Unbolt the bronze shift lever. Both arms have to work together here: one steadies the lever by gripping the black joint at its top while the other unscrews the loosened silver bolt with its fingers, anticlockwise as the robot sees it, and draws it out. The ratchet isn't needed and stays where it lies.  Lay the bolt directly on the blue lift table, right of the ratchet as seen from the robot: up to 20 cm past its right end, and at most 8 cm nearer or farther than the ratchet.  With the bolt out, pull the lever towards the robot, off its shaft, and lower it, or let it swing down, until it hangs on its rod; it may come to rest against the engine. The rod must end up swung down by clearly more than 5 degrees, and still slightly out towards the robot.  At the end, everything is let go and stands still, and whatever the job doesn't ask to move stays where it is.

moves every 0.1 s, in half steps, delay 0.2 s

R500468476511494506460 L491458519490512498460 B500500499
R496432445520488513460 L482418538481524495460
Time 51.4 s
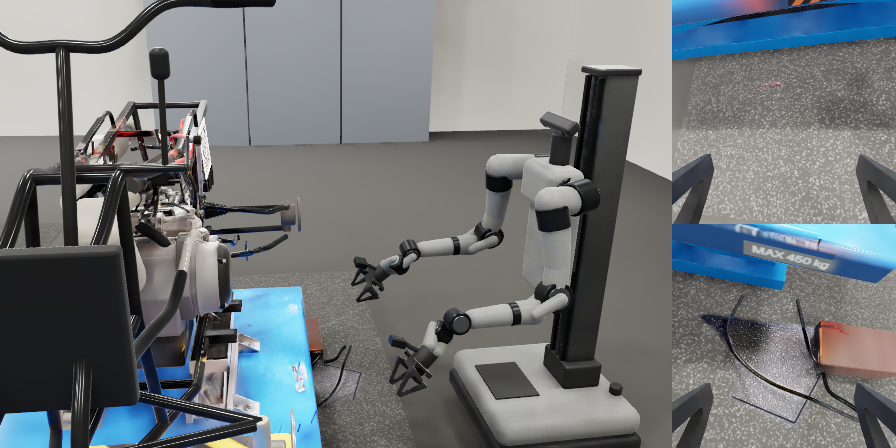C520 R516752765425566502482477596082e633698773 L540754623432568474486524596082e652698651

R495414430524486518460 L473394544476530496460
R496416437524488518466 L474394536474528496473
R498420445524488516482e504504488 L478396537474528496488
R495416443524488516495e500504484 L477396541475528494500
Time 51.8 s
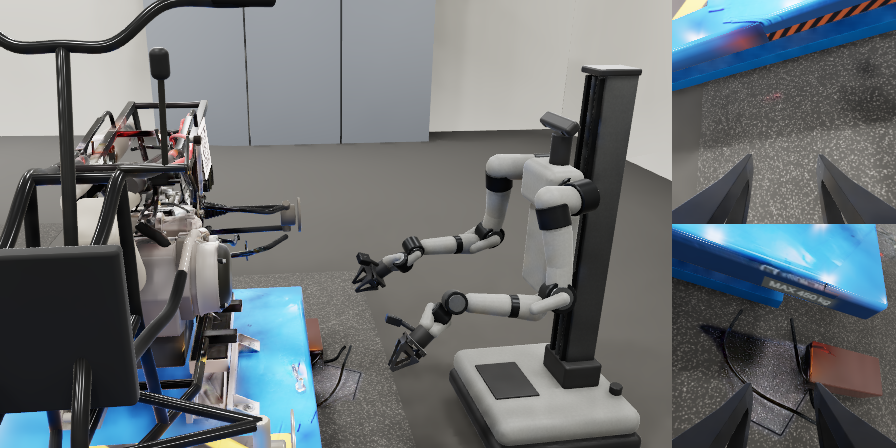C520 R515737753418557506477458588022e633698773 L536735632430567476506539592029e651693644

R496418433522486516500 L476394537475528494500
R499422425522484516500 L474390536474528496500
R496414437524486518500 L474390538474528496500
R494410446526488518500e481490491 L476392539474530496500
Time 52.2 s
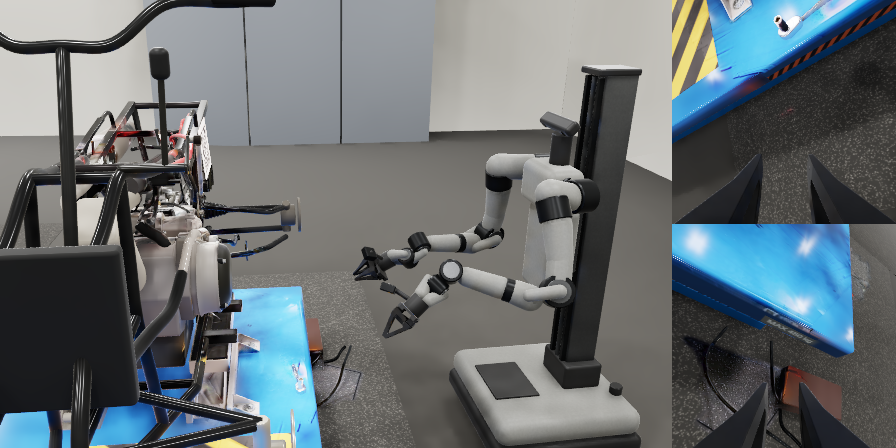C520 R515725741413550506473444578019e631697772 L532717640429567478523552582028e646684636

R494410444526488518500e480490487 L476390539474530496500
R498418433520486515500 L474388535474528496500
R499416425520484515500 L474386538474528498500
R496410437522486517500 L474384538474526498500
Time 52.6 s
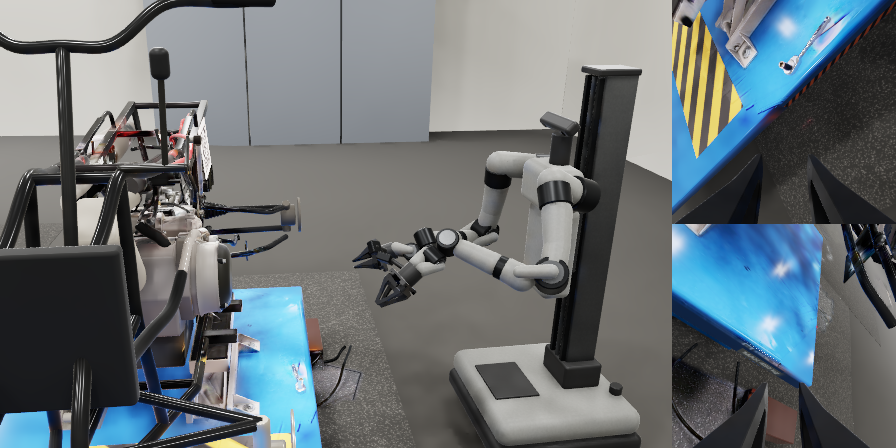C520 R514709731408538507475426563019e626694772 L528698649428567482542563565028e637667628

R494410436524486518500 L476388537474526496500
R495416439524486516500e459466492 L476388537474528496500
R497418439524486514500e457462489 L474388535474528496500
R497422439524488514500 L474386538474528496500
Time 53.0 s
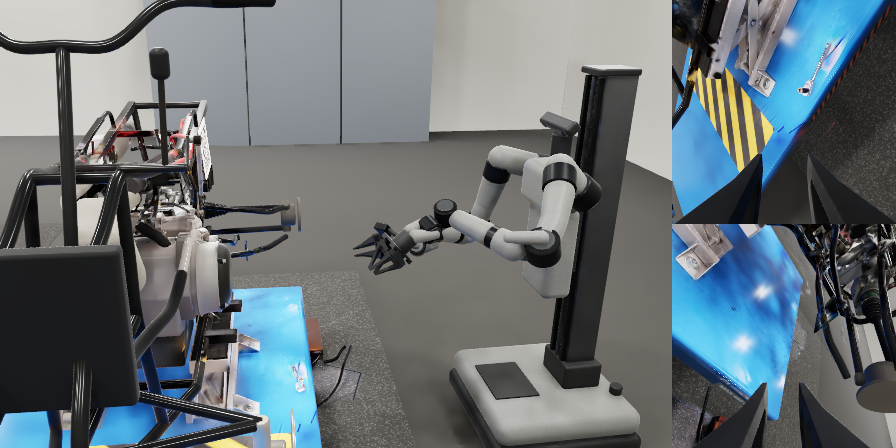C520 R513688717403523503481413545019e616686771 L523674660427567486557571541028e629642626

R498418433524486514500 L476386541474528498500
R496414437522486516500 L477386545476528498500
R496412435522486516500 L478390549476528496500
R498418433524486514500 L479392547474528496500
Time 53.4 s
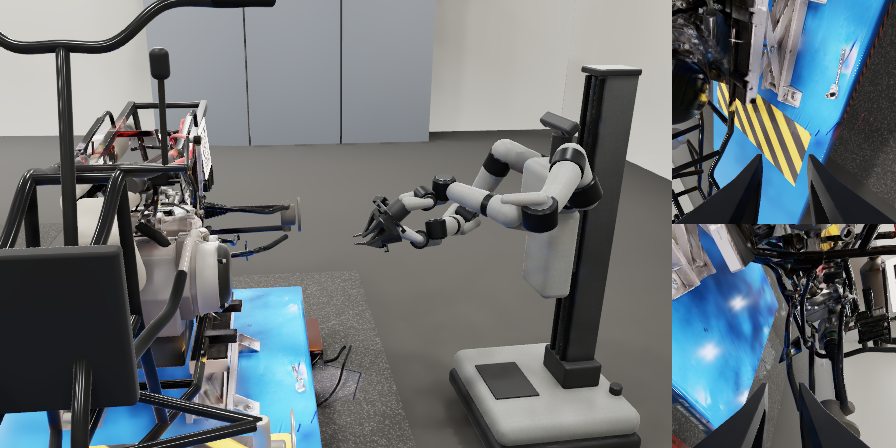C520 R513675707401514499486405529019e608677770 L519656666427567488565574519028e626625628

R500416431524486516500 L478392549474530496500
R500412433524486518500 L480394550477530494500
R500414433524486516500 L480396550477528494500
R500416433524486514500 L480394550477528494500
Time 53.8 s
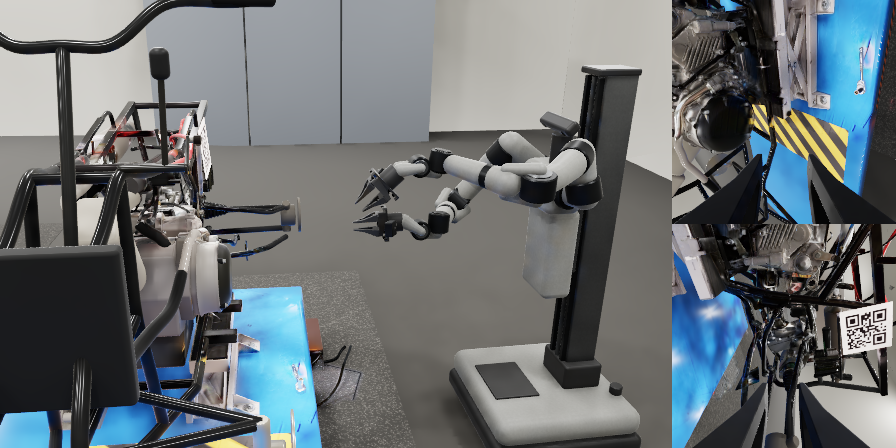C520 R512659695400505491495401511019e600663767 L515636675428569491569572492028e625610634

R503444456513492508500 L489434533486516498500
R503478478504496503500 L498476516496506501500
R503506490 L502508502
R503512492 L500512500
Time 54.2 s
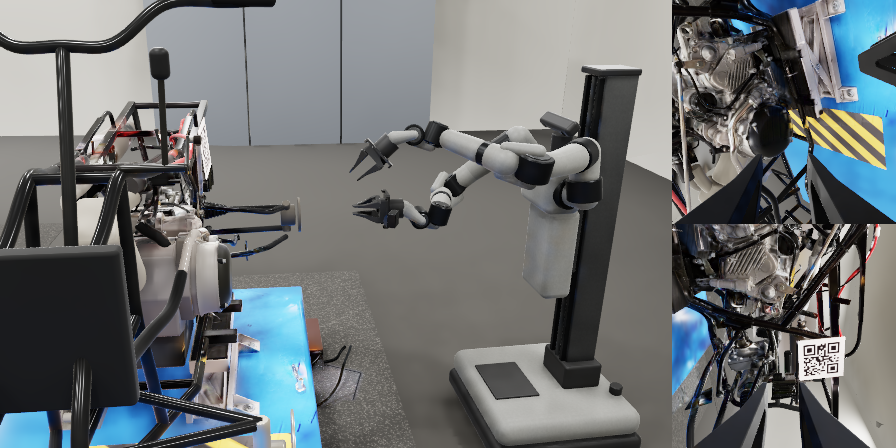C520 R512647687401498487502400500019e595653764 L512621681427568492568570476028e624603640

R505510493 L502508502
R505510493 L502506502
R503504492 L502504502
R503500494
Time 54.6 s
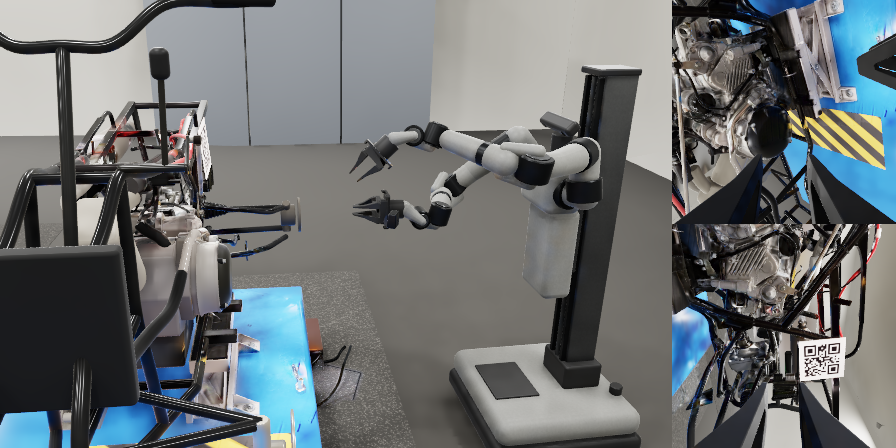C520 R512648687401499487501400500019e595653764 L512621681428569493568569476028e624603640

R503498496
hold
hold
B505500499
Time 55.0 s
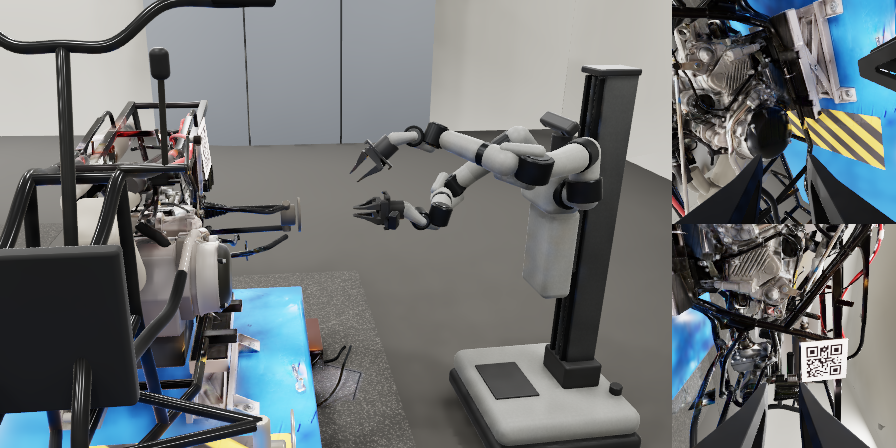C520 R512648687401500486500400500019e595653764 L512622681428569493568569476028e623603640

B510499499
B514499499
B517499499
B518499499
B519498499
B519498499
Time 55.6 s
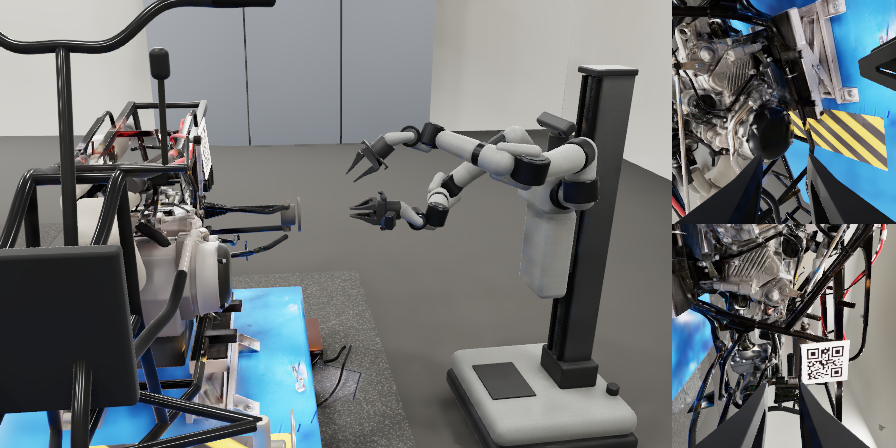C520 R508649686401500486500400500019e592653763 L508622681428569493568569476028e620603639

B519498499
B519498498
B519498499
B519498499
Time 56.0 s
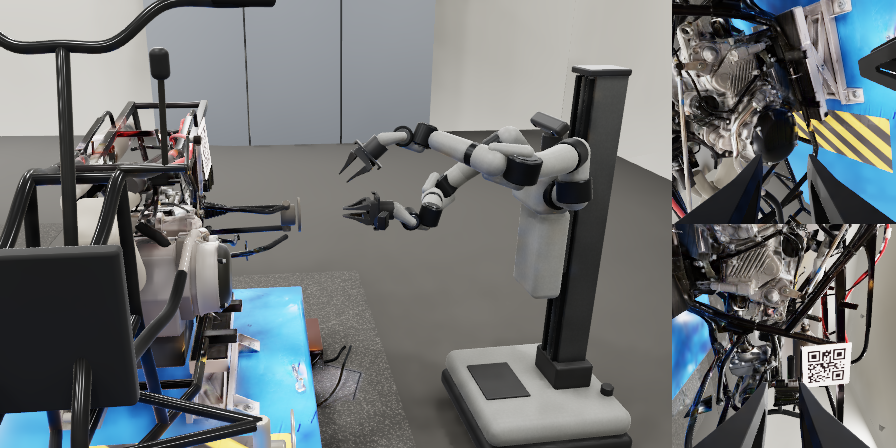C520 R503649686401500487500400500019e587653763 L503622681428569493568569476028e615603639

B519498498
B518499498
B518499499
B518499499
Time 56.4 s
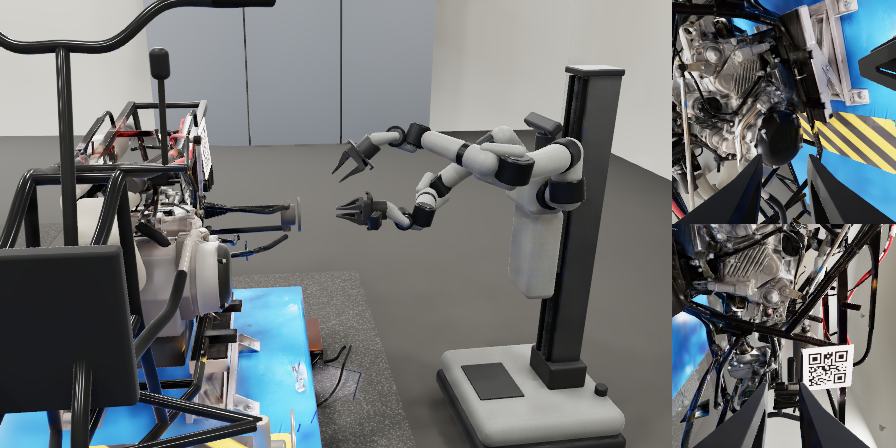C520 R498649686401500487500400500019e582653763 L498622681428569493568569475028e610603638

B518498499
B519498499
B519498498
B519498498
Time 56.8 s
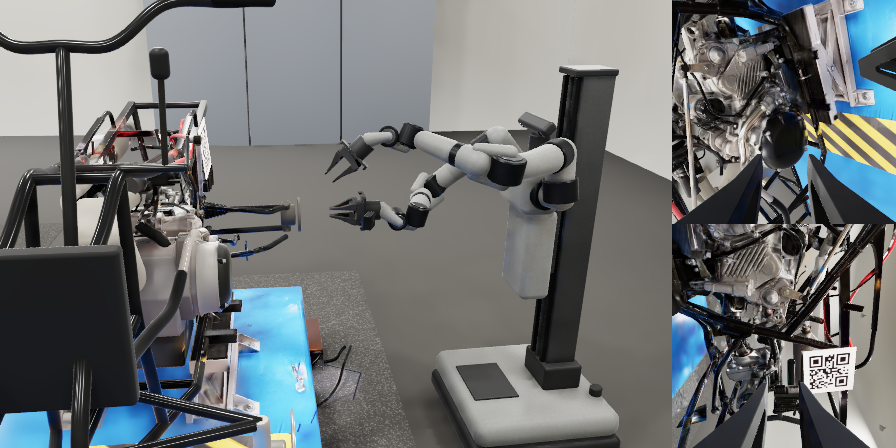C520 R493649686401500487500400500019e577653762 L493622681428569493568569475028e605603638

B519498498
B519498499
B519498499
B519499499
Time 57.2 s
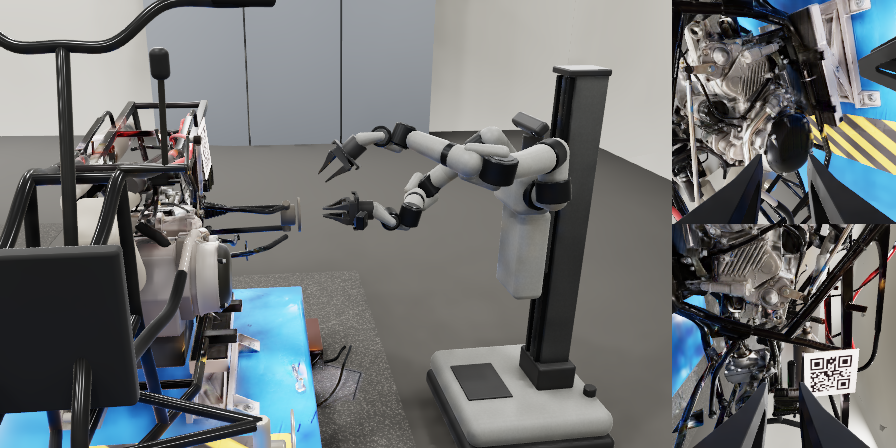C520 R488649686401500487500400500019e572653762 L488622681428569493568569475028e600603638

B518499499
B518499498
B518498498
B518498499
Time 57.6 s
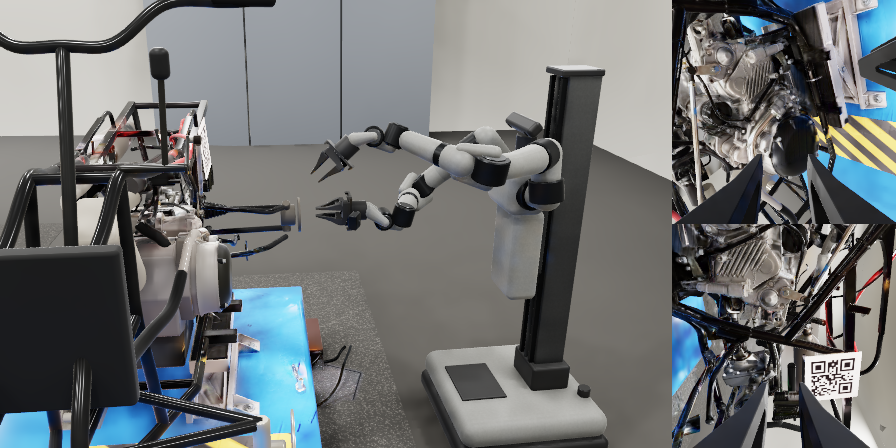C520 R484649686401500488500400500019e568653762 L484622681428569493568569475028e595603638

B519498499
B519498498
B519498498
B519498499
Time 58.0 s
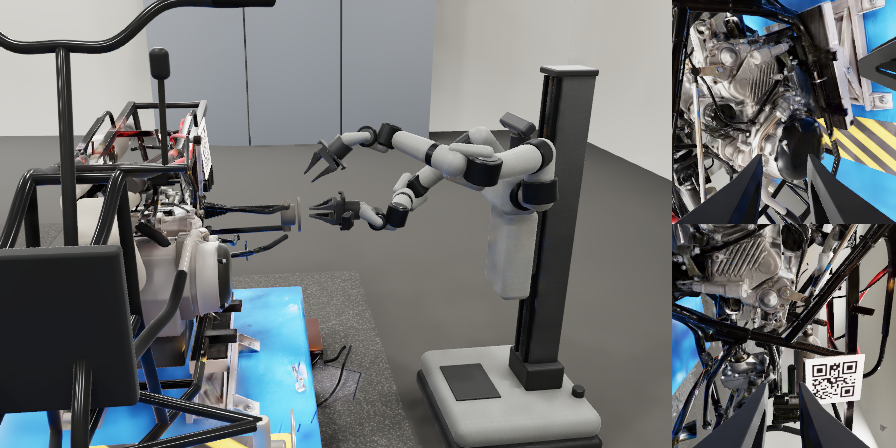C520 R479649686401500488500400500019e563653762 L479622681428569494568569475028e590603637

B519498499
B519499499
B519499499
B518499498
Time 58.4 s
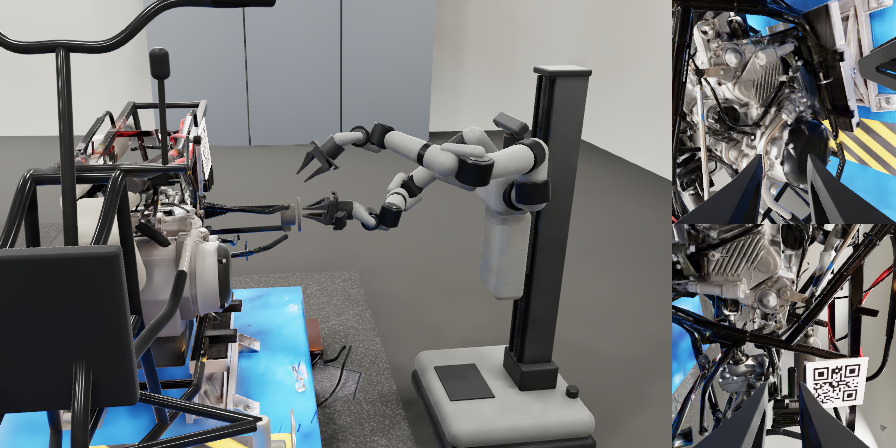C520 R474649686401500488500400500019e559653762 L474622681428569494568569475028e585603637

B518498498
B518498499
B519498499
B519498499
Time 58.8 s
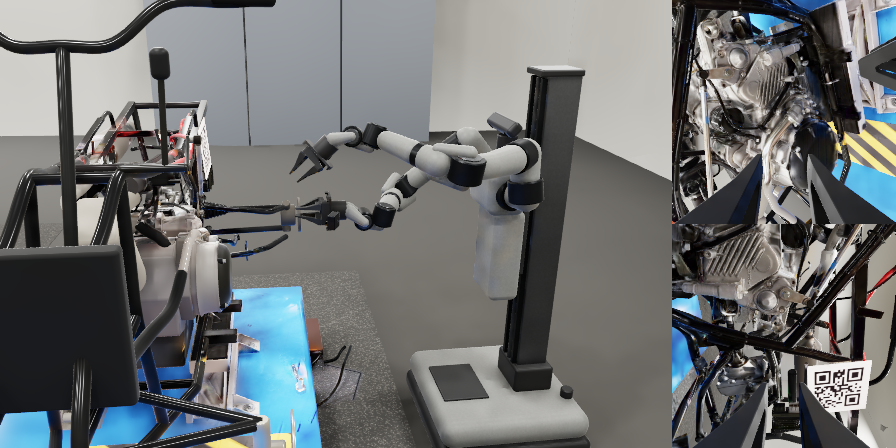C520 R469649686401500488500400500019e554653762 L469622681428569494568569474028e580603637

B519498498
B519498498
B518498499
B518499499
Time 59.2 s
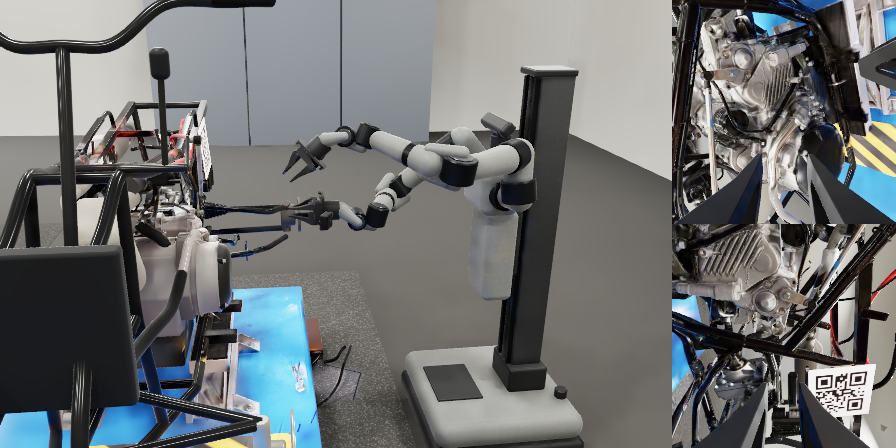C520 R463649686401500489500400500019e549653761 L463622681427569494567569474028e575603637

B518499499
B519499498
B519498498
B519498499
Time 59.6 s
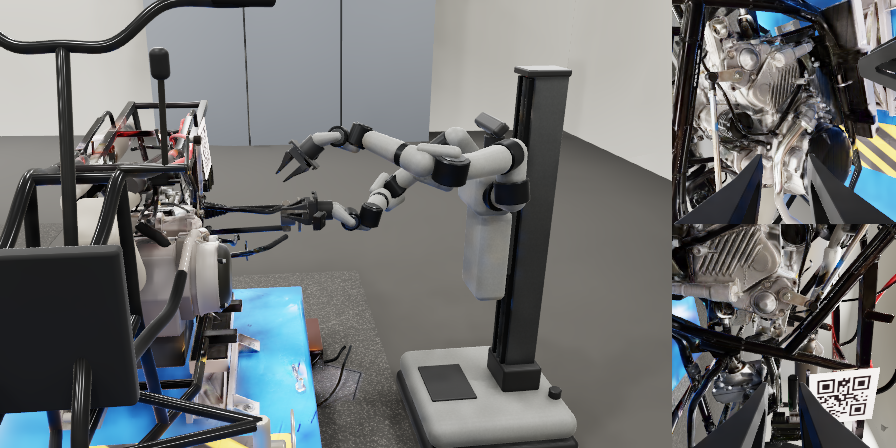C520 R459649686401500489500400500019e544653761 L459622681427569494567569474028e570603636

B519498499
B519498499
B519498499
B519498498
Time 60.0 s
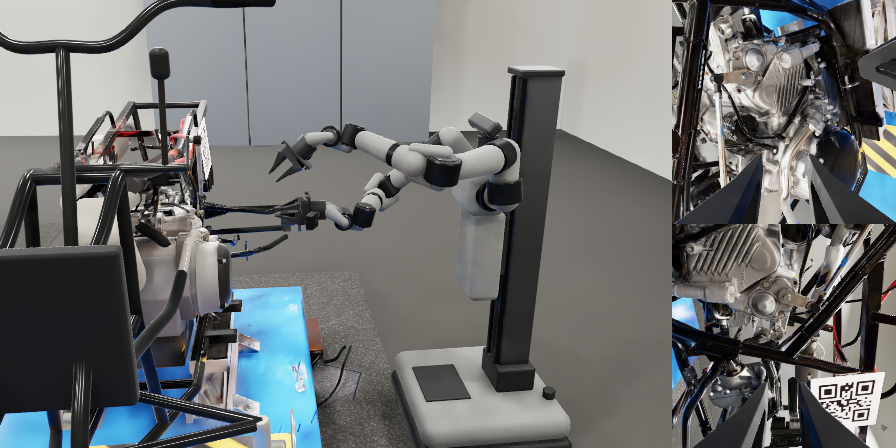C520 R454649686401500489500400500019e539653761 L454622681427569495567569474028e564603636

B518498498
B518499498
B518499499
B519499499
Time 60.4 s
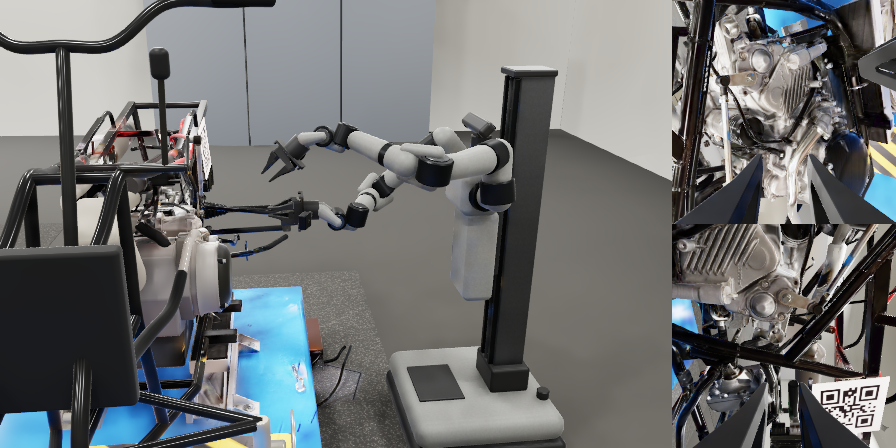C520 R449649687401500489500400500019e535653761 L449622681427569495567569474028e559603636

B519498499
B519498499
B519498498
B519498498
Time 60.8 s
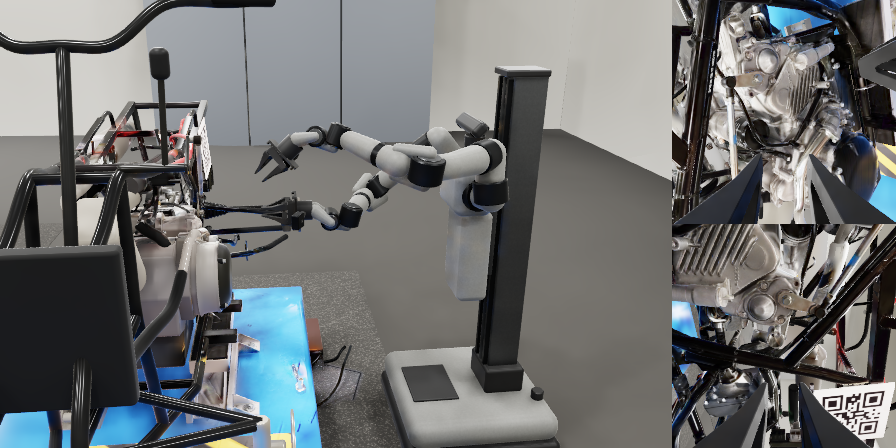C520 R444649687401500490500400500019e531653761 L444622681427569495567569474028e555603636

B518498499
B518498499
B518498499
B519499498
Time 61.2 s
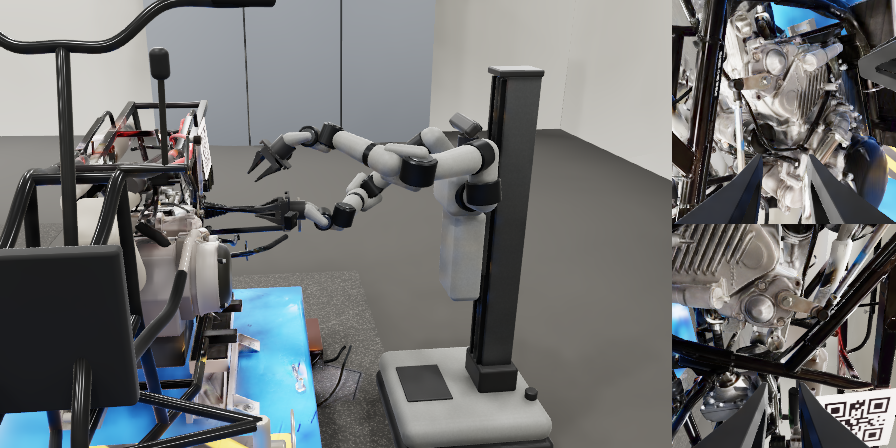C520 R439649687401500490500400500019e525653761 L439622682427569495567569473028e549603636

B519499498
B519499498
B519498499
B519498499
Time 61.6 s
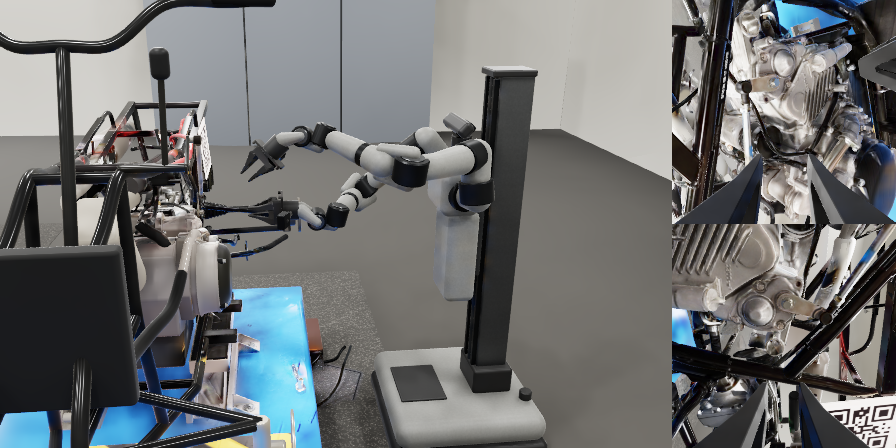C520 R434649687400500490500400500019e521653761 L434622682427569495567569473028e544603636

B519498499
B514499499
B508499499
hold
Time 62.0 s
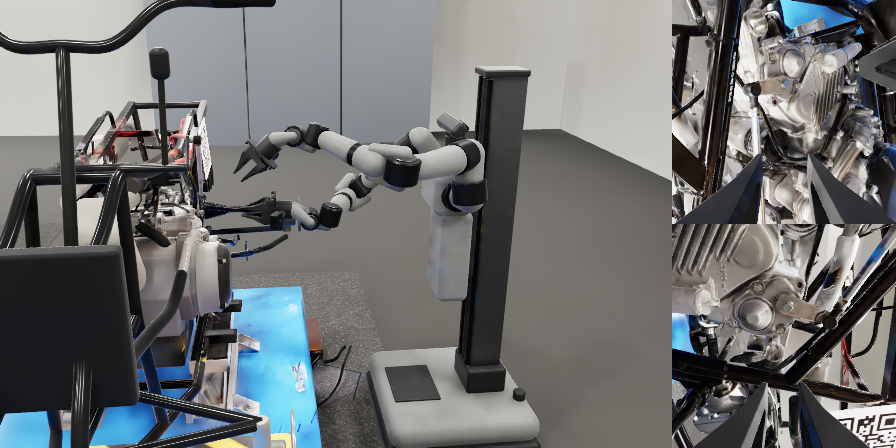C520 R430649687400500490500400500019e517653761 L430622682427569496567569473028e541603636

hold
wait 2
R473496489 L472508501
R444492476 L441516502
R448490476 L445518506
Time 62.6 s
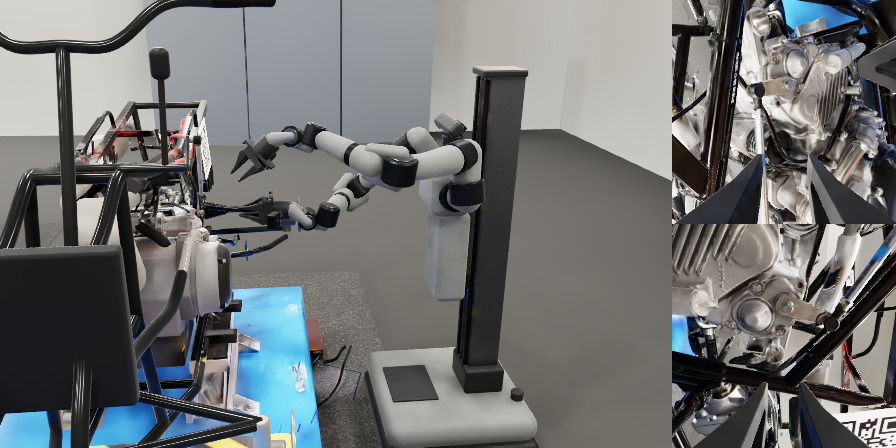C520 R428649686400500490500400499019e515653759 L428622682428569496567569473028e538604637

R461492473 L454518515500500500500
R461490473 L454508515
R462492478 L456508511
R472488483 L469510509
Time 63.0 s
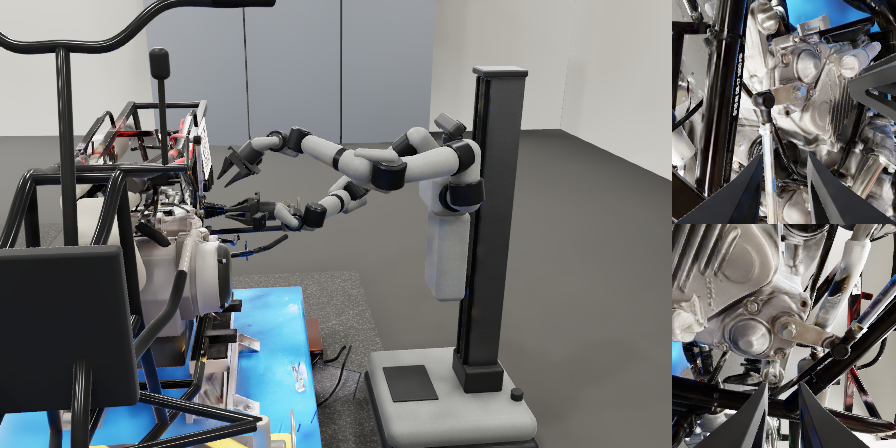C520 R417649683400501491499400499019e514653752 L417626682428570494568568474028e532607643

R477492485 L477510507
R479492490 L481510506
R483494494 L484508502
R487494492 L486508502
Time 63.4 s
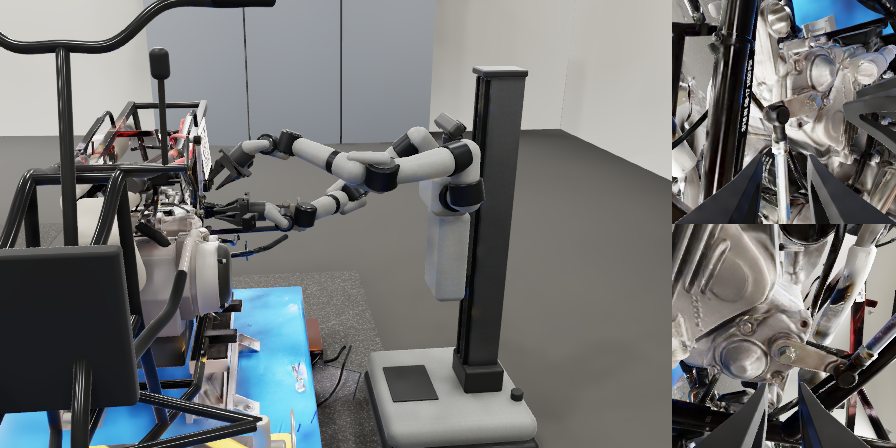C520 R411648681400501491499400499019e514652747 L411629682429570495568568473028e529609648

R487494490 L486506502
R487492492 L485506504
R487492494 L485506504
R491492495 L489502505
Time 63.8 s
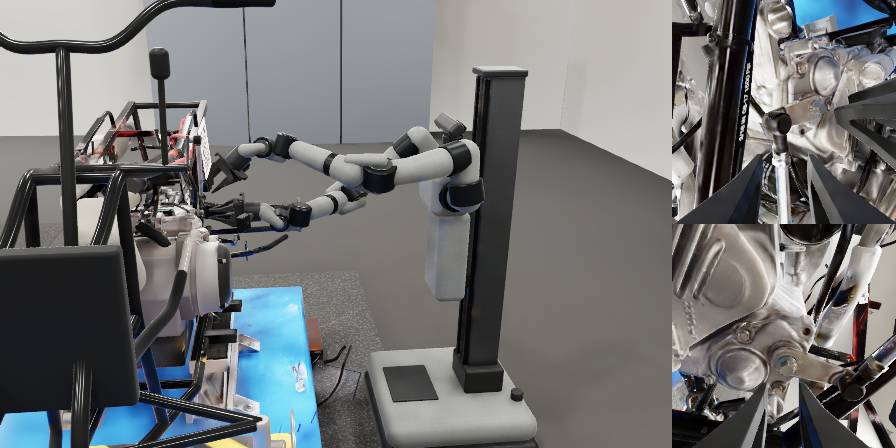C520 R408648680400502491498400499019e513651745 L409631682429570495568568473028e528611650

R496492496 L496500504
R501494494 L498496504
R500494496 L498496502
R500494496 L498496502
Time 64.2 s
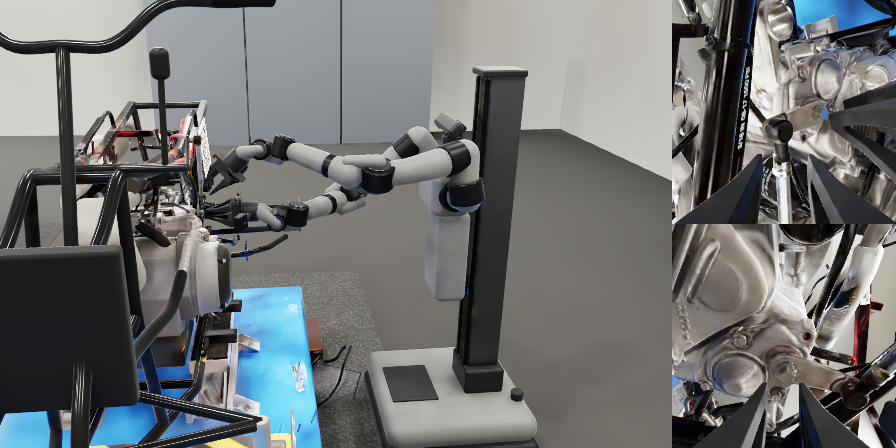C520 R407648680400502491498400499019e513651744 L408632682429570495568568473028e527611651

R500494496 L498496504
R498496498 L498496502
hold
hold
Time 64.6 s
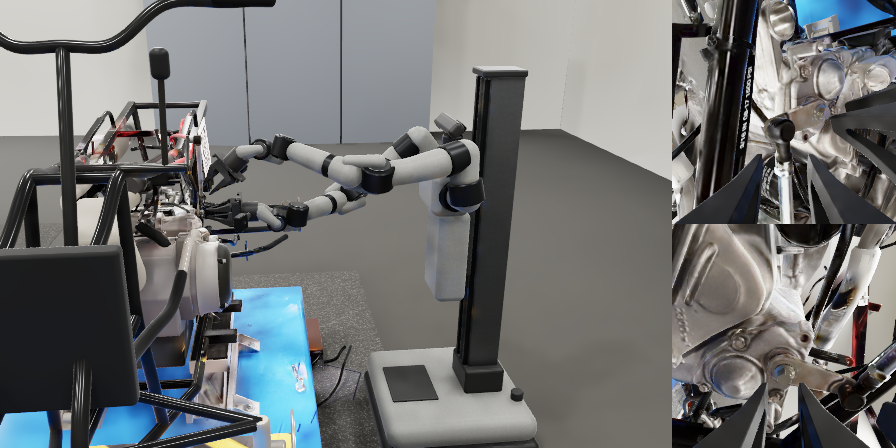C520 R407647680400501490499400499019e513651743 L408631682428569495568568473028e527611651

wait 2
R496500500 L492506499
R492502501500500502500 L486512498
R492502503 L488516499
R494502501 L490514501
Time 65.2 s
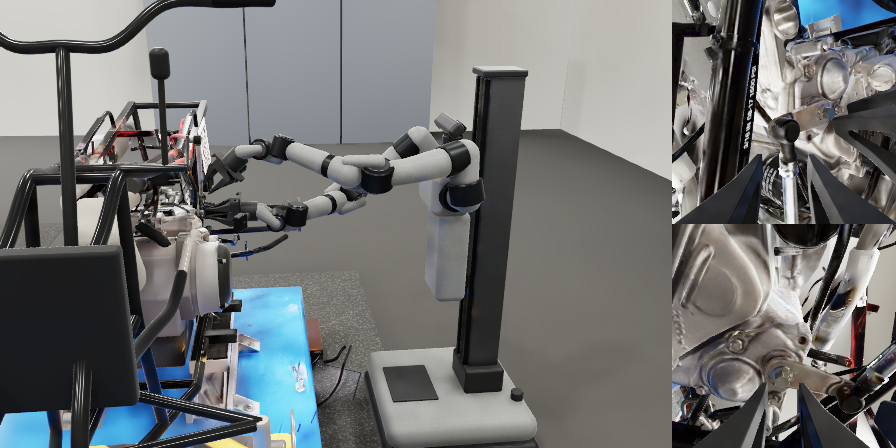C520 R406647680400500490500400500019e513650743 L406632682428569495568569473028e526612652

R494502499 L490510501
R492500499 L490510501
R490500499 L496508502
R490500497
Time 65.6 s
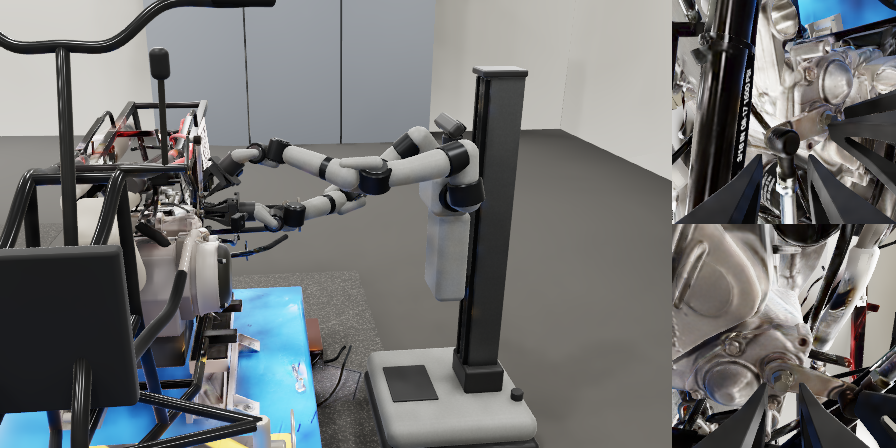C520 R405648680400500490500400500019e513650741 L404634682428569495568569473028e525613654

R494498497 L500498502500502498472
R500496498 L500500500500500498472
L502502502498500498484
L502500502498500500485
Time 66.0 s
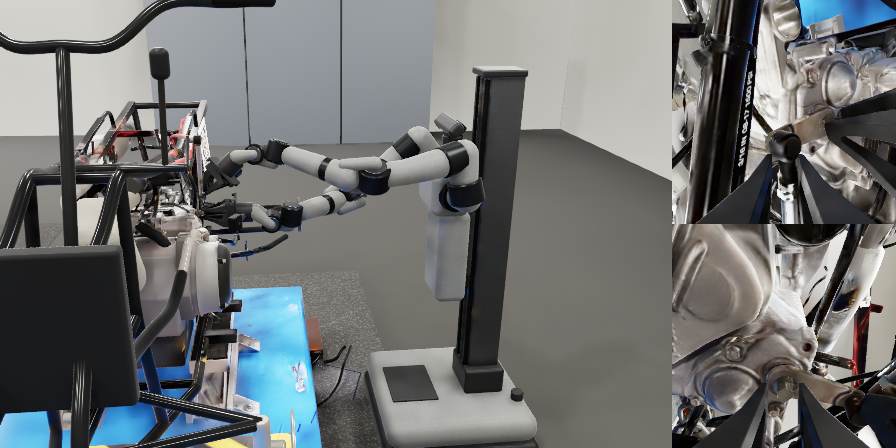C520 R404648680400500490500400500019e513650740 L404634682428569496568569473015e525613655

L502500502498500500485
R500500500500500500480
R500500500500500500480
R500500500500500500493
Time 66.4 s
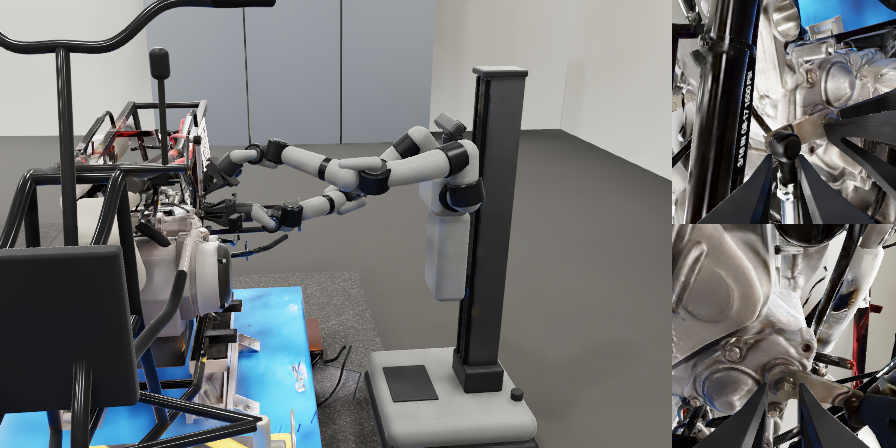C520 R404648680400500490500400500008e513649740 L404634682428569496568569473015e525613655

R500500502500500500493
R500500500500500500493
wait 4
R500500500544500505493
R500500502587500510493
R500492500605500512493
R497490506603502512493
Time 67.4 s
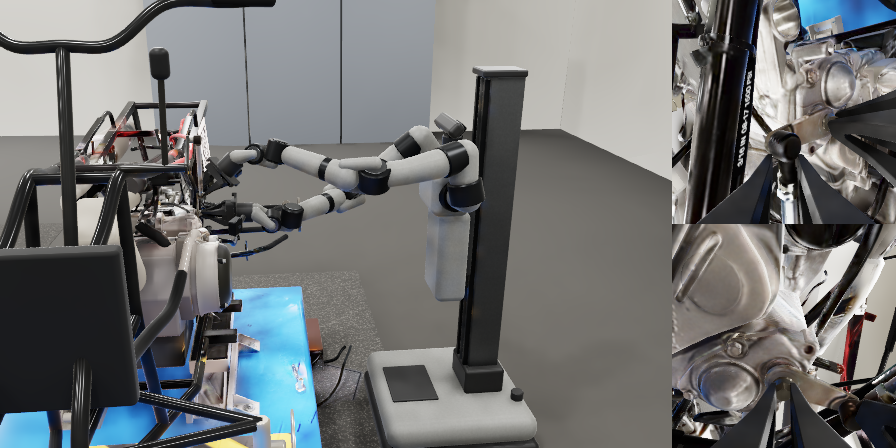C520 R404648680401499490505408461008e513641741 L404634682428569496568569473015e525613655

R500490504599502511493
R500490504595502511493
R500490504581502511493
R500488504565502509493
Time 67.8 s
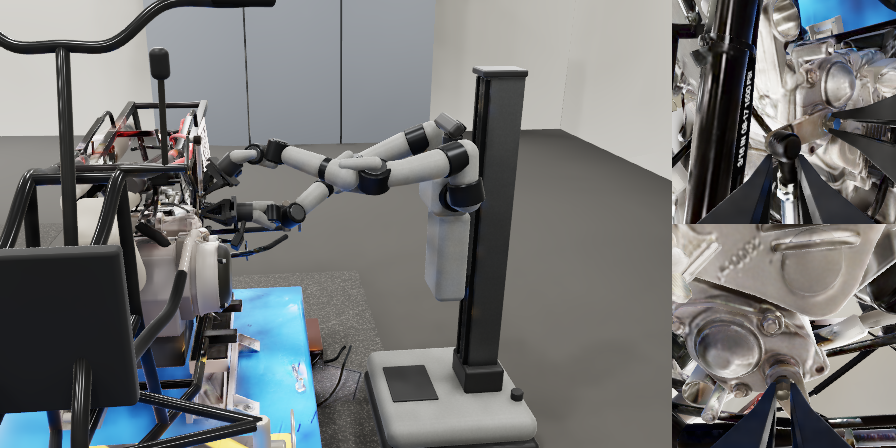C520 R404648680401499490510456411008e514627742 L404634682428569496568569473015e525613655

R502490500557500508493
R502488500557500508493
R502490498557502508493
R500490498555502508493
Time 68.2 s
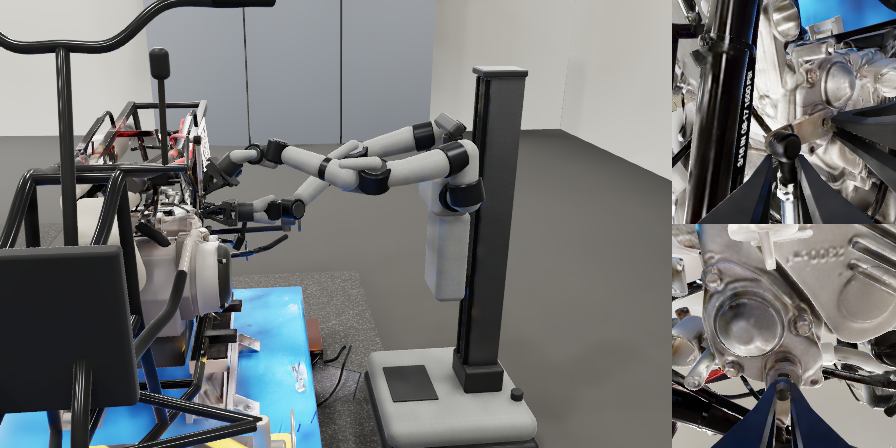C520 R404647680401499488512494401008e516620741 L404634682428569496568569473015e525613655

R502490498555502508493
R502490496555502508493
R502488496553502508493
R502490496551502508493
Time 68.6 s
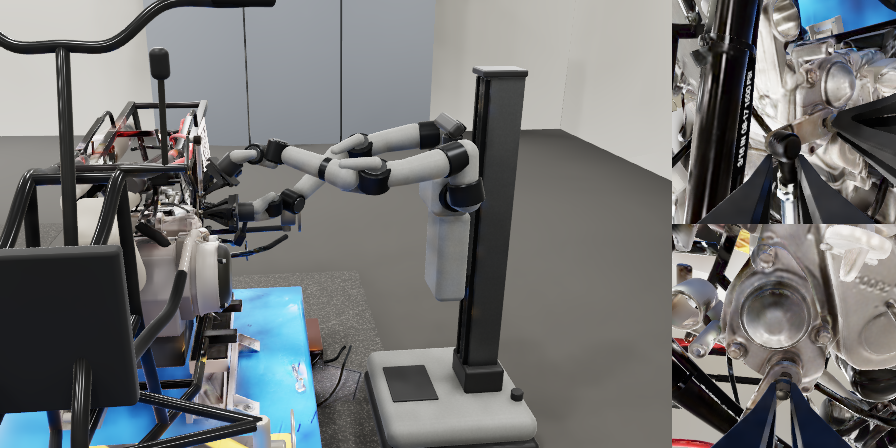C520 R405647680401500489510539409008e518614737 L404634682428569496568569473015e525613655

R502490496530500505493
R500490496508500503493
R500494498
R500492498
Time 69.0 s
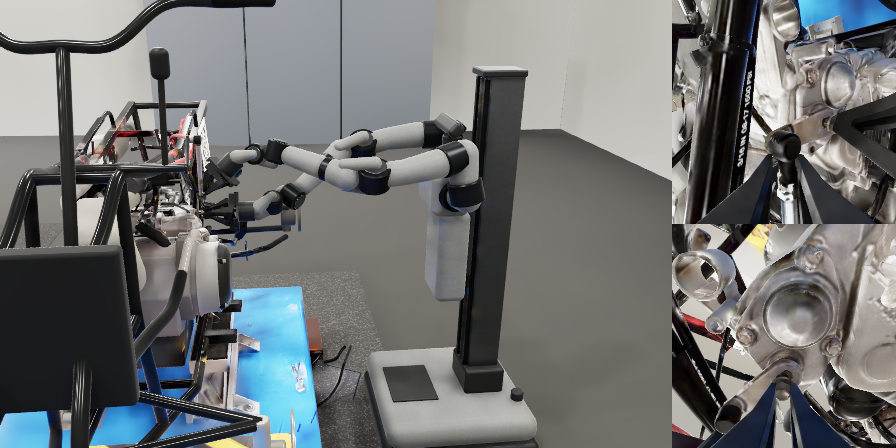C520 R405647680401500489509555417008e520611735 L404634682428569496568569473015e525613655

R500492498
R500492496
R500494498
R500494498
R500496498
hold
R508498501
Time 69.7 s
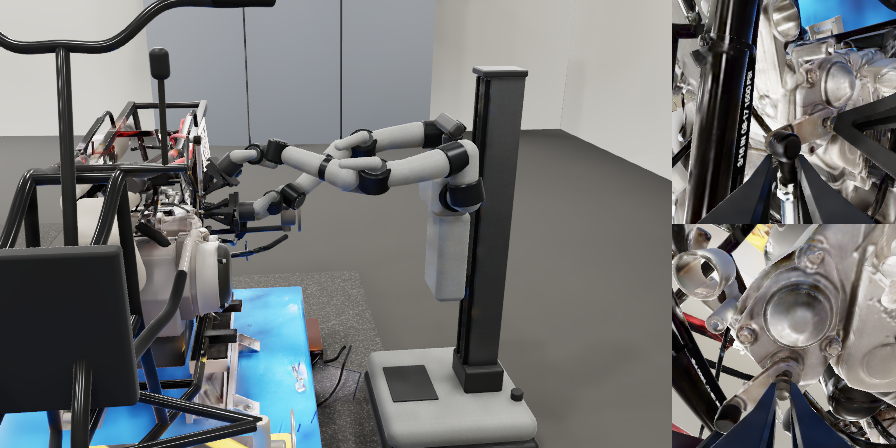C520 R405647680401500489509556418008e520611735 L404634682428569496568569473015e525613655

R518498502
R538496506
R553500508
R532506518453502493493
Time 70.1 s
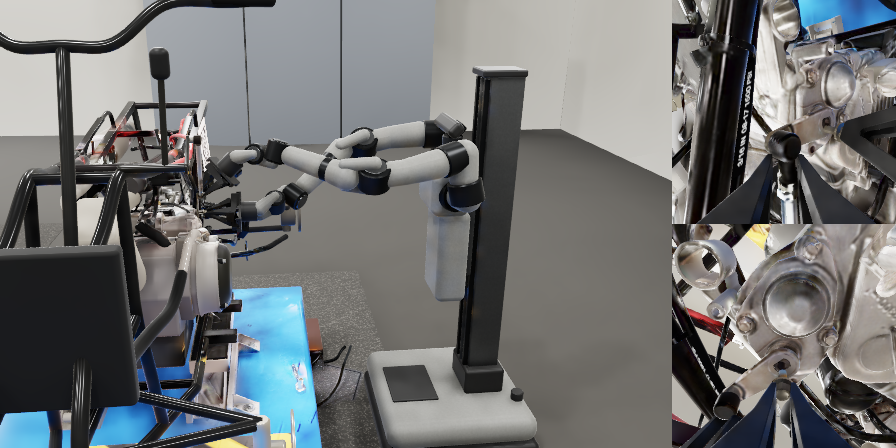C520 R411645677401498488509556418008e520609738 L404634682428569496568569473015e525613655

R504504519405502487493
R491512525385504483493
R495530526387502481493
R501534512389498482493
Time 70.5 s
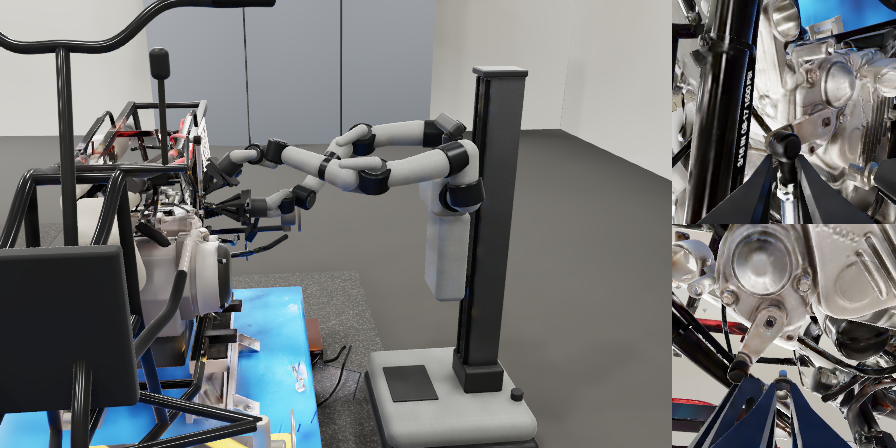C520 R413642679401495489510505401008e518612744 L404634682428569496568569473015e525613655

R501530508389496482493
R499526508387498481493
R499528512387500481493
R501530508387498483493
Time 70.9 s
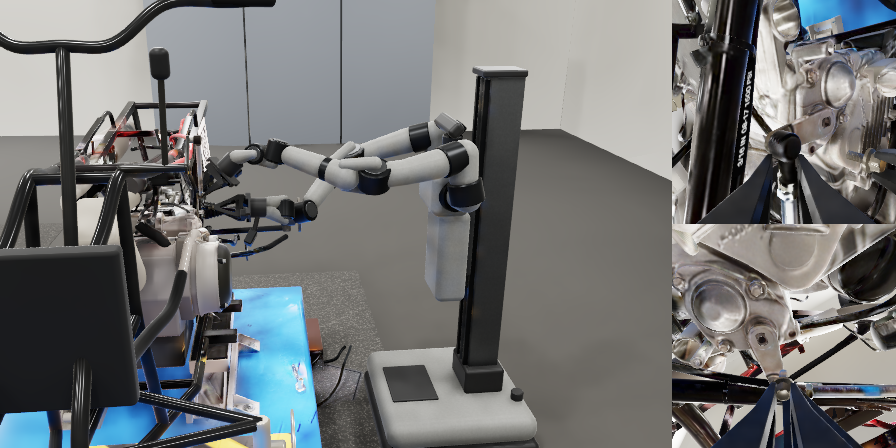C520 R413643680401497489510430429008e514631750 L404634682428569496568569473015e525613655

R508530497387496485493
R531550495423496483493
R550570500460498483493
R550566502477498485493
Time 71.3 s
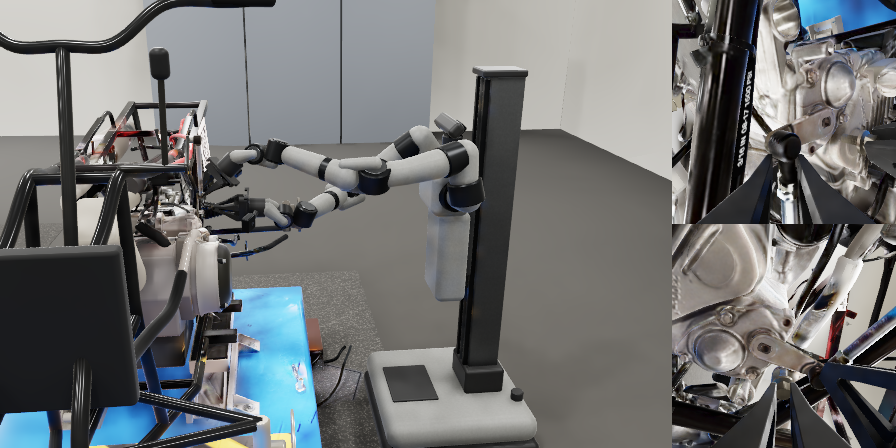C520 R414646681401499490502400494008e514651750 L404634682428569496568569473015e525613655

R542562517477500487493
R546562517475498487493
R545560515477500487493
R543564515477500485493
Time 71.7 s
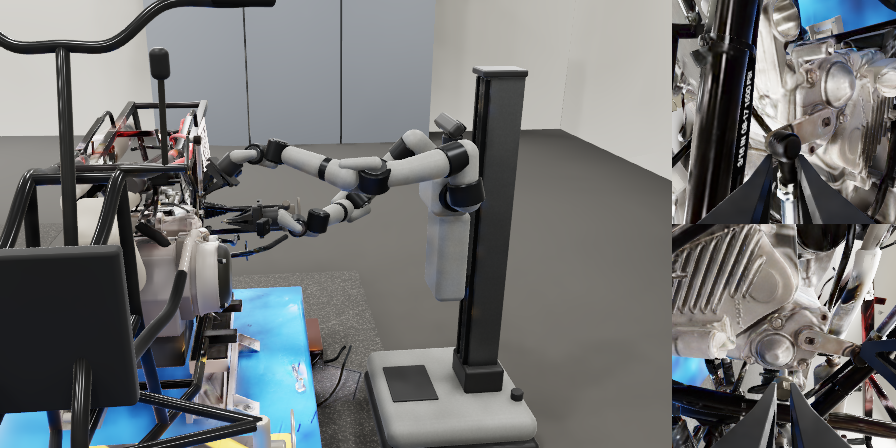C520 R425656680401505486493401511008e518663752 L404634682428569496568569473015e525613655

R545566513474500485493
R541562513475500487493
R535566514477500487493
R535568514474500485493
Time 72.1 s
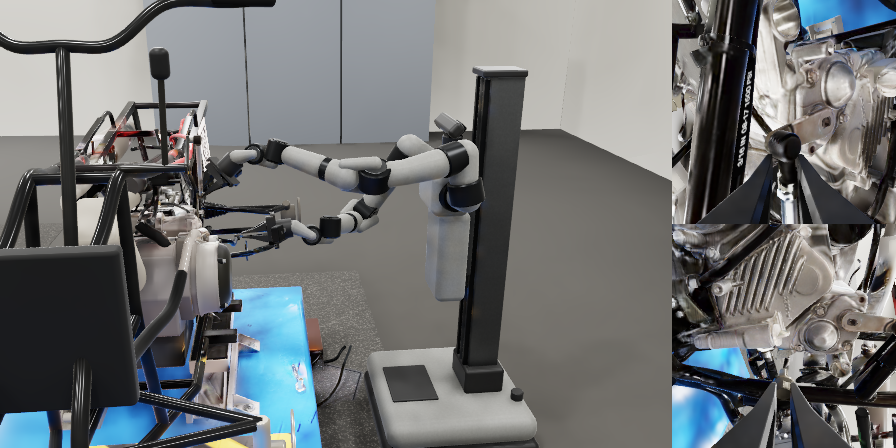C520 R434669681402512483484405528008e526676755 L404634682428569496568569473015e525613655

R533562508477498487493
R532566506477498487493
R529570507473498487493
R528564505477498487493
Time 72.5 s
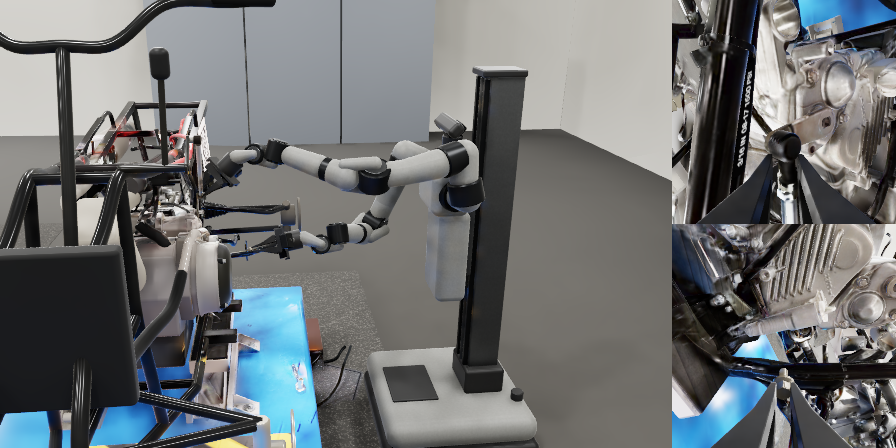C520 R439678682403517480476412541008e533685755 L404634682428569496568569473015e525613655

R528568501475498487493
R526568503471498487493
R521562506477500487493
R526564501477498487493
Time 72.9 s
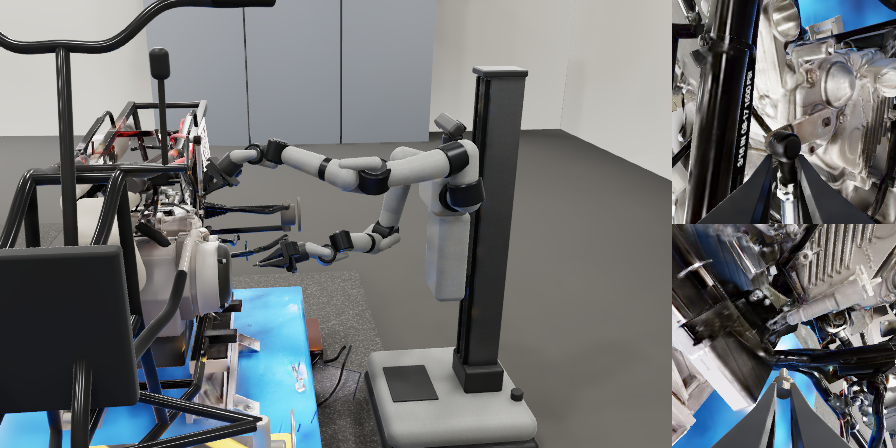C520 R444693682406522475467424556008e544694754 L404634682428569496568569473015e525613655

R526564501471498487493e566538481
R522558504475500487493e565534479
R528566497475498485493
R527566497471498487493
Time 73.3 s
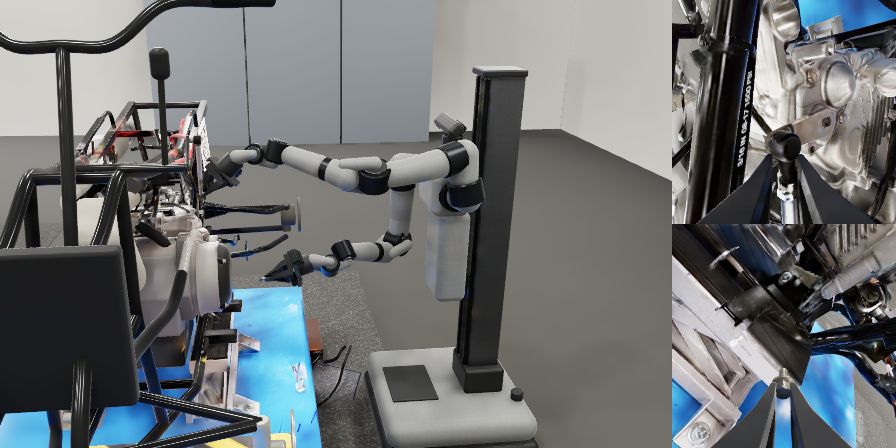C520 R448705682408525470461437567008e555700752 L404634682428569496568569473015e525613655

R522560502475500489493
R526568503477500487492
R528572501474500485492e555516480
R524564505477500487493e551514477
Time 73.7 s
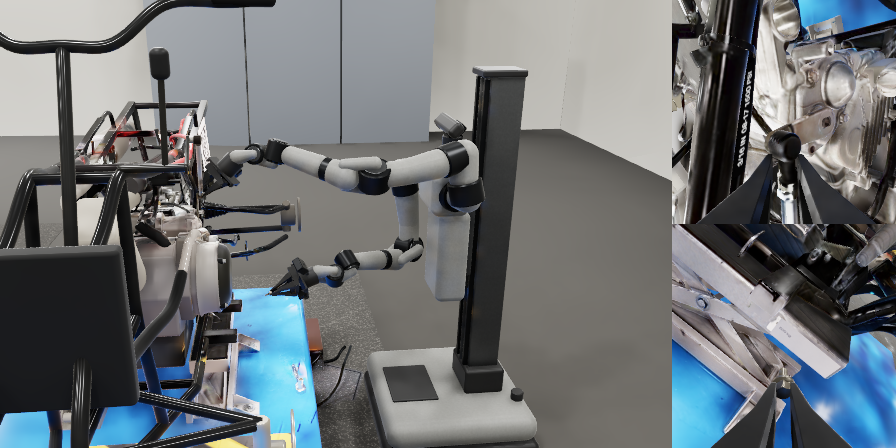C520 R452715682411525463455452576008e564703749 L404634682428569496568569473015e525613655

R528568497475498485493
R528572497472498485493
R524562501477498485492
R528568499477496485492
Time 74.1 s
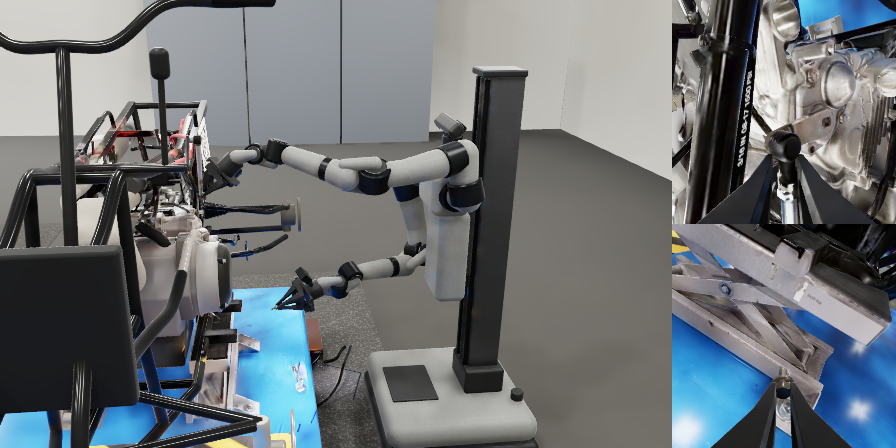C520 R456728682413526458452470582008e570705747 L404634682428569496568569473015e525613655

R528568497471498487493
R520550502483500488492e514502498 Le500500500
R520538498489498491492
R510514499492498497492e499500510 Le500498500
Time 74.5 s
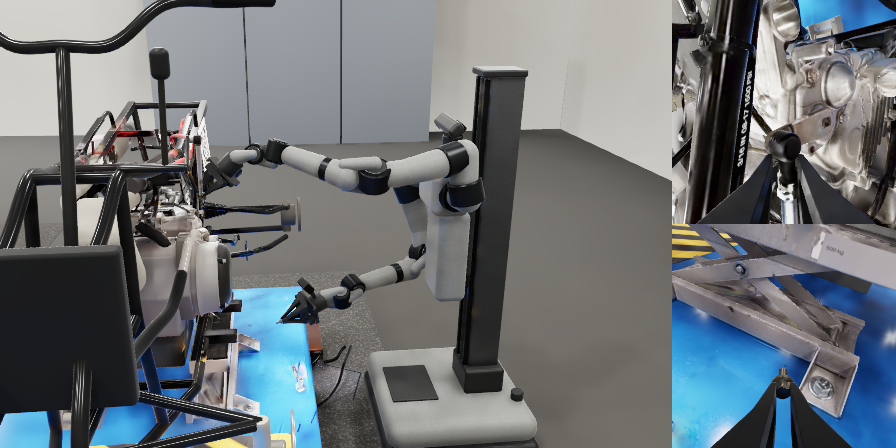C520 R460739682416528454449485585009e573706746 L404634682428569496568569473015e525613655

R514538498487498492492
R518558502483500490492
R519562506485500490492
R516550500491500493492
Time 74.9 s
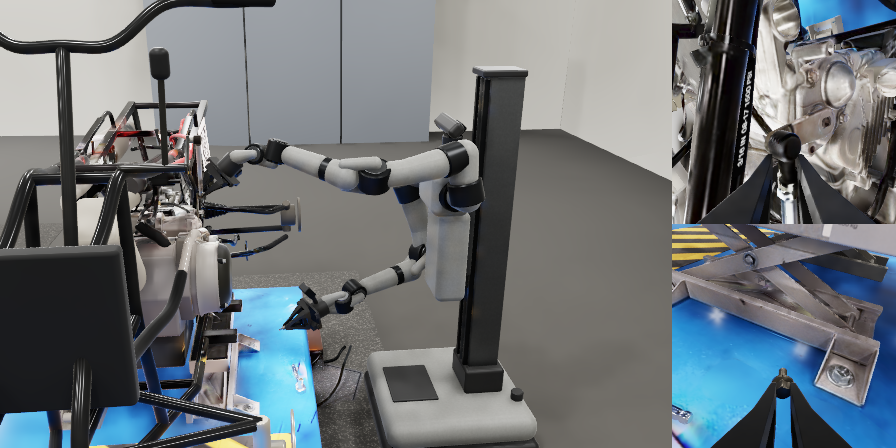C520 R461746682417526450447494585009e573706745 L404634682428569496568569473015e525613655

R506534499494500497492
R504530500
R502524502
R502514500e492498503 Le500500500
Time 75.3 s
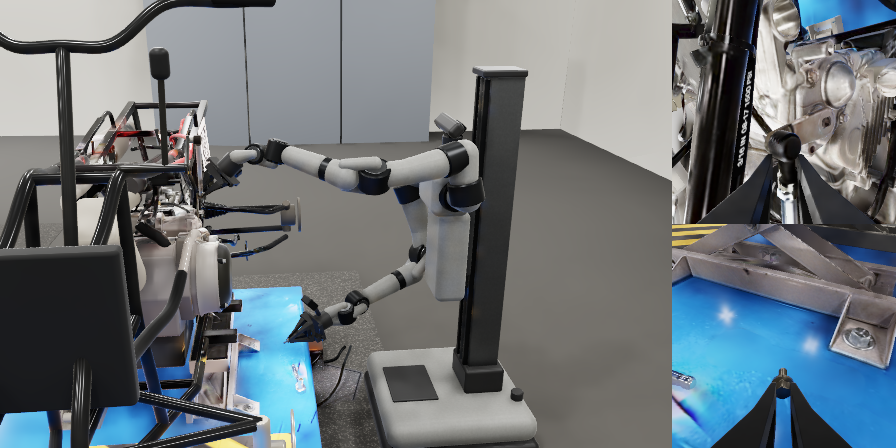C520 R463753682418527449447497585009e572706744 L404634682428569496568569473015e525613655

R502508500
R502510504
R506520505
R506522503
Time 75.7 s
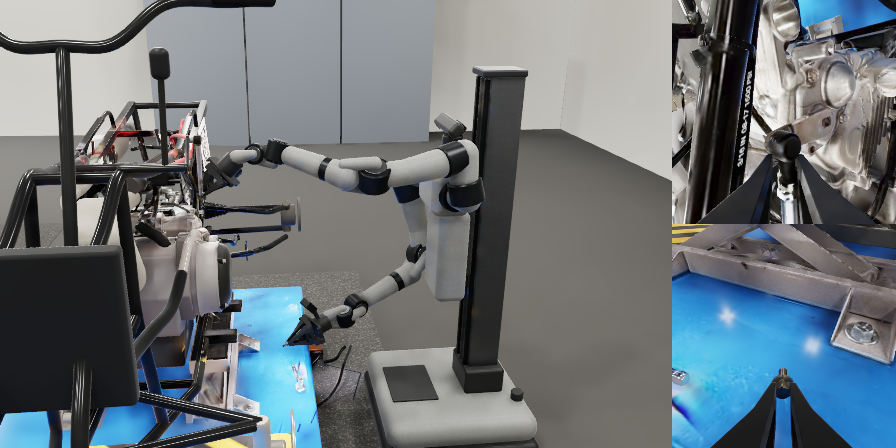C520 R463755681419526448446498584009e570705744 L404634682428569496568569473015e525613655

R502518504
R500510504
R500504504
R502502504
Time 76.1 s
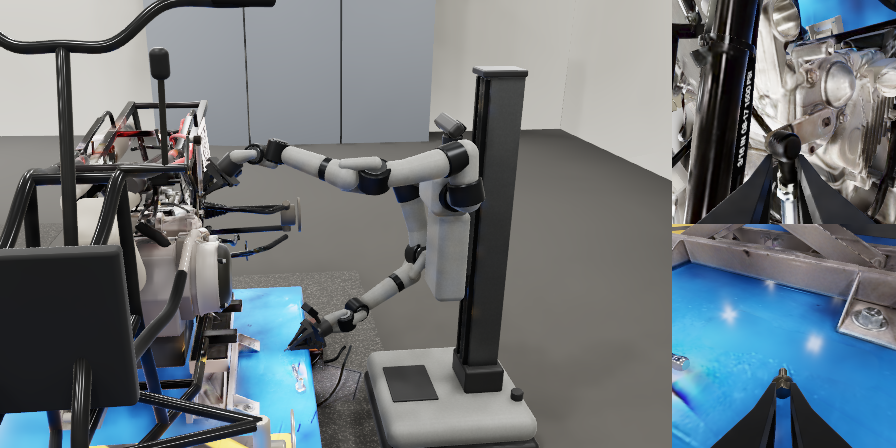C520 R463758681419527448446499584009e569705743 L404634682428569496568569473015e525613655

R501502506
R503502506
R503502506
R504502504
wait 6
R498500500498500500522
R500500500498500500522
R500500500498500500517
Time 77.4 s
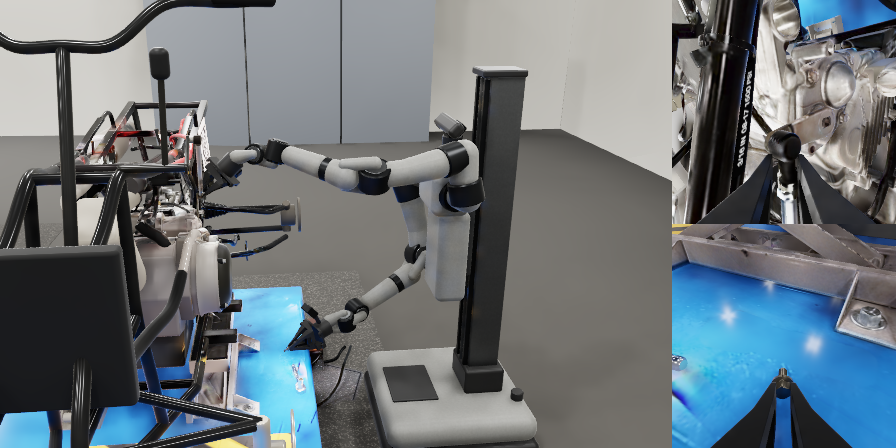C520 R463758682418526449447499585019e569705743 L404634682428569496568569473015e525613655

hold
hold
hold
hold
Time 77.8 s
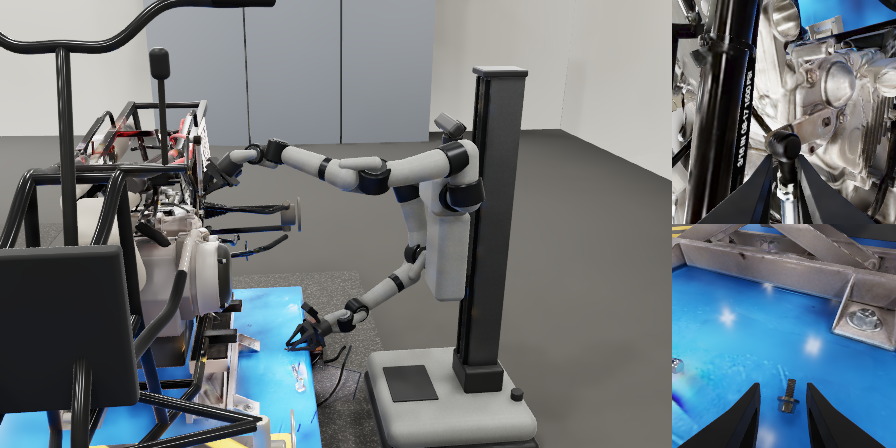C520 R463758682418526449447499585029e571706744 L404634682428569496568569473015e525613655

R515486508
R528472517
R537458528
R541458531
R539452531
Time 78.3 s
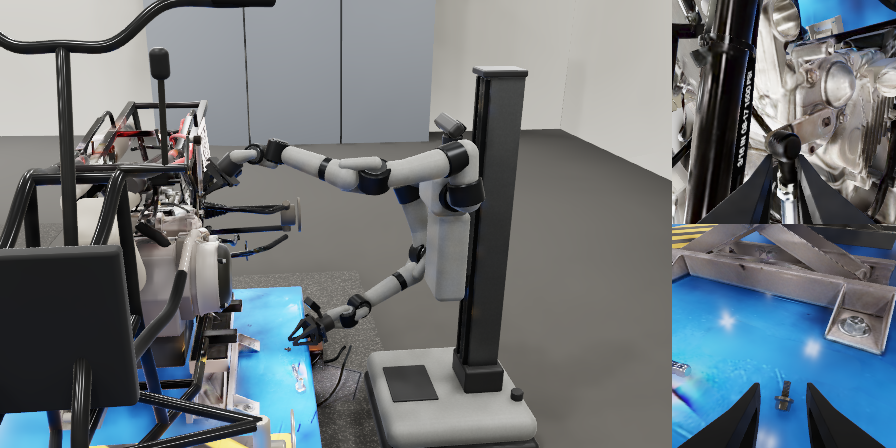C520 R467751686417524449447500585029e577706749 L404634682428569496568569473015e525613655

R537448530
R524470519
R511494505
R504506498
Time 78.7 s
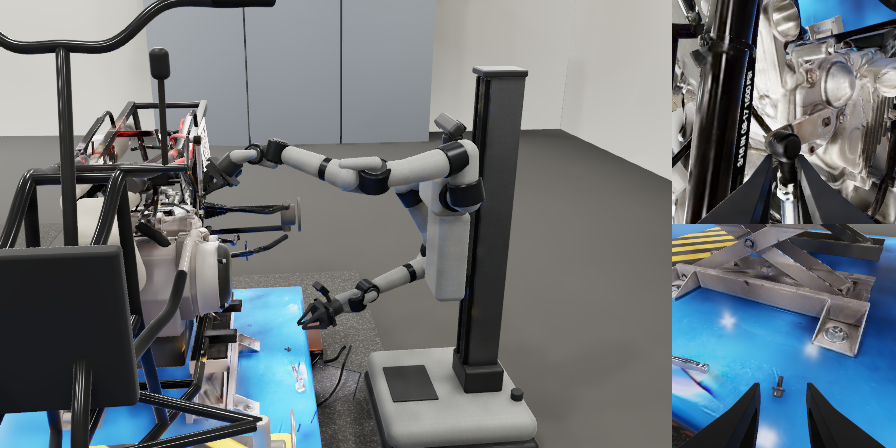C520 R472742691417524449447499585029e584706754 L404634682428569496568569473015e525613655

R504506498
R504506500
R502506500
R502504500
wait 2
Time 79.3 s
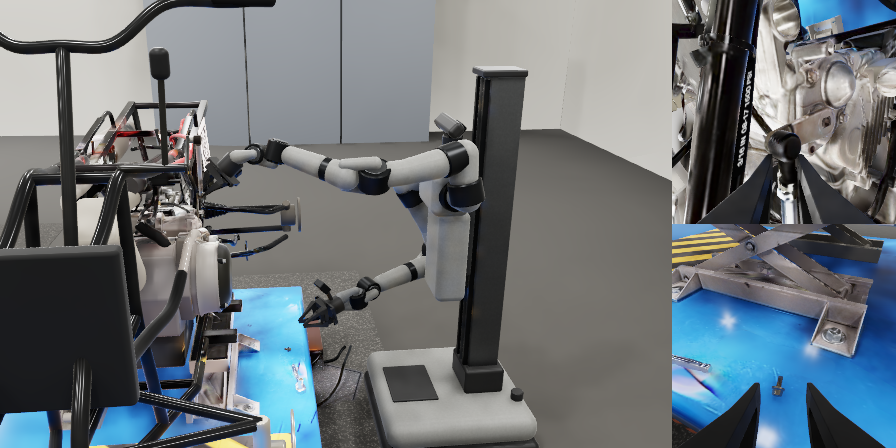C520 R472742690418525449447499585029e585706755 L404634682428569495568569473015e525613654

hold
L512502501498502500490
L522502504498504498490
L538510504498506496490
L548516499497506494490
L549534489493508493490
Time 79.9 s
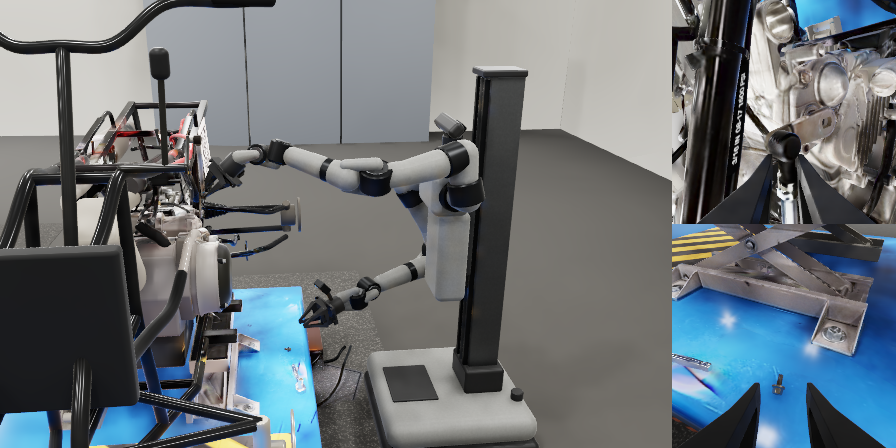C520 R473742690418525449447499585029e585706755 L409636682428570497567568471015e528613648

L545550477491506493490
L529540479492504495490
L519540476492502497490
L519546474488502499490
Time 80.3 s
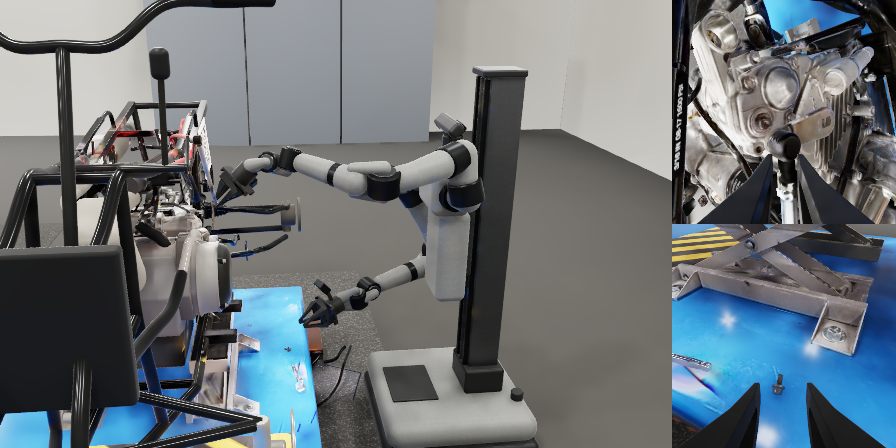C520 R473742690418525449447499585029e585706755 L416645678432573495570563465015e531614640

L516540480490502499490
L511542471490502499490
L510550467488502499490
L507540475490502499490
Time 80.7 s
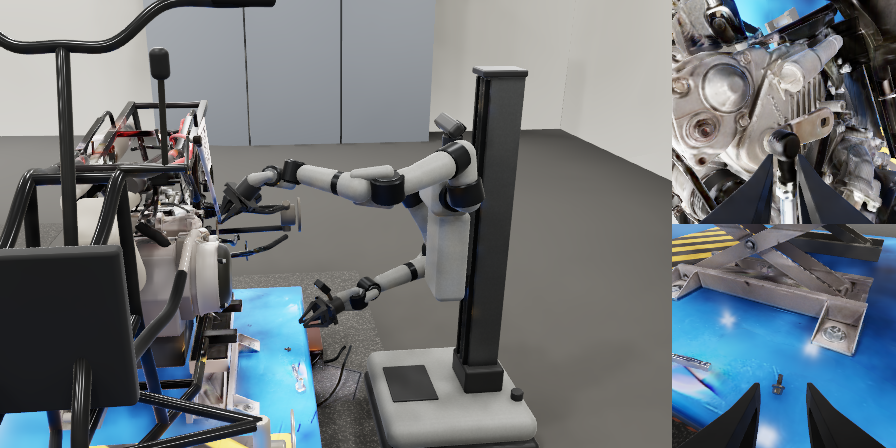C520 R473742690418525449447499585029e585706755 L418654672432573490570560461014e533616637

L507534477490502499490
L505530476490502499490
L504528480492502499490
L504522484494502499490
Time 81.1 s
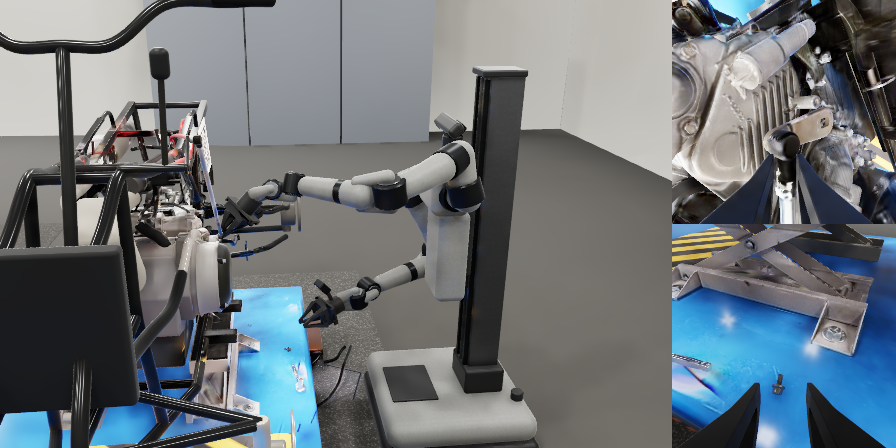C520 R473742690418525449447499585029e585706755 L419661667433573486571556457014e534618635

L504518486494502501490
L503516488494502499490
L501510490
L501508494496502500490
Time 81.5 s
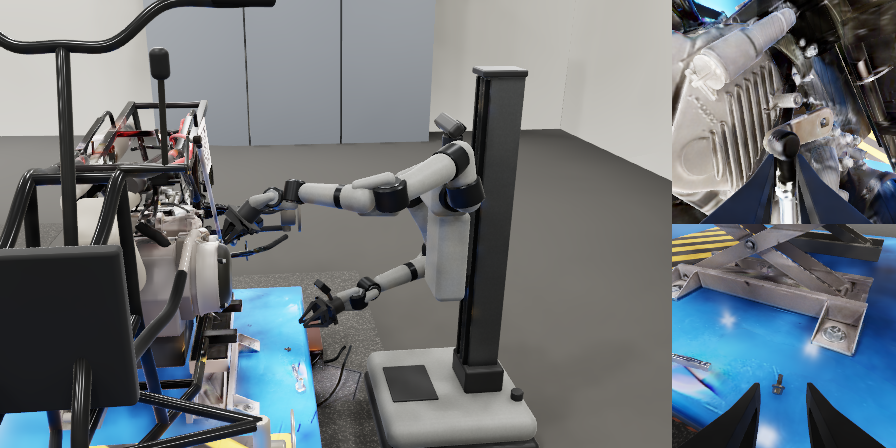C520 R473742690418525449447499585029e585706755 L420666663434573484571554455014e535619634

L503510494
L503510494
L501510490496502502490
L500504496
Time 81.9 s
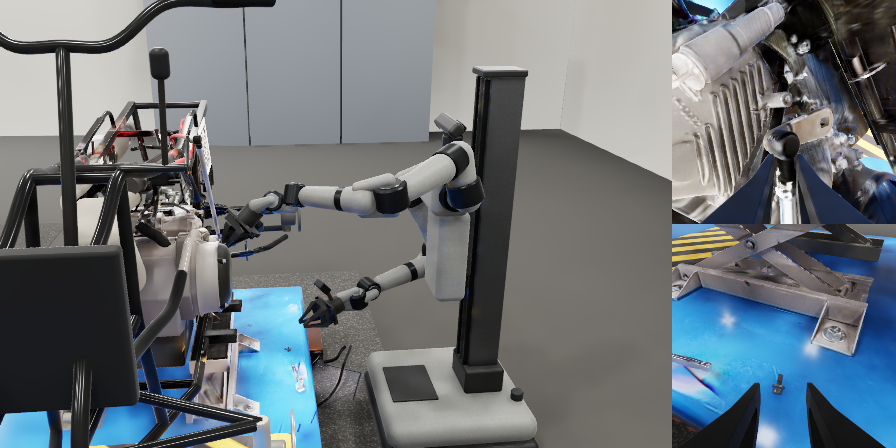C520 R473742690418525449447499585029e585706755 L420668662434573483571554454014e535620633

hold
L502498504
L502498504
L502498504
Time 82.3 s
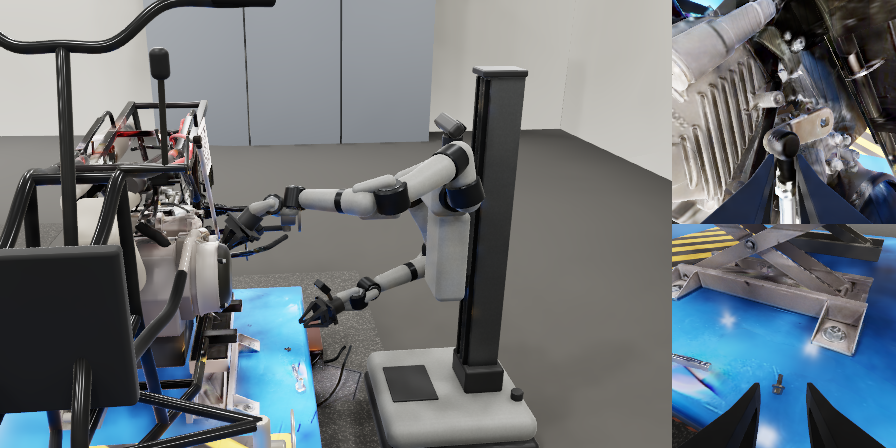C520 R473742690418525449447499585029e585706755 L420669660433572482571553453013e535620633

L502498504
L502496504
L500496504
L500496504
L500498504
L500496504
L500498504
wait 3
L500498502500500500525
L500498502500500500525
L500500500500498498520
L501504490
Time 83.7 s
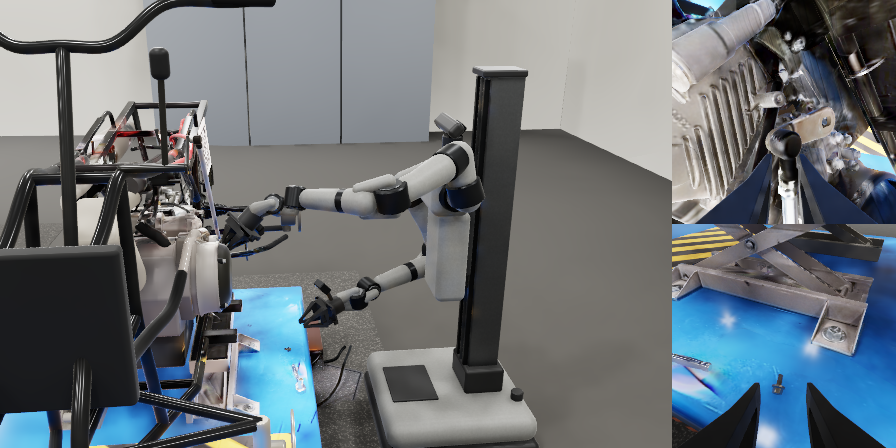C520 R473742690418525449447499585029e585706755 L420668662433572483569553452033e535620633

L501506488
L499504488
L501504490
L520488498
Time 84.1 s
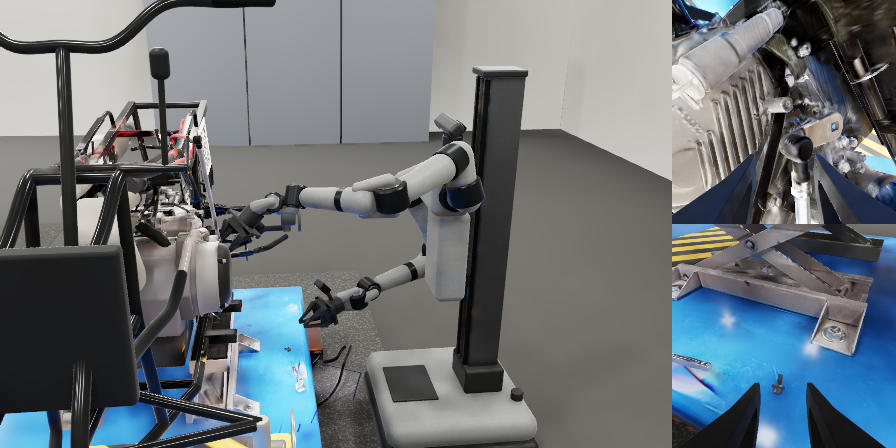C520 R473742690418525449447499585029e585706755 L420668662433572483569553452036e536619633

L538468506
L547464507
L544470501
L541486496
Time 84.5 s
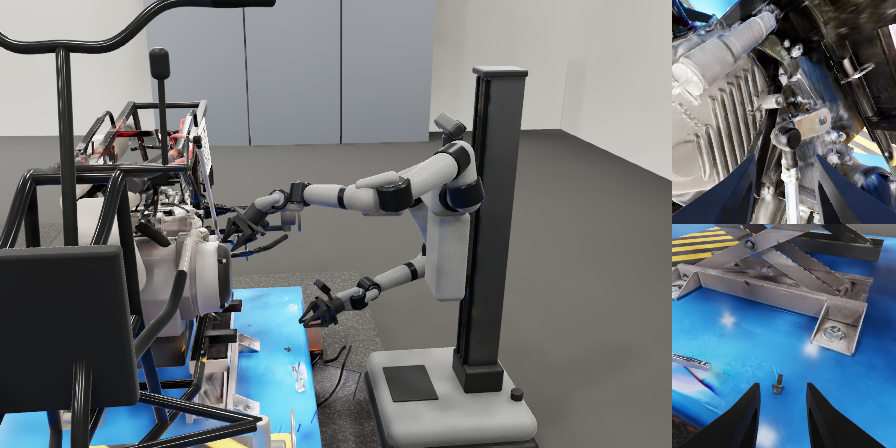C520 R473742690418525449447499585029e585706755 L426664664433572483570554452036e538617631

L523494494
L518492498
L522492500
L524494503
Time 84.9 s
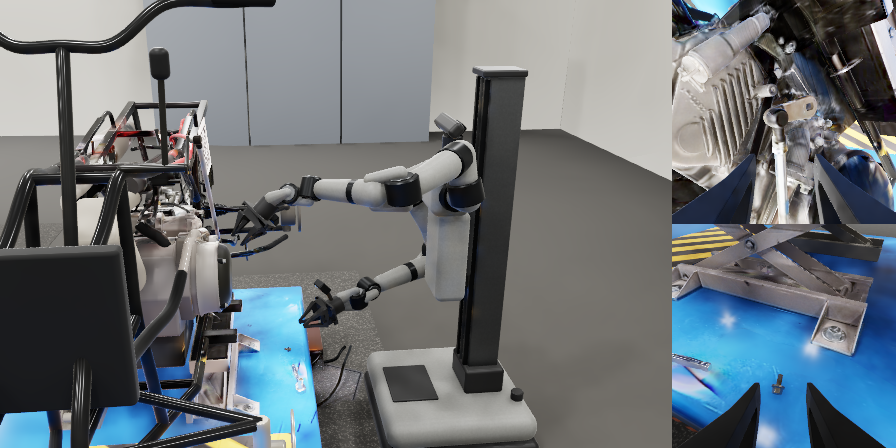C520 R473742690418525449447499585029e585706755 L431662664433572482570553452036e542613628

L518494498
L516496498
L516496500
L516496500
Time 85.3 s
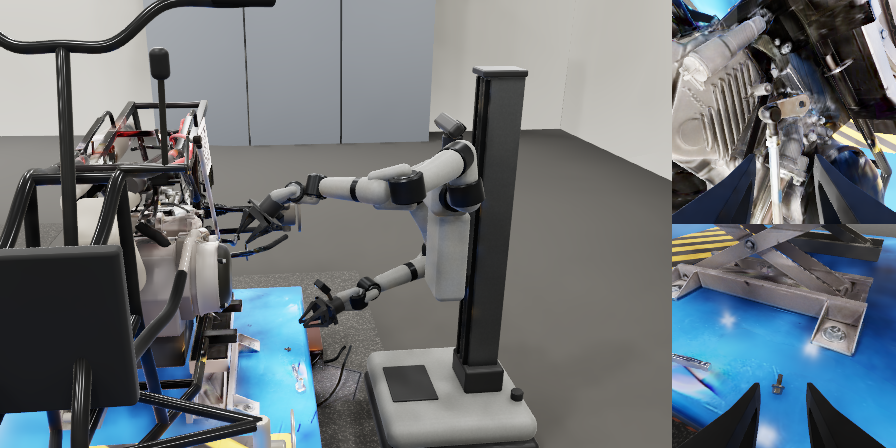C520 R473742690418525449447499585029e585706755 L435661665433572483570553452036e544612626

L516496500
L510498499
L504500498
hold
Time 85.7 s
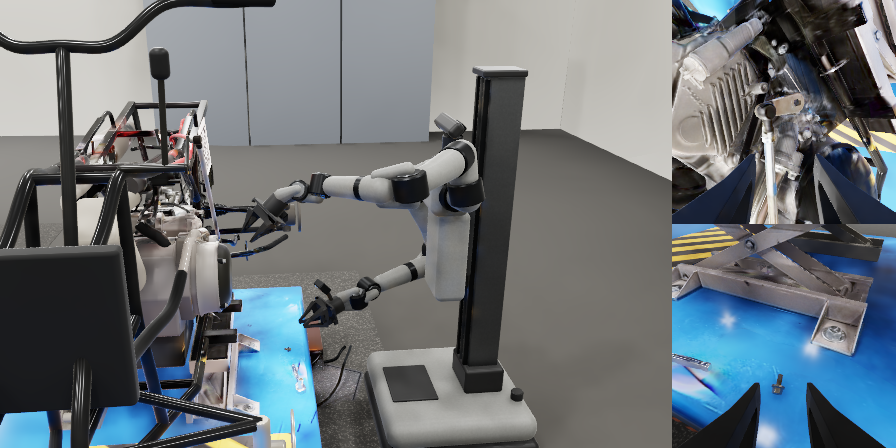C520 R473742690418525449447499585029e585706755 L437660665433572483570553452036e546611626

hold
hold
hold
hold
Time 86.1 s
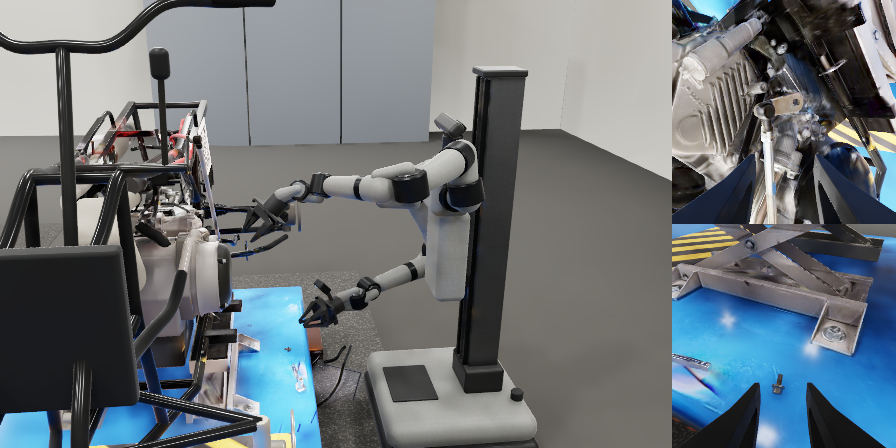C520 R473742690418525449447499585029e585706755 L438660665433572482570553452036e546611626

hold
hold
hold
hold
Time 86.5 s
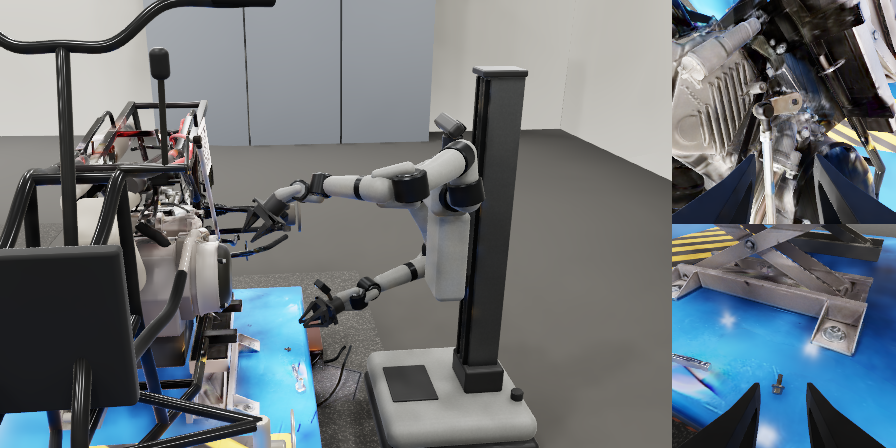C520 R473742690418525449447499585029e585706755 L438660665433572482570553452036e546611626

hold
hold
hold
hold
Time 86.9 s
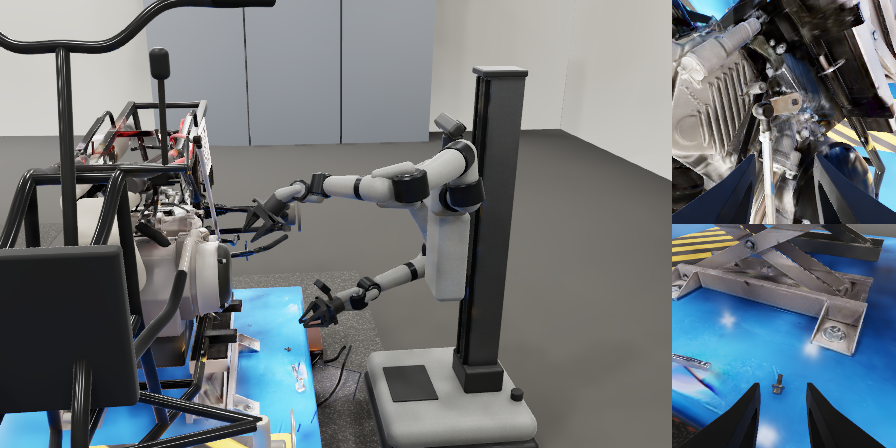C520 R473742690418525449447499585029e585706755 L438660665433572482570553452036e546611626

done
